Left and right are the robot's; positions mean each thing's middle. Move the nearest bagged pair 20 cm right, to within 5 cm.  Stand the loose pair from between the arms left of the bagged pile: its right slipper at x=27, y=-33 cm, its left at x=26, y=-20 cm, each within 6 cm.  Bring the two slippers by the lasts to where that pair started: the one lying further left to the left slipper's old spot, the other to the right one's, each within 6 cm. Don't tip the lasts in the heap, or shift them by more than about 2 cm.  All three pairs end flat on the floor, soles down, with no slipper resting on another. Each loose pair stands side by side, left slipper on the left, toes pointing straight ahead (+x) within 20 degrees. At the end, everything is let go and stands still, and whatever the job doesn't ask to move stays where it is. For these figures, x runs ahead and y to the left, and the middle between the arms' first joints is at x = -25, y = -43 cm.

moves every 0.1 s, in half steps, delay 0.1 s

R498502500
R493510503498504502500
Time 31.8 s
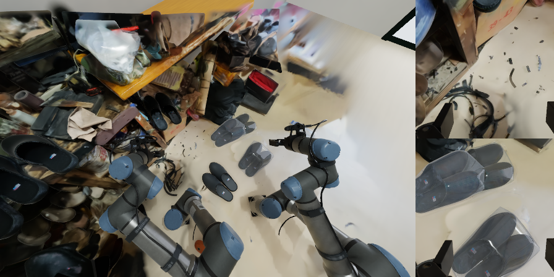C567 R603682328492587549599501513088 L424685310497588547600498509087

R485520505497508505500
R478532507494512509500
R470542508492514510500
R463554508489518512500
R456562507487522513500
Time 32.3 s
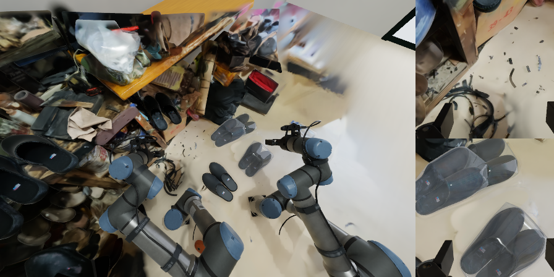C567 R598689329491589545600508503088 L424685310497588547600498509087

R452570506484526515500
R448578503482528515500
R447584501482532515500
R444590494482534515500
R443592489481536514500
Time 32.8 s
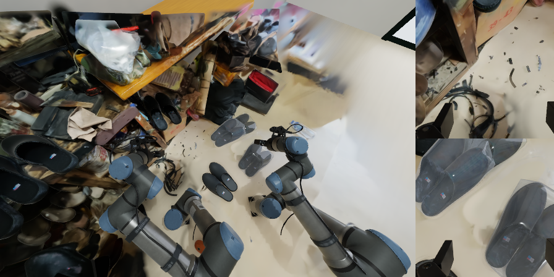C567 R586707329490593535596519478088 L424685310497588547600498509087

R444596484479538514500
R445598480479540512500
R448600474479540510500
R452600469480540508500
R456598466480542508500
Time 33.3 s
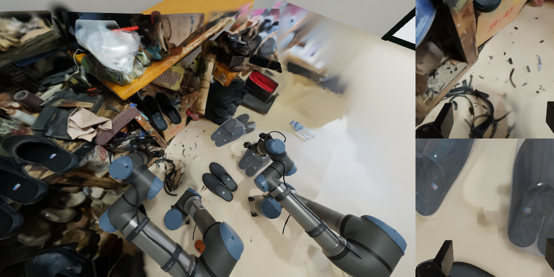C567 R574730324490597522582521446088 L424685310497588547600498509087

R462596461480542506500
R466592458481542502500
R471588455482540500500
R475582456484540499500
R481578457486538499500
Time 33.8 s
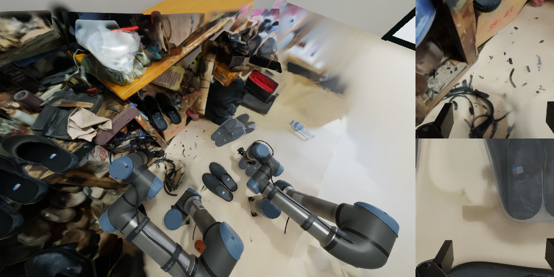C567 R567751314494599510559512420088 L424685310497588547600498509087

R485572458488536497500
R489564459488532497500
R492556461491530496500
R496550464491526496500
R498542471493522496500
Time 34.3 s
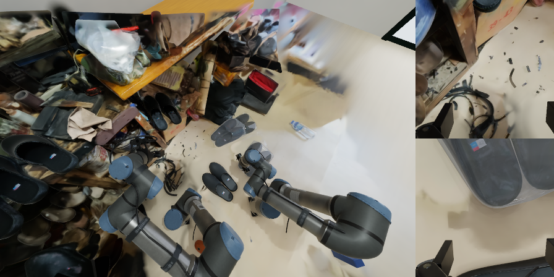C567 R565766305498600503536503407088 L424685310497588547600498509087

R499532475495518497500
R500522484497514497500
R498514489498508500500
R499506496
hold
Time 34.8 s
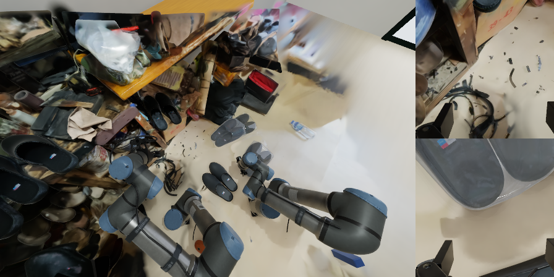C567 R565771301500600500527500404088 L424685310497588547600498509087

hold
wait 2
R499512506500506498500
R499522512500514498500
R500530516500520500500
R502518511500514500500
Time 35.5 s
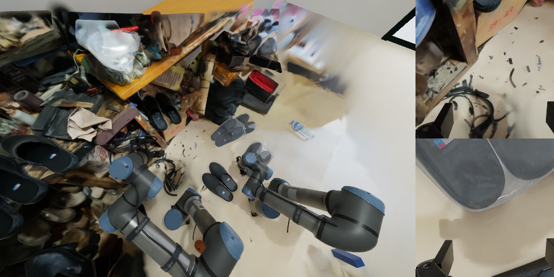C567 R564774303500600500520500402087 L424685310497588547600498509087

R500520510500512500500
R499522512500514500500
R498528518500520500500
R500518510500514500500
R500518510500512500500
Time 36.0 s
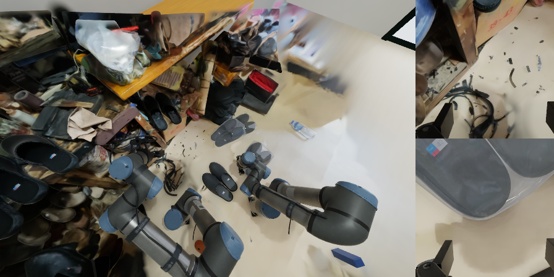C567 R564779305500600500508500400087 L424685310497588547600498509087

R499522514500514500500
R500530516500520500500
R499520512500514500500
R500518510500512500500
R499522512500514500500
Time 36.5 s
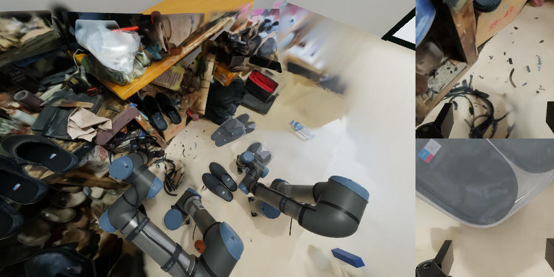C567 R564783308500600500498500400087 L424685310497588547600498509087

R499528516500520500500
R499520512500514500500
R501518513500514500500
R499520516502514500500
R498528518500520500500
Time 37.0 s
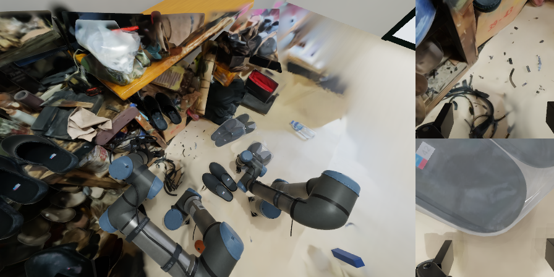C567 R564789311500600500485500401087 L424685310497588547600498509087

R499520512500512500500
R512508511500508500500
R522498511
R530498513500504500500
R526500512
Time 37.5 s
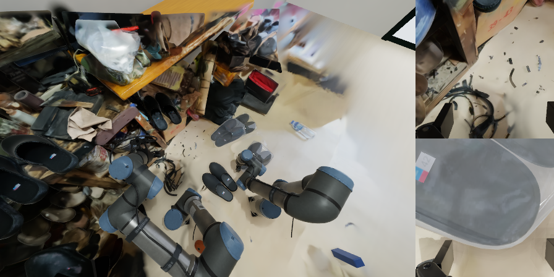C567 R567791313500600499479500402087 L424685310497588547600498509087

R526500510500504500500
R526498512
R530498513502504500500
R525498509
R526500510
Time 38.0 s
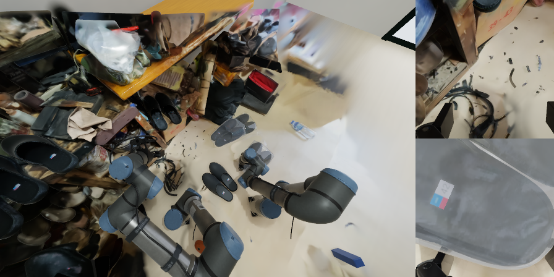C567 R573791316500600500476500403088 L424685310497588547600498509087

R529500508500502500500
R535500510
R525500508
R525500508500502500500
R527500508
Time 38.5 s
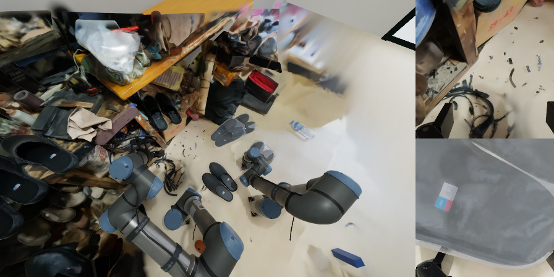C567 R579791317500600500475500403088 L424685310497588547600498509087

R535498508
R527498506
R527498506500502500500
R527500506
R533500507
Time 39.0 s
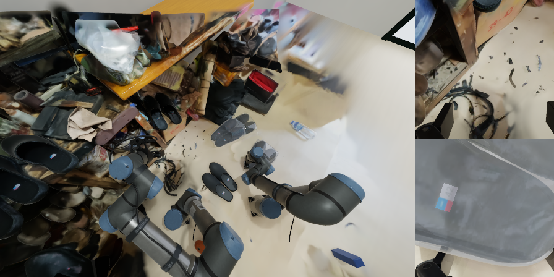C567 R586791318500600500474500404088 L424685310497588547600498509087

R525500506
R527500506
R527500506
R534500505
R526498504
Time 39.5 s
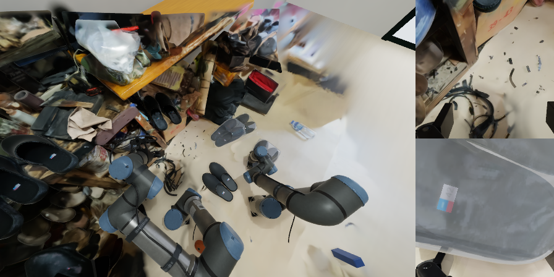C567 R592791319500600500474500404088 L424685310497588547600498509087

R528498504
R530498504
R534500505
R526500504
R526500502
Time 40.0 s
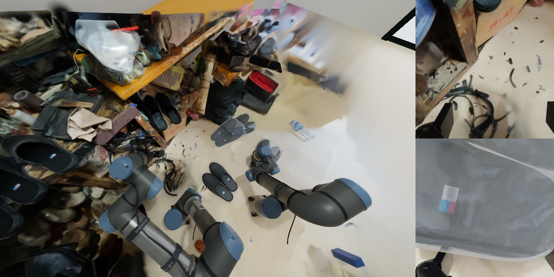C567 R598791320500600500474499404088 L424685310497588547600498509087

R530498503
R534498501
R528500502
R526500502500498498500
R529500500
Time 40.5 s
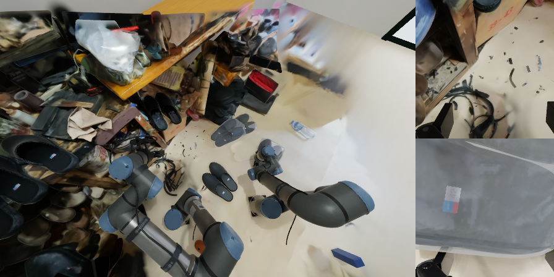C567 R604791320500600500474500403088 L424685310497588547600498509087

R535498499
R529498500500498500500
R529498500
R529498500
R533500497500498500500
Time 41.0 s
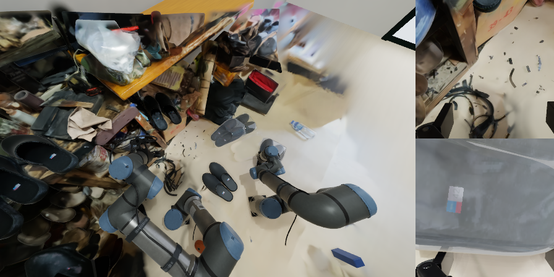C567 R611791319500600499476500403088 L424685310497588547600498509087

R527500498
R527500498500496500500
R529500498
R533500497500496500500
R527498498
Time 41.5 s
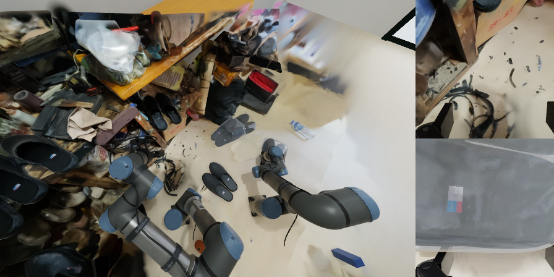C567 R617791319500600499478499402088 L424685310497588547600498509087

R528498496500496498500
R529498496
R536500496502496500500
R530500494
R502462500
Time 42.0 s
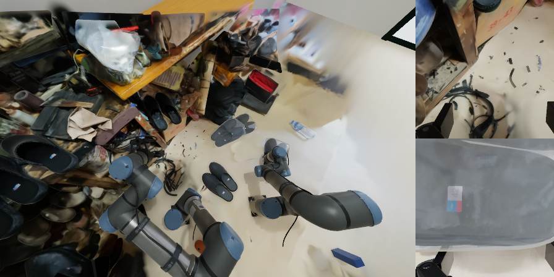C567 R624790318500600500481500402088 L424685310497588547600498509087

R474426505
R461396512
R461400510
R476436507
R489472504
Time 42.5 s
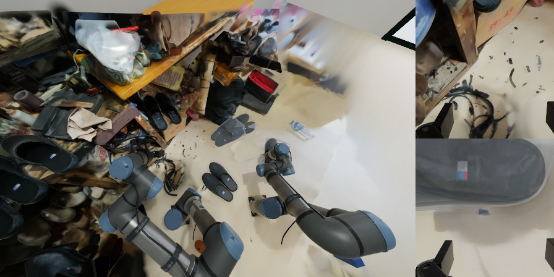C567 R617772318500600500481500402088 L424685310497588547600498509087

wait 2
L506504499
L523518499496500499500
L548536496490500498500
L573554494484498497500
L591566485482498498500
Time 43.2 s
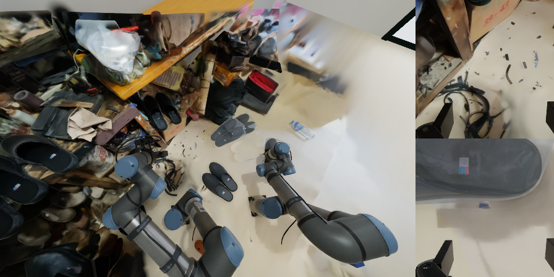C567 R617772318500600500481500402088 L431690309498591542599498510087

L603576478482496500500
L607582468481496504500
L609584459482496506500
L605582451485496511500
L598578446489496514500
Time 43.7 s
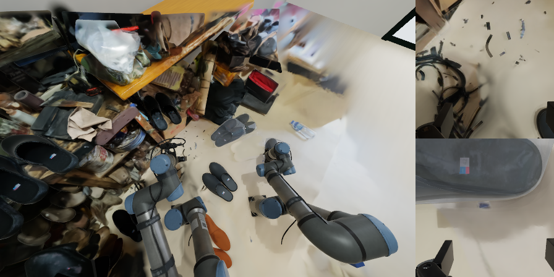C567 R617772319500600500481500402088 L456709301494596528599502513087

L588570444493496515500
L576562443497498516500
L561552448501498515500
L547542455503498513500
L534530467504498509500
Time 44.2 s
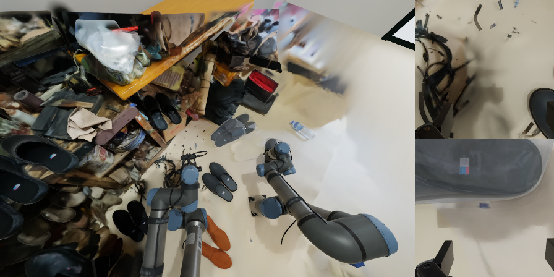C567 R617772319500600500481500402088 L472723289482595526598514515087

L521518478503500505500
L508508492
hold
hold
hold
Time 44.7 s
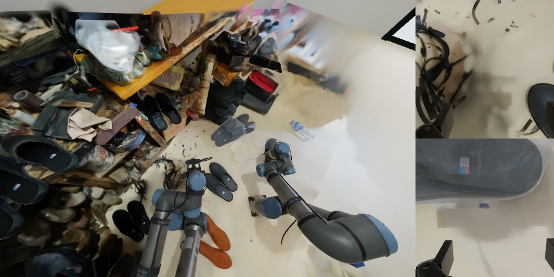C567 R617772319500600500481500402088 L475725287480594527597516515087

hold
L502502498
L513508499498496498500
L525514499495492495500
L539522498493488492500
L552528495492484492500
L563536491490480492500
L570540487488476491500
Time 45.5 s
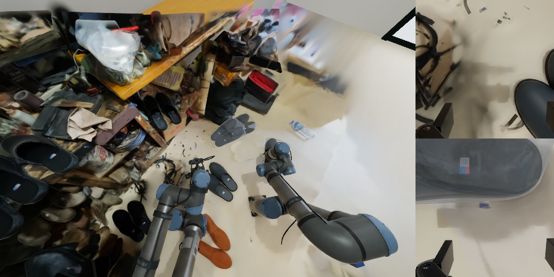C567 R617772319500600500481500402088 L484730286483596520596512525087

L578546480485474493500
L584550473485472495500
L587554466482470496500
L587556458484468500500
L586560451483468504500
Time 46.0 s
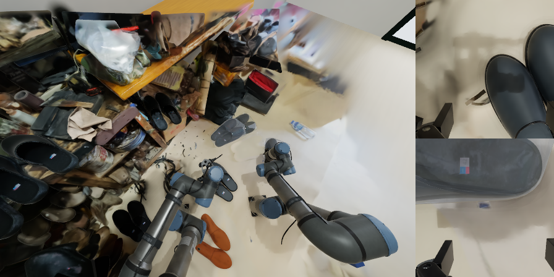C567 R617772319500600500481500402088 L503742279484599504589513544087

L582560444486468507500
L577560439486468509500
L572558434489468512500
L564558434491470514500
L555554434492474517500
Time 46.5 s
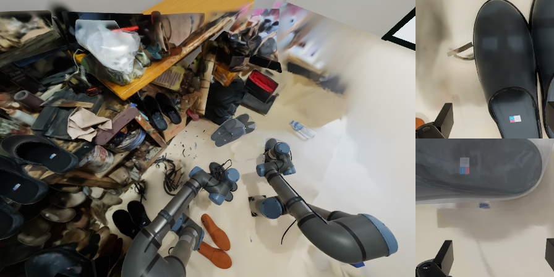C567 R617772319500600500481500402088 L520756265477597489573525563087

L544548438492476517500
L537540445495480515500
L529534453497484512500
L522524466500488510500
L513514478499492506500
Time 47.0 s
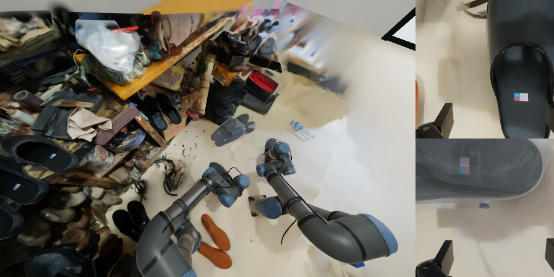C567 R617772319500600500481500402088 L528766253469593481559535572087

L506506491
hold
hold
hold
hold
L491506504502500500460
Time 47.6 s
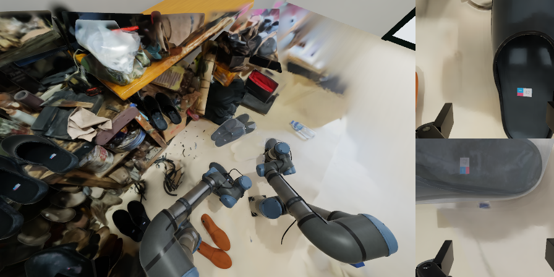C567 R617772319500600500481500402088 L529766252468593480558536573087

L482512508502500500460
L475518513500502500460
L479514512500502500461
L479514512500500500475
L477514511502500500487
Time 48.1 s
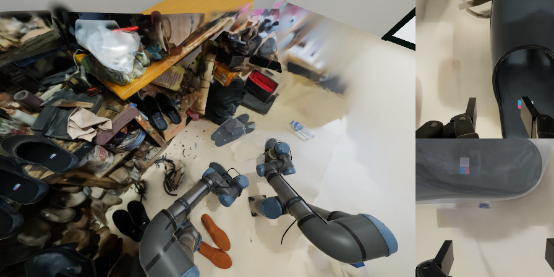C567 R617772319500600500481500402088 L525770254468593481558536573032

L475516513
L479514510
L483518504
L484524500
L482528498
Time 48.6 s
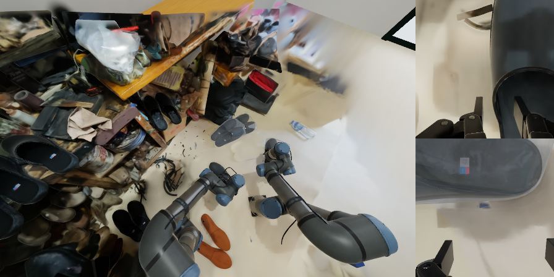C567 R617772319500600500481500402088 L520774256468593481558535573032

L488520499
L492516498500500500494
L492514498500500500494
L490516498500500500487
L490516498500500500493
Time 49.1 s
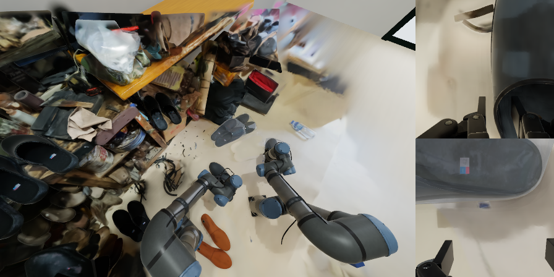C567 R617772319500600500481500402088 L518778255468593481558535573026

L491514496500500500486
L491512496500500500493
L495506497500500500481
L498502500500500500488
L498500500500500500489
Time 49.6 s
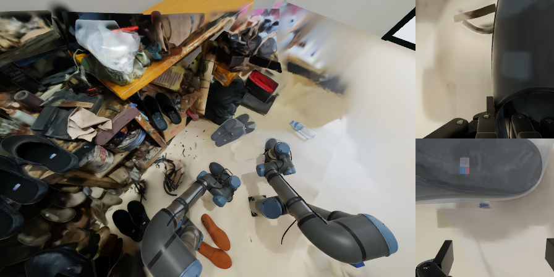C567 R617772319500600500481500402087 L517780255468593481558535573005

L498500500500500500495
L498500500500500500495
L500500500500500500495
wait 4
L464474498500516502495
L429448497500532502495
L405428495500542500495
L407428494500542498495
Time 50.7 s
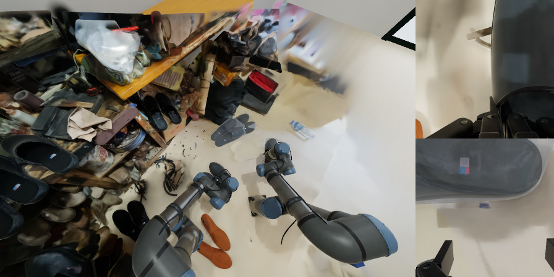C567 R617772319500600500481500402087 L507773254465593486569536563005

L407430494500540500495
L409430494500542500495
L441456497500526500495
L476480499500512500495
hold
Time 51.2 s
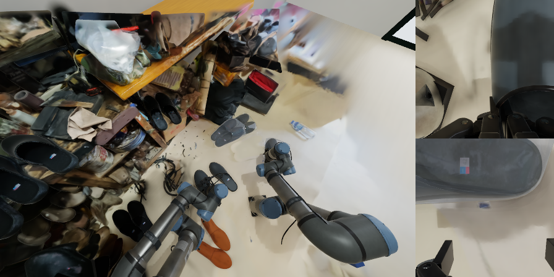C567 R617772319500600500481500402087 L491761253463593495582535544005

hold
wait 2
L503500515
L503500554
L500500611500500498495
L487502663501500496495
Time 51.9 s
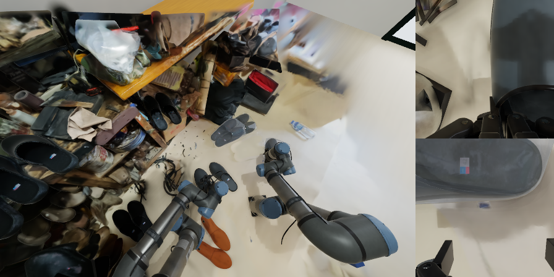C567 R617772319500600500481500402087 L491760262463593495582535544005

L464510703
L430520726
L393530735
L361540723
L342548697498502502495
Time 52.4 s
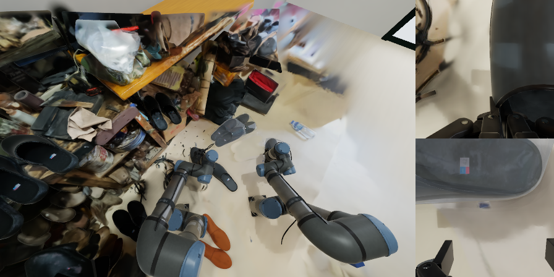C567 R617772319500600500481500402087 L473765312464593496583534544005

L342550658497500503495
L364542614
L410528566499500504495
L457514527
L490504506
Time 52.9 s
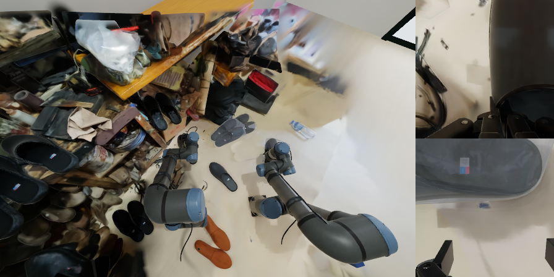C567 R617772319500600500481500402087 L447774336462592495582537543005

hold
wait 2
L500510500500516500495
L500520502500530498495
L500528500500542498495
L500528500498542500495
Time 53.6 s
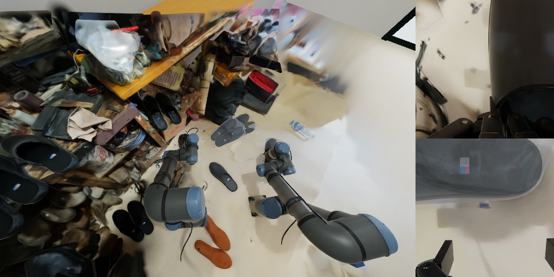C567 R617772319500600500481500402087 L447776337462593501588536531005

L498520498498526500527
L498510500500510500527
L500502500500500500527
L500500498500500500515
hold
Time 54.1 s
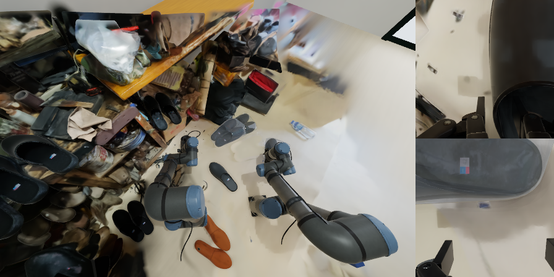C567 R617772319500600500481500402087 L447778337462592505591536520032

hold
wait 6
L515466499
L529430496
L552408497500494500500
L562416495500486500500
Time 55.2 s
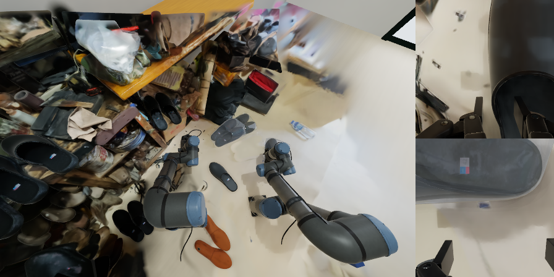C567 R617772319500600500481500402087 L451769336462593504591536521032

L570420497500482500500
L571420495502482500500
L570420497502482500500
L571420495500480500500
L571420495500480500500
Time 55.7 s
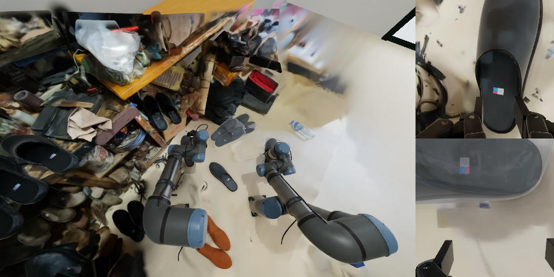C567 R617772319500600500481500402087 L467751335462593499587536534032

L573420495500482500500
L546450498500490500500
L520478500
hold
hold
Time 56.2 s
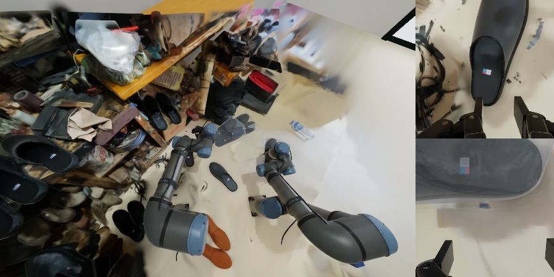C567 R617772319500600500481500402087 L477740334462593496584536541032

hold
L511508498502498498500
L543522491511496496500
L589540477521492490500
L634554458528488484500
L664562436534486475500
L679568412536484469500
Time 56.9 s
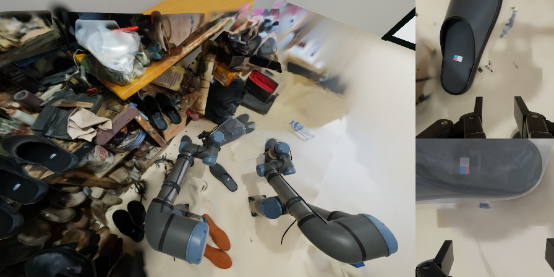C567 R617772319500600500481500402087 L498750327471595509583520552032

L683566387535484463500
L674560368528484457500
L657550354522486454500
L630540355516486456500
L601530365510488463500
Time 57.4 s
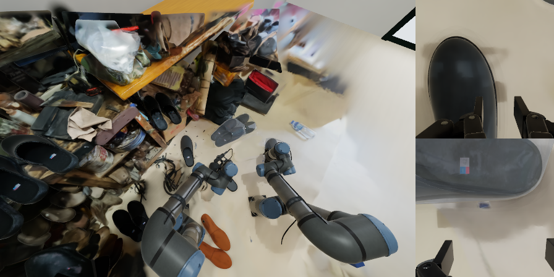C567 R617772319500600500481500402087 L536763297501596528576481562032

L571520391504492470500
L540510429502496480500
L517504469500498490500
L504500493
hold
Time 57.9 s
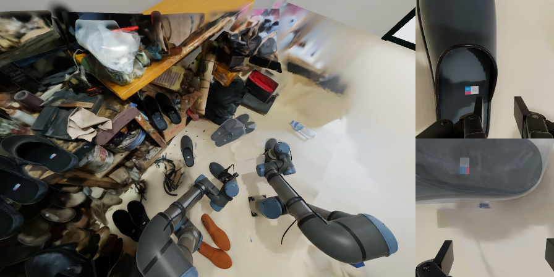C567 R617772319500600500481500402087 L546766282514594530570469565032

hold
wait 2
L496508507
L493518515
L492526519
L494518511
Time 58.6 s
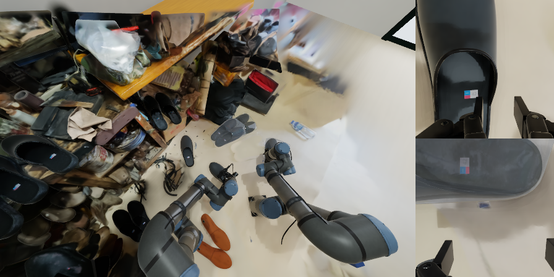C567 R617772319500600500481500402087 L545768284514594530570469565032

L494516511
L493518515
L491526521
L493518513
L496520509
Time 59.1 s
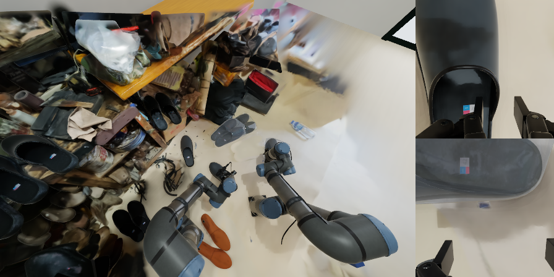C567 R617772319500600500481500402087 L543773288514594530570469565032

L500522510
L499530514
L500522510
L501518506500500502494
L501514506500500502494
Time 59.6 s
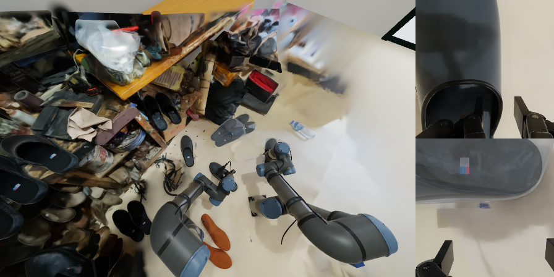C567 R617772319500600500481500402087 L543777290514594530570469565031

L502516509500500502488
L502514509500500500493
L503514507500500500486
L503510507502500500492
L501508504500500500481
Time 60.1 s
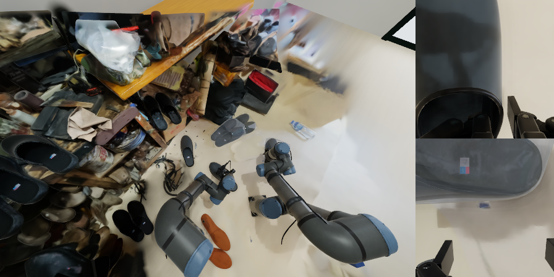C567 R617772319500600500481500402087 L543780291513595530570470565012

L500504502500500500488
L500500500500500500489
hold
hold
hold
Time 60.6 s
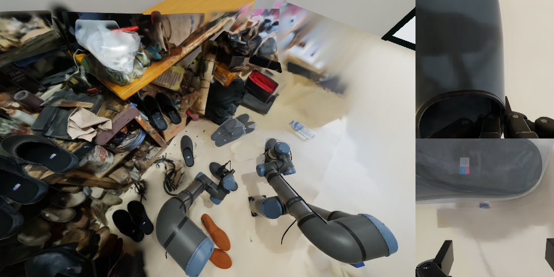C567 R617772319500600500481500402087 L543781292513595530570470565004

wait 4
L475474521500516500496
L447448544500532500496
L426428559500544498496
L426430557500544498496
L428430558500542500496
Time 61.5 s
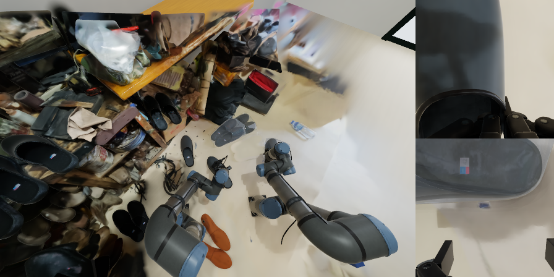C567 R617772319500600500481500402087 L532770300520595526583470547004

L427428560500542500496
L427428560500542500496
L428428558500544498496
L455454537502528500496
L482478517502512500496
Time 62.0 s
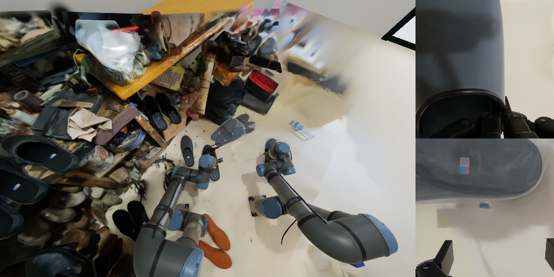C567 R617772319500600500481500402087 L516755313527595518594470518004

hold
hold
hold
L491508523
L465532574498506498497
L429564636498512498497
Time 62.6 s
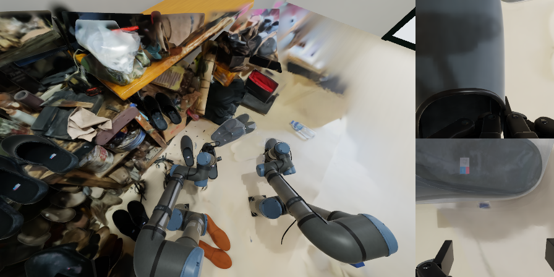C567 R617772319500600500481500402087 L515757317527595518594470517004

L398592666499516496497
L388598654501514496497
L412576603503510497497
L457538548
L489510512
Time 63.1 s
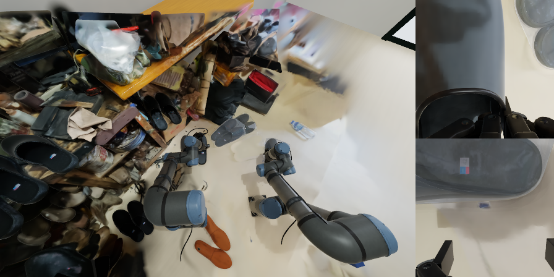C567 R617772319500600500481500402087 L495774345531594516594468508004

hold
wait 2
L502512500498506500497
L502524500498510500497
L502532500498514500497
L500524500500510500497
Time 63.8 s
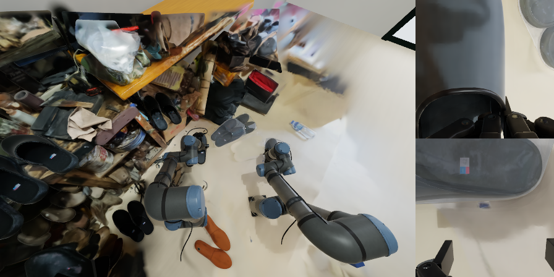C567 R617772319500600500481500402087 L495778345532594513594467503004

L498512500500506500529
L498504500500502500529
L498502500500500500528
L500502500500500500516
L500500500500500500505
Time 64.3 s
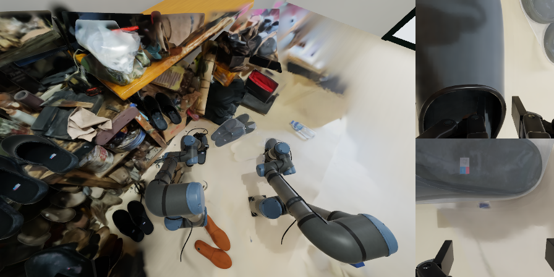C567 R617772319500600500481500402087 L495779346532594513595467501032

hold
hold
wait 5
L489466495
L475430491
L462410461500496500500
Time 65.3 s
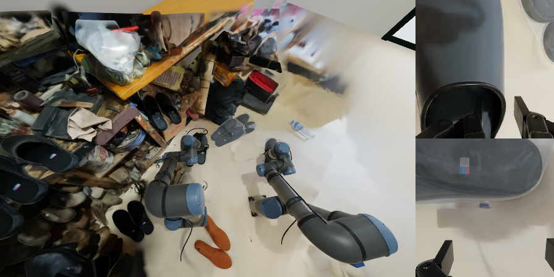C567 R617772319500600500481500402087 L493774344532594512595467501032

L455418435500490500500
L453426414500486500500
L451426416502486500500
L453428416500488500500
L451428416500488500500
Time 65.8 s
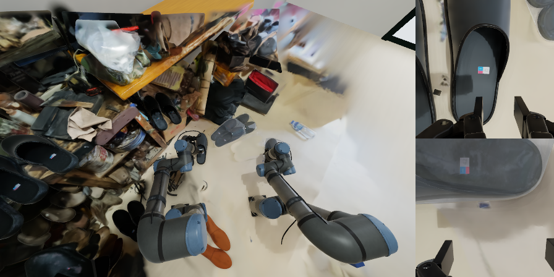C567 R617772319500600500481500402087 L483756327531594516594468509032

L453428416500488500500
L451426414500488500500
L453426416500488500500
L453428414500486500500
L453428416500486500500
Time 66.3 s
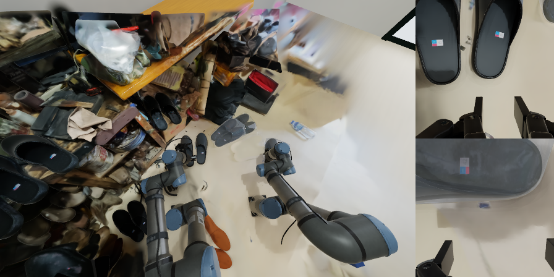C567 R617772319500600500481500402087 L472739308529594518593468518032

L451428414500488500500
L451426416500488500500
L453426416502488502500
L453426418502486502500
L451426416500488500500
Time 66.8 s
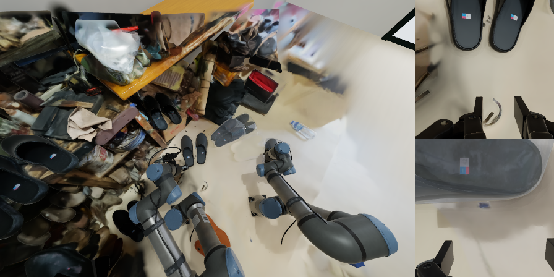C567 R617772319500600500481500402087 L461722288527594521591468528032

L451426416500486500500
L451426416500488500500
L470454448500492502500
L486482479
hold
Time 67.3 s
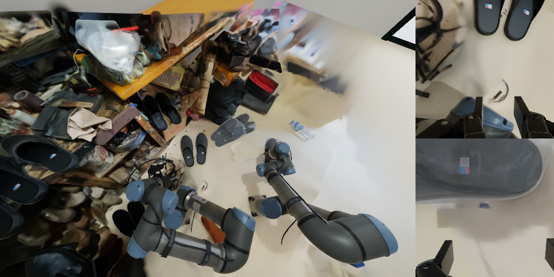C567 R617772319500600500481500402087 L452710274525594523588468534032

hold
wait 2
L492502500
L465510502500498500500
L422524501500494502500
L382540497498492502500
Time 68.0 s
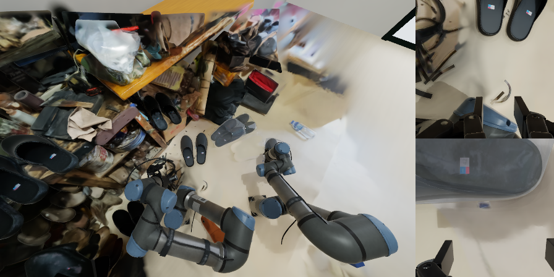C567 R617772319500600500481500402087 L446711274524594523588469536032

L350554481497490503500
L330566461496490501500
L320578434496488501500
L324590406496488499500
L336602378498488502500
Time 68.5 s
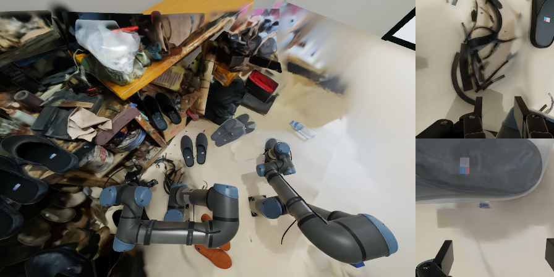C567 R617772319500600500481500402087 L408727263521595522585471544032

L358608354498488500500
L386610340498488498500
L418608334499488496500
L449606339501490496500
L475598351503490497500
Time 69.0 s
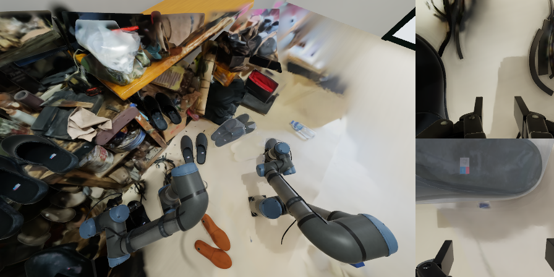C567 R617772319500600500481500402087 L383752227520595523580470552032

L494586370503492497500
L507570395502492498500
L510552424
L510532455502496500500
L504512480
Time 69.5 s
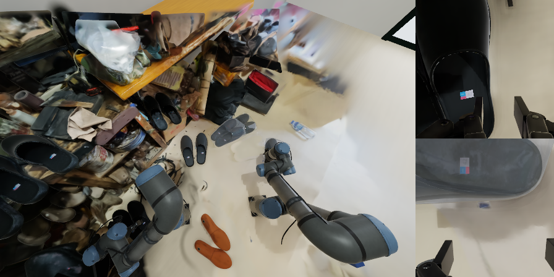C567 R617772319500600500481500402087 L384767205520594526577468556032

L501502494
hold
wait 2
L494508507
L491516514
L489524522500502498500
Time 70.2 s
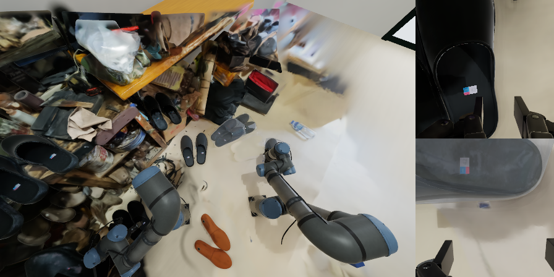C567 R617772319500600500481500402087 L383769205520594526576468556032

L491520521
L491520521
L489522520
L489524522500502500500
L492520519
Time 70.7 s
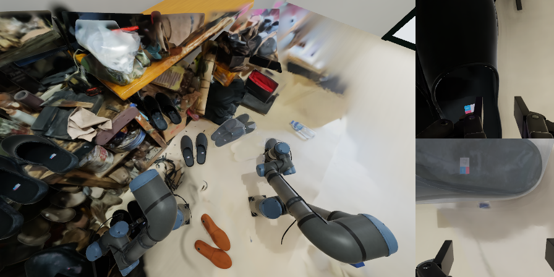C567 R617772319500600500481500402087 L381774210521594526577467555032

L497522516
L501526515
L502532517
L502520511
L502516509500500500494
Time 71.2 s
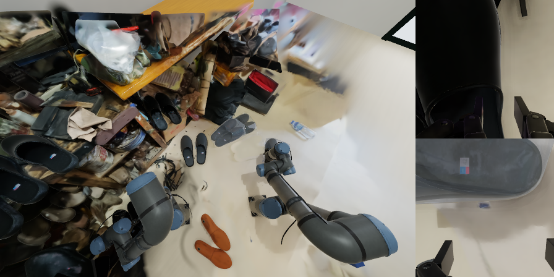C567 R617772319500600500481500402087 L380779213522594526577467554032

L505514507500500500494
L506518510500500500487
L504516509500500500493
L504512509500500500486
L505512507500500500493
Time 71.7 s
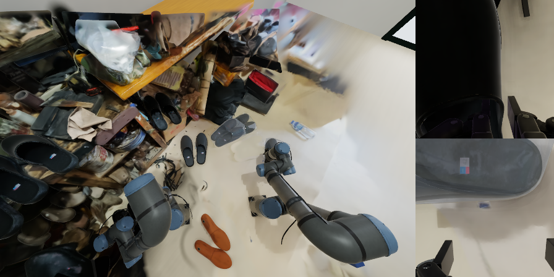C567 R617772319500600500481500402087 L381782214521594526577468554019

L503508505500500500481
L502504502500500500488
L502500502500500500489
hold
hold
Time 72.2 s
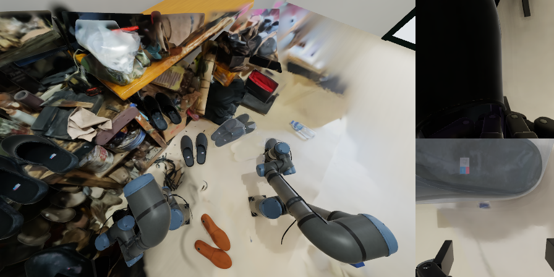C567 R617772319500600500481500402087 L382783215521594526577468554003

hold
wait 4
L512464511500506500497
L524428522500512500497
L529402527500516500498
L529402527500516500498
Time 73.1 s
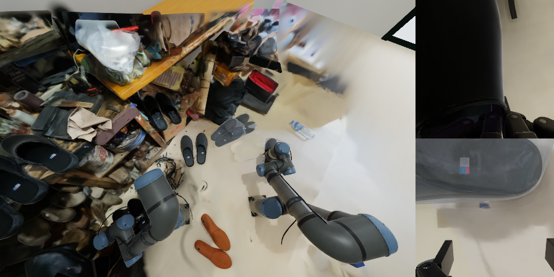C567 R617772319500600500481500402087 L385773218523594525580467550002

L520434523500526500498
L513464517500536502498
L507486514500542500498
L508484512500542500498
L507484514500542500498
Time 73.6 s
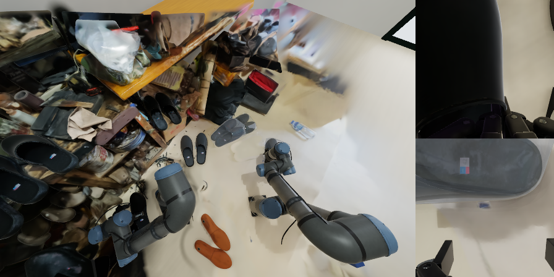C567 R617772319500600500481500402087 L389763223529594518591467527002

L507486514500542500498
L507484514500542502498
L507484514500544502498
L507484514500544500498
L505486513500542500498
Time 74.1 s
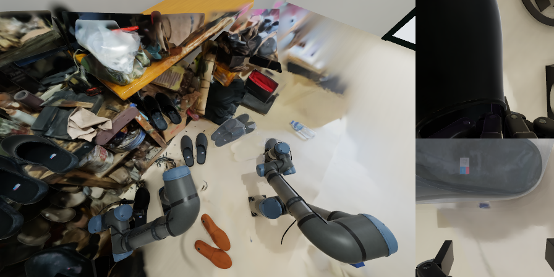C567 R617772319500600500481500402087 L391760227533594507594467494002

L502490509500526500498
L502496502500510502498
hold
hold
hold
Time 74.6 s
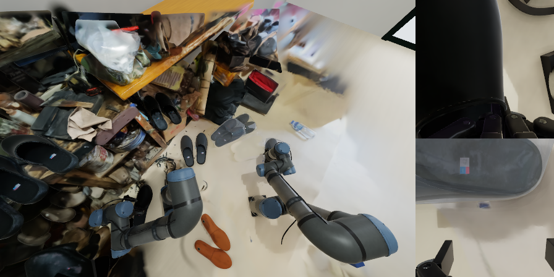C567 R617772319500600500481500402087 L392759228533594504593468484002

L499500506
L505500524
L516502551498500502498
L530504576
L548506597496500501498
L564506610
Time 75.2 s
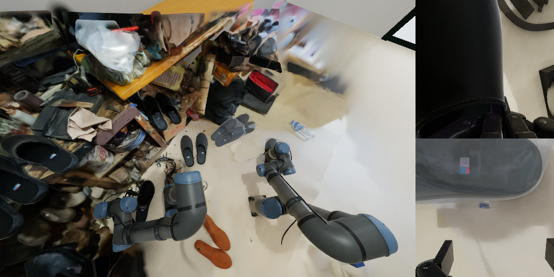C567 R617772319500600500481500402087 L397760240533594502593468484002

L583508617498500502498
L602508615498500502498
L620510606
L633508593496500499498
L643510576497500497498
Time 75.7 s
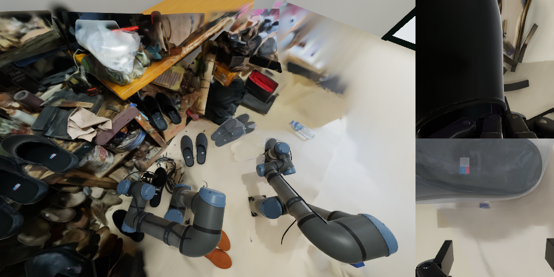C567 R617772319500600500481500402087 L420762265532595500594468485002

L647508559495500497498
L645508540495500495498
L634508523495500495498
L619508510
L600506502497500497498
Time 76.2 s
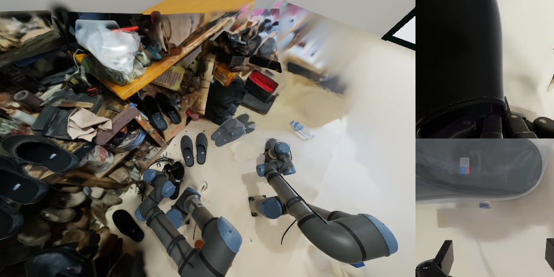C567 R617772319500600500481500402087 L452764274535593496592464486002

L575504496
L546502496
L519500496
L506500499
hold
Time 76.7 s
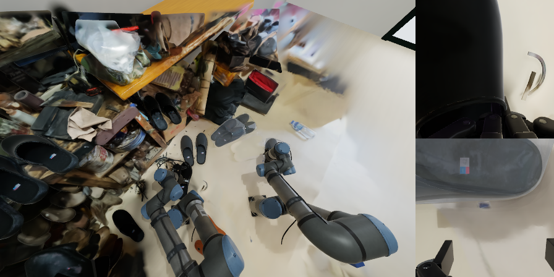C567 R617772319500600500481500402087 L462764274536593495592464487002

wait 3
L501500504
L506500511498500502498
L515502526499502504498
L526502539500502508498
L540504552502502509498
L558504560502502509498
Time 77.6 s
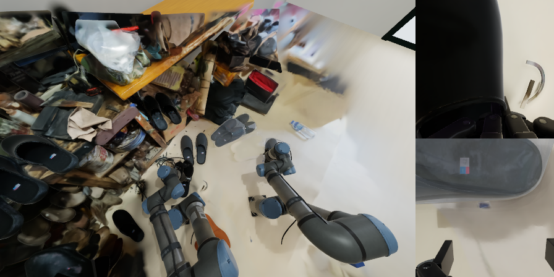C567 R617772319500600500481500402087 L467765280532595495594468486002

L580508565505502507498
L604510566505502507498
L626514560507502506498
L649516549508502502498
L669520531509502498498
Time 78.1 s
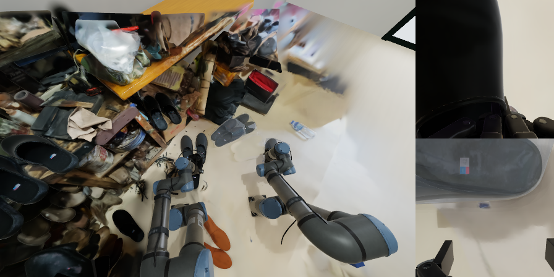C567 R617772319500600500481500402087 L492768294527596499595473483002

L682522509505502495498
L687524488506504493498
L683524469504504491498
L670524451502504490498
L650522443500502490498
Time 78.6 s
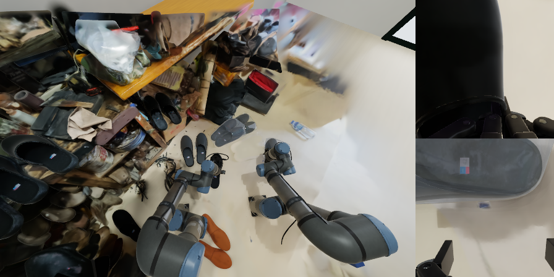C567 R617772319500600500481500402087 L533773290533594502593468480002

L624518441500502492498
L591514450499502494498
L554508467
L523504487
L506500499
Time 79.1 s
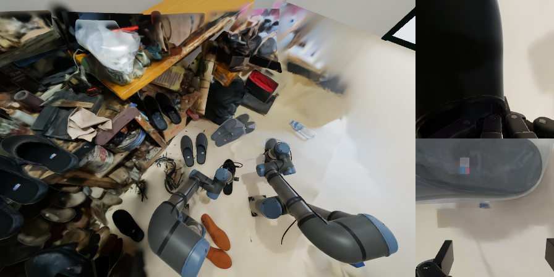C567 R617772319500600500481500402087 L552777280537593501591464479002

hold
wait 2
L500506502500488498498
L500512502500476498498
L500520500500466500498
L500520500500466500498
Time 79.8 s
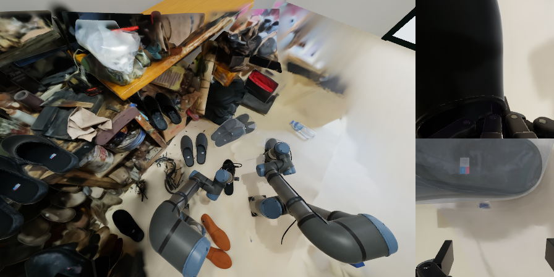C567 R617772319500600500481500402087 L552778281537593506592463490002

L500520500500466500498
L498520500498468500498
L500514498498480500530
L498508498500492500530
L500500498500500500529
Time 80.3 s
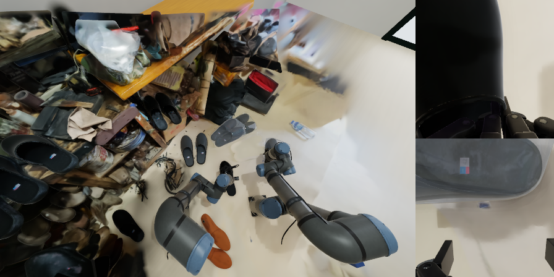C567 R617772319500600500481500402087 L553781281536592513592463508014

L498502498500500500517
L498500498500500500505
hold
hold
hold
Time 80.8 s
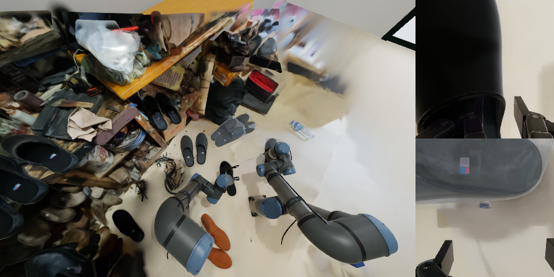C567 R617772319500600500481500402087 L552782281536592513593463508032

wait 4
L487466495
L473430492
L451408481500512500500
L439412470500522500500
L432416465500530500500
L432414465500530500500
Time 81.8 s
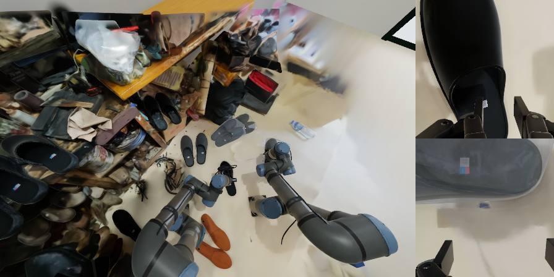C567 R617772319500600500481500402087 L542764276537593509593463498032

L458446478500518500500
L483476492500508500500
hold
hold
hold
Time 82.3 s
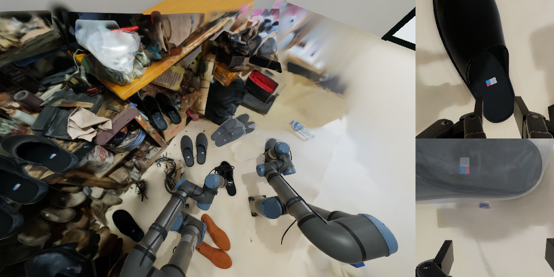C567 R617772319500600500481500402087 L536757273537593505593463490032

hold
L497500505502498500500
L484500515
L469502530502494502500
L450504542502490502500
L433506553503488505500
L413506563503486507500
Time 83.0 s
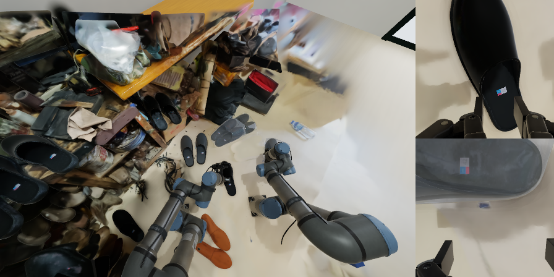C567 R617772319500600500481500402087 L528758280535593509593465495032

L397508567502484509500
L381508566502480509500
L365508563502478509500
L353510556500478510500
L342512547498476510500
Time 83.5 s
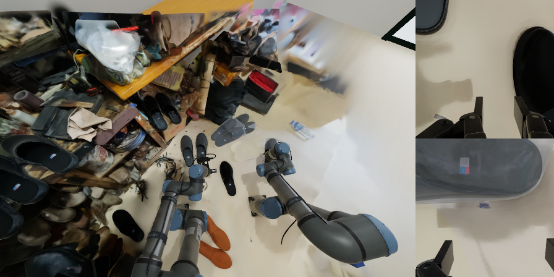C567 R617772319500600500481500402087 L500759295527595515595472509032

L335512533498476510500
L330512518498474510500
L330512501496476509500
L331512485494474509500
L337512470494474507500
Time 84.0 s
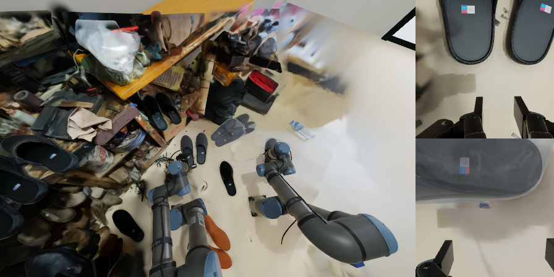C567 R617772319500600500481500402087 L461762299516597517594479528032

L344514455492474507500
L355514442493474505500
L368512430491476502500
L382512423494476501500
L395512418492478500500
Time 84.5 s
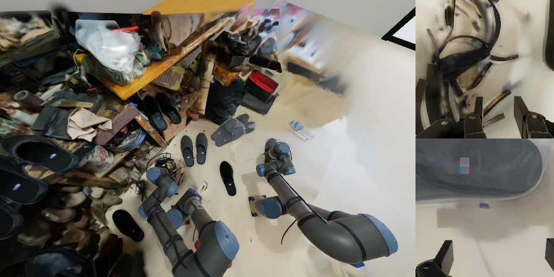C567 R617772319500600500481500402087 L428764286510599514586485548032

L410512417494478501500
L424512416494478499500
L438512419495480497500
L451510424495482497500
L462508430497484497500
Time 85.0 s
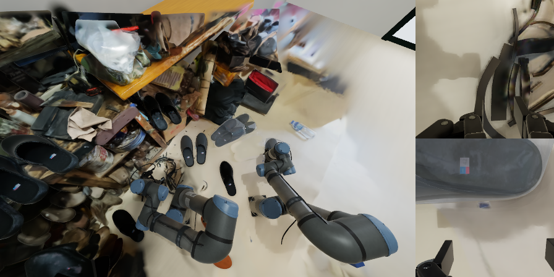C567 R617772319500600500481500402087 L411767267509599510577486562032

L471508438498486498500
L479508448498488498500
L485506458498490498500
L492504470498492498500
L496504481
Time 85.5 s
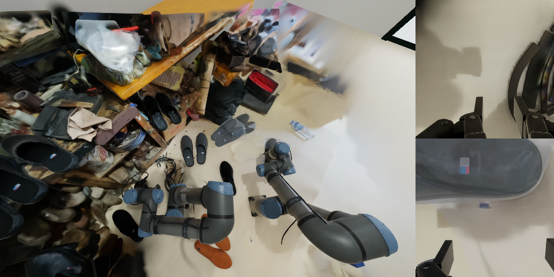C567 R617772319500600500481500402087 L406768256510599510570486570032

L500502492
hold
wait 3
L491500496
L467496481500498500500
L432490456502496502500
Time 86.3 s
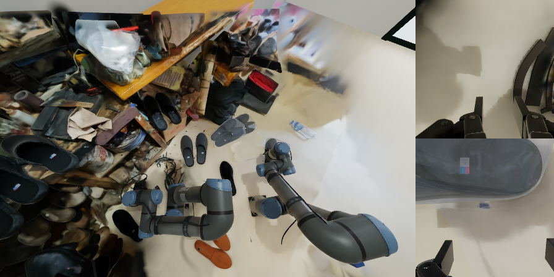C567 R617772319500600500481500402087 L404768254510599510570486570032

L401488427503492503500
L383490397503492503500
L379494369503490503500
L387498344503490503500
L402504329503490505500
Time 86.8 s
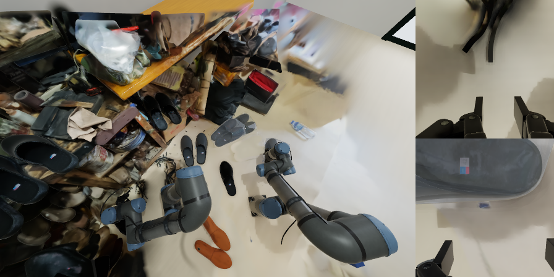C567 R617772319500600500481500402087 L379766229507599513565486575032

L423510327503490505500
L447514341503492505500
L467514372503494503500
L484510417
L494504464
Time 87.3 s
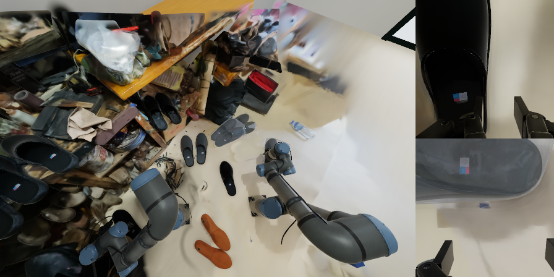C567 R617772319500600500481500402087 L367769196503599516561486578032

L498502491
hold
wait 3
L492508507500498500500
L487514513
L482520518
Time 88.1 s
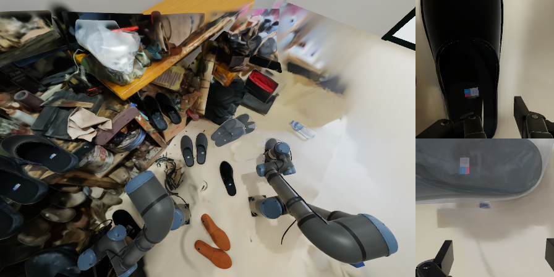C567 R617772319500600500481500402087 L366770196503599515561486578032

L484520517
L484522517500498500500
L484522517
L484522519
L484520517
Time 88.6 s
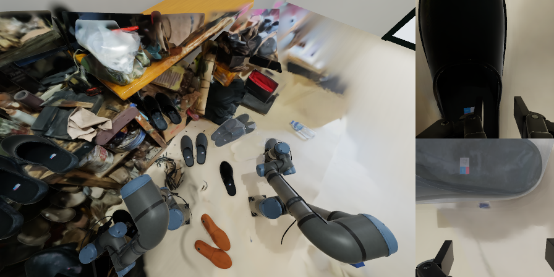C567 R617772319500600500481500402087 L362775200503599515560486579032

L488524516
L493528513
L495532511
L498526510500498500494
L500522508500498500494
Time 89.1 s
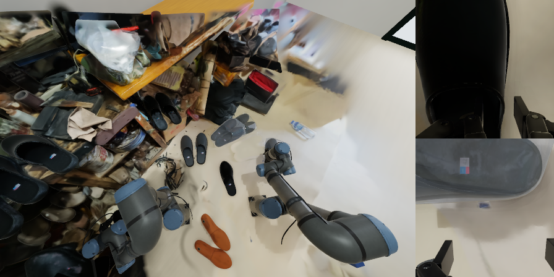C567 R617772319500600500481500402087 L359781202503599515560486579031

L504516509500500500488
L504516509500500500493
L504514511500500500487
L504514509500500500493
L503508507500500500481
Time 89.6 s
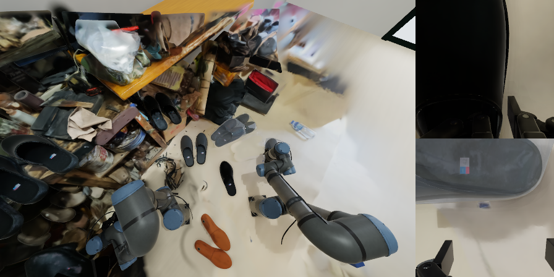C567 R617772319500600500481500402087 L360784204502599515560487579013

L503504503500500500487
L502502502500500500488
L502498500500500500493
hold
hold
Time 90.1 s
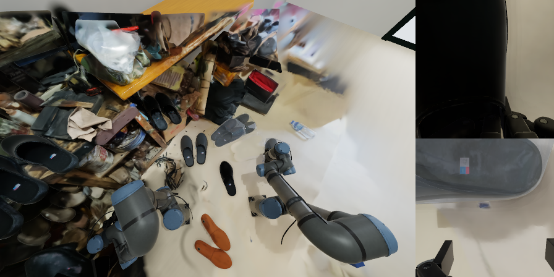C567 R617772319500600500481500402087 L360784204502599515559487579003

hold
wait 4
L521484496500514500497
L541468491500530500497
L556456486500540500497
L556456486500538500497
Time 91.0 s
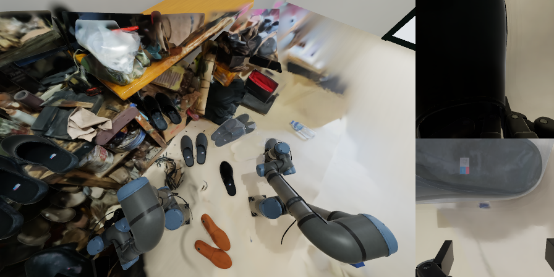C567 R617772319500600500481500402087 L366779203505599514571486569003

L556456486500538500497
L556456486500538500497
L554458485500538500497
L554458485500538500497
L540462505498538500497
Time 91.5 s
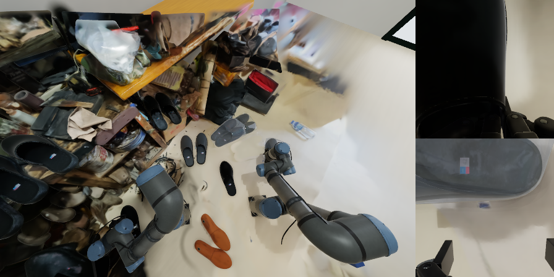C567 R617772319500600500481500402087 L379769200509599513588486545003

L526468522498538500497
L513472536500540500497
L511472533500540500497
L511470533500540500497
L513470534500538500497
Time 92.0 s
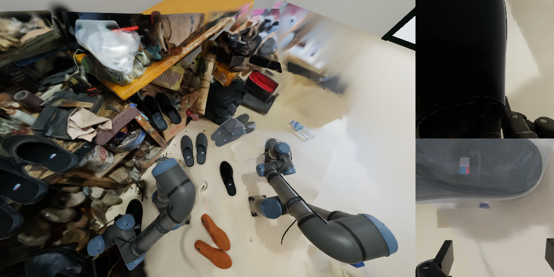C567 R617772319500600500481500402087 L384762207513599509598486515003

L513470534500538500497
L513472536500538500497
L513470534498540500497
L513470534500540500497
L508480520500526502497
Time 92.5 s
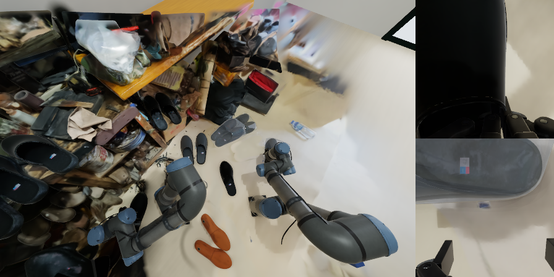C567 R617772319500600500481500402087 L387756215515599505598486484003

L502492509500510502497
hold
hold
hold
L499502506
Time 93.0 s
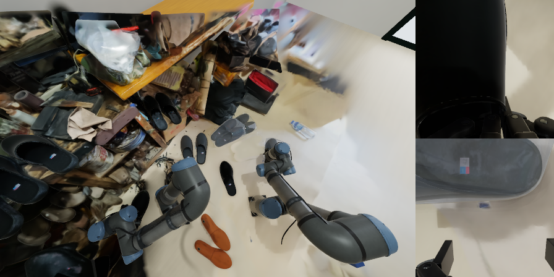C567 R617772319500600500481500402087 L388755216515599504597486480003

L501504525
L507506551
L513510579500500498497
L525512600
L538514615501500496497
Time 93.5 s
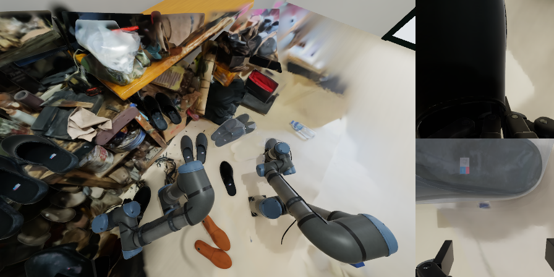C567 R617772319500600500481500402087 L390756228515599504597486480003

L556514625501498494497
L574516629501498494497
L593518627499500494497
L610518616497500493497
L625516603496500491497
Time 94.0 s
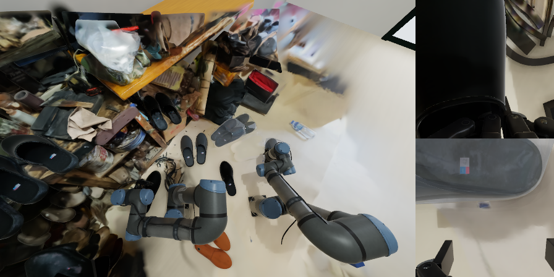C567 R617772319500600500481500402087 L408760257520598504596481481003

L633516586496500491497
L636516569494500490497
L635514548492500492497
L626512532491500494497
L613510517493500494497
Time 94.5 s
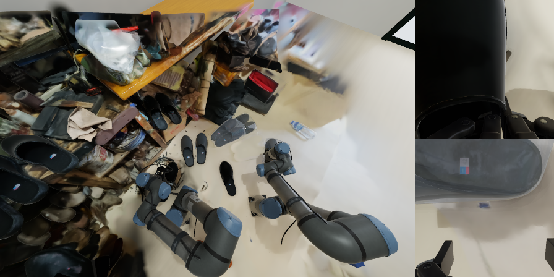C567 R617772319500600500481500402087 L438764272526596498595474482003

L592510508493500494497
L569506501495500497497
L541504499
L518502500
L506500499
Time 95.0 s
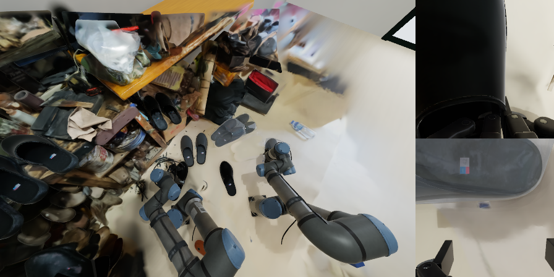C567 R617772319500600500481500402087 L452765273528596495594471483003

hold
hold
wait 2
L502500502
L505502505500498500497
L512506511500496502497
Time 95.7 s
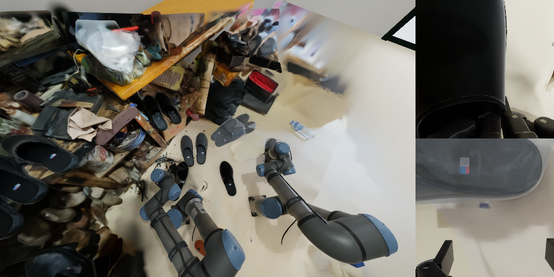C567 R617772319500600500481500402087 L453765273528596495594471483003

L519508516499496506497
L530510521498494508497
L538512525498494508497
L547514527500492508497
L558514527501490506497
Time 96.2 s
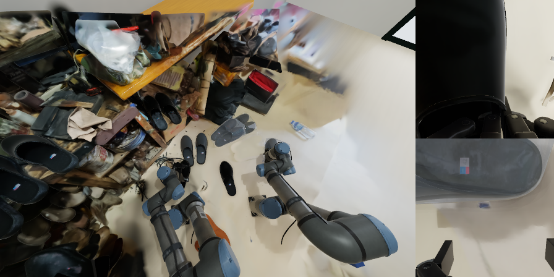C567 R617772319500600500481500402087 L460767278523597496596476488003

L570514526503488507497
L579514523503488505497
L588514519505490505497
L595514513505488503497
L603514504506488501497
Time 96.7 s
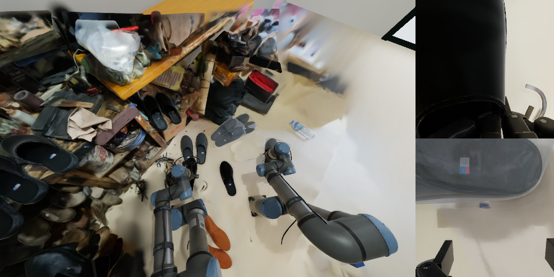C567 R617772319500600500481500402087 L478770283519598501598481496003

L607512497506488499497
L607510489507488497497
L607508478505488495497
L605508470504490493497
L600506465504492493497
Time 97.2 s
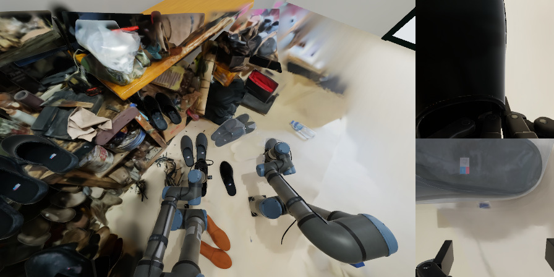C567 R617772319500600500481500402087 L503772280521597508598478505003

L591506461502492492497
L579504458502492492497
L566504459500492492497
L555502465502494492497
L541502474499496494497
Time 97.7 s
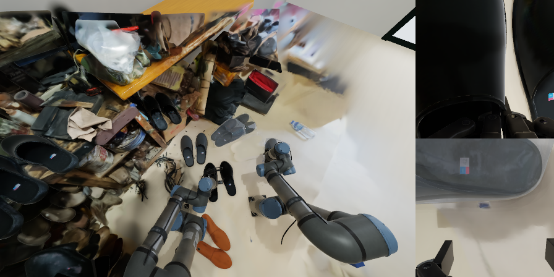C567 R617772319500600500481500402087 L520773272527596510595472510003

L524502483
L510502492
hold
hold
hold
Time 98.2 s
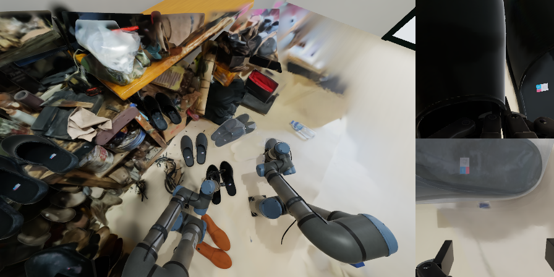C567 R617772319500600500481500402087 L523773269528595510595471511003

hold
L500510500
L500522500
L498534500500498500497
L498524500
L498524500
L500524500500498500497
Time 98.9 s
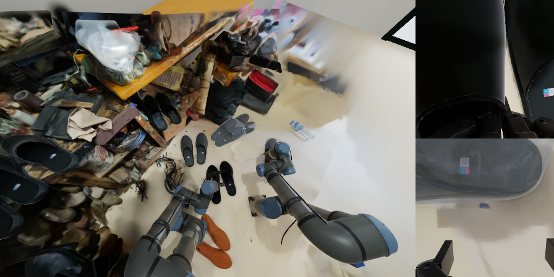C567 R617772319500600500481500402087 L523778270528595511595470511003

L498534500
L498522498500496502497
L498512498500498502529
L500502498500500500529
L500500502500500500529
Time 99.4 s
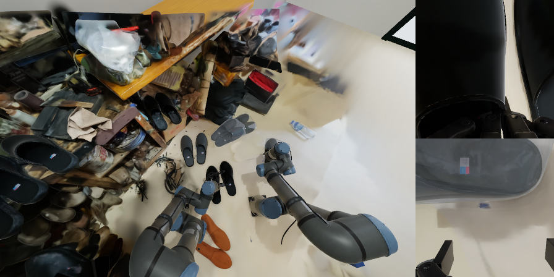C567 R617772319500600500481500402087 L523783270527595511595471513015

L500500500500500500517
L498500498500500500505
L500500500
hold
hold
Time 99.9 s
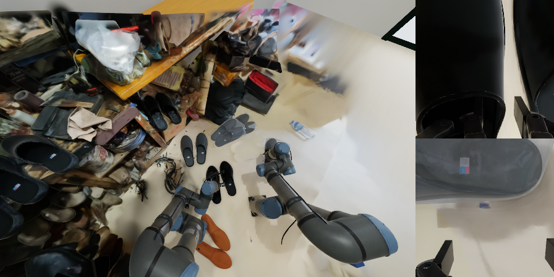C567 R617772319500600500481500402087 L523783270528595511595471513032

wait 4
L495478497
L487456493
L483438492
L483438494
L489420495500500500519
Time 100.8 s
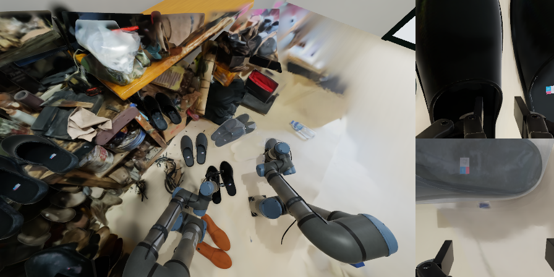C567 R617772319500600500481500402087 L521773268528595511595471513032

L497404497500500500519
L500390500500500500536
L500392500500500500524
L500392500500500500537
L500394498500500500527
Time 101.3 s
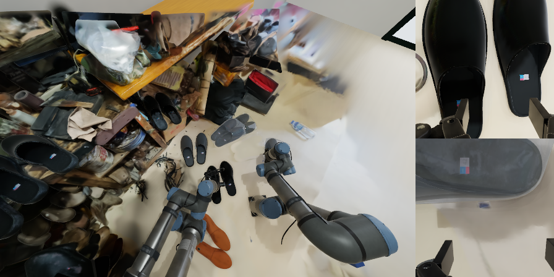C567 R617772319500600500481500402087 L520750268528595511595471513070

L500432498500500500518
L500472498500500500506
hold
hold
hold
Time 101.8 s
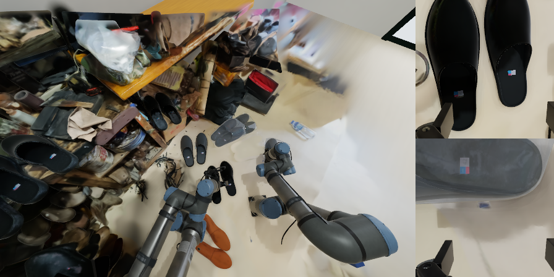C567 R617772319500600500481500402087 L520741268528595511595471513087

hold
hold
hold
hold
hold
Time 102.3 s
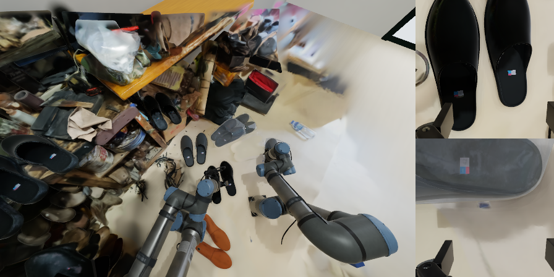C567 R617772319500600500481500402087 L520741268528595511595471513087

hold
hold
hold
hold
hold
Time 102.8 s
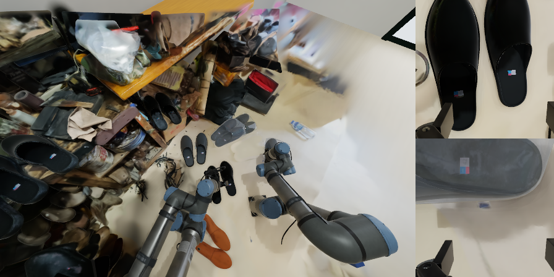C567 R617772319500600500481500402087 L520741268528595511595471513087

done
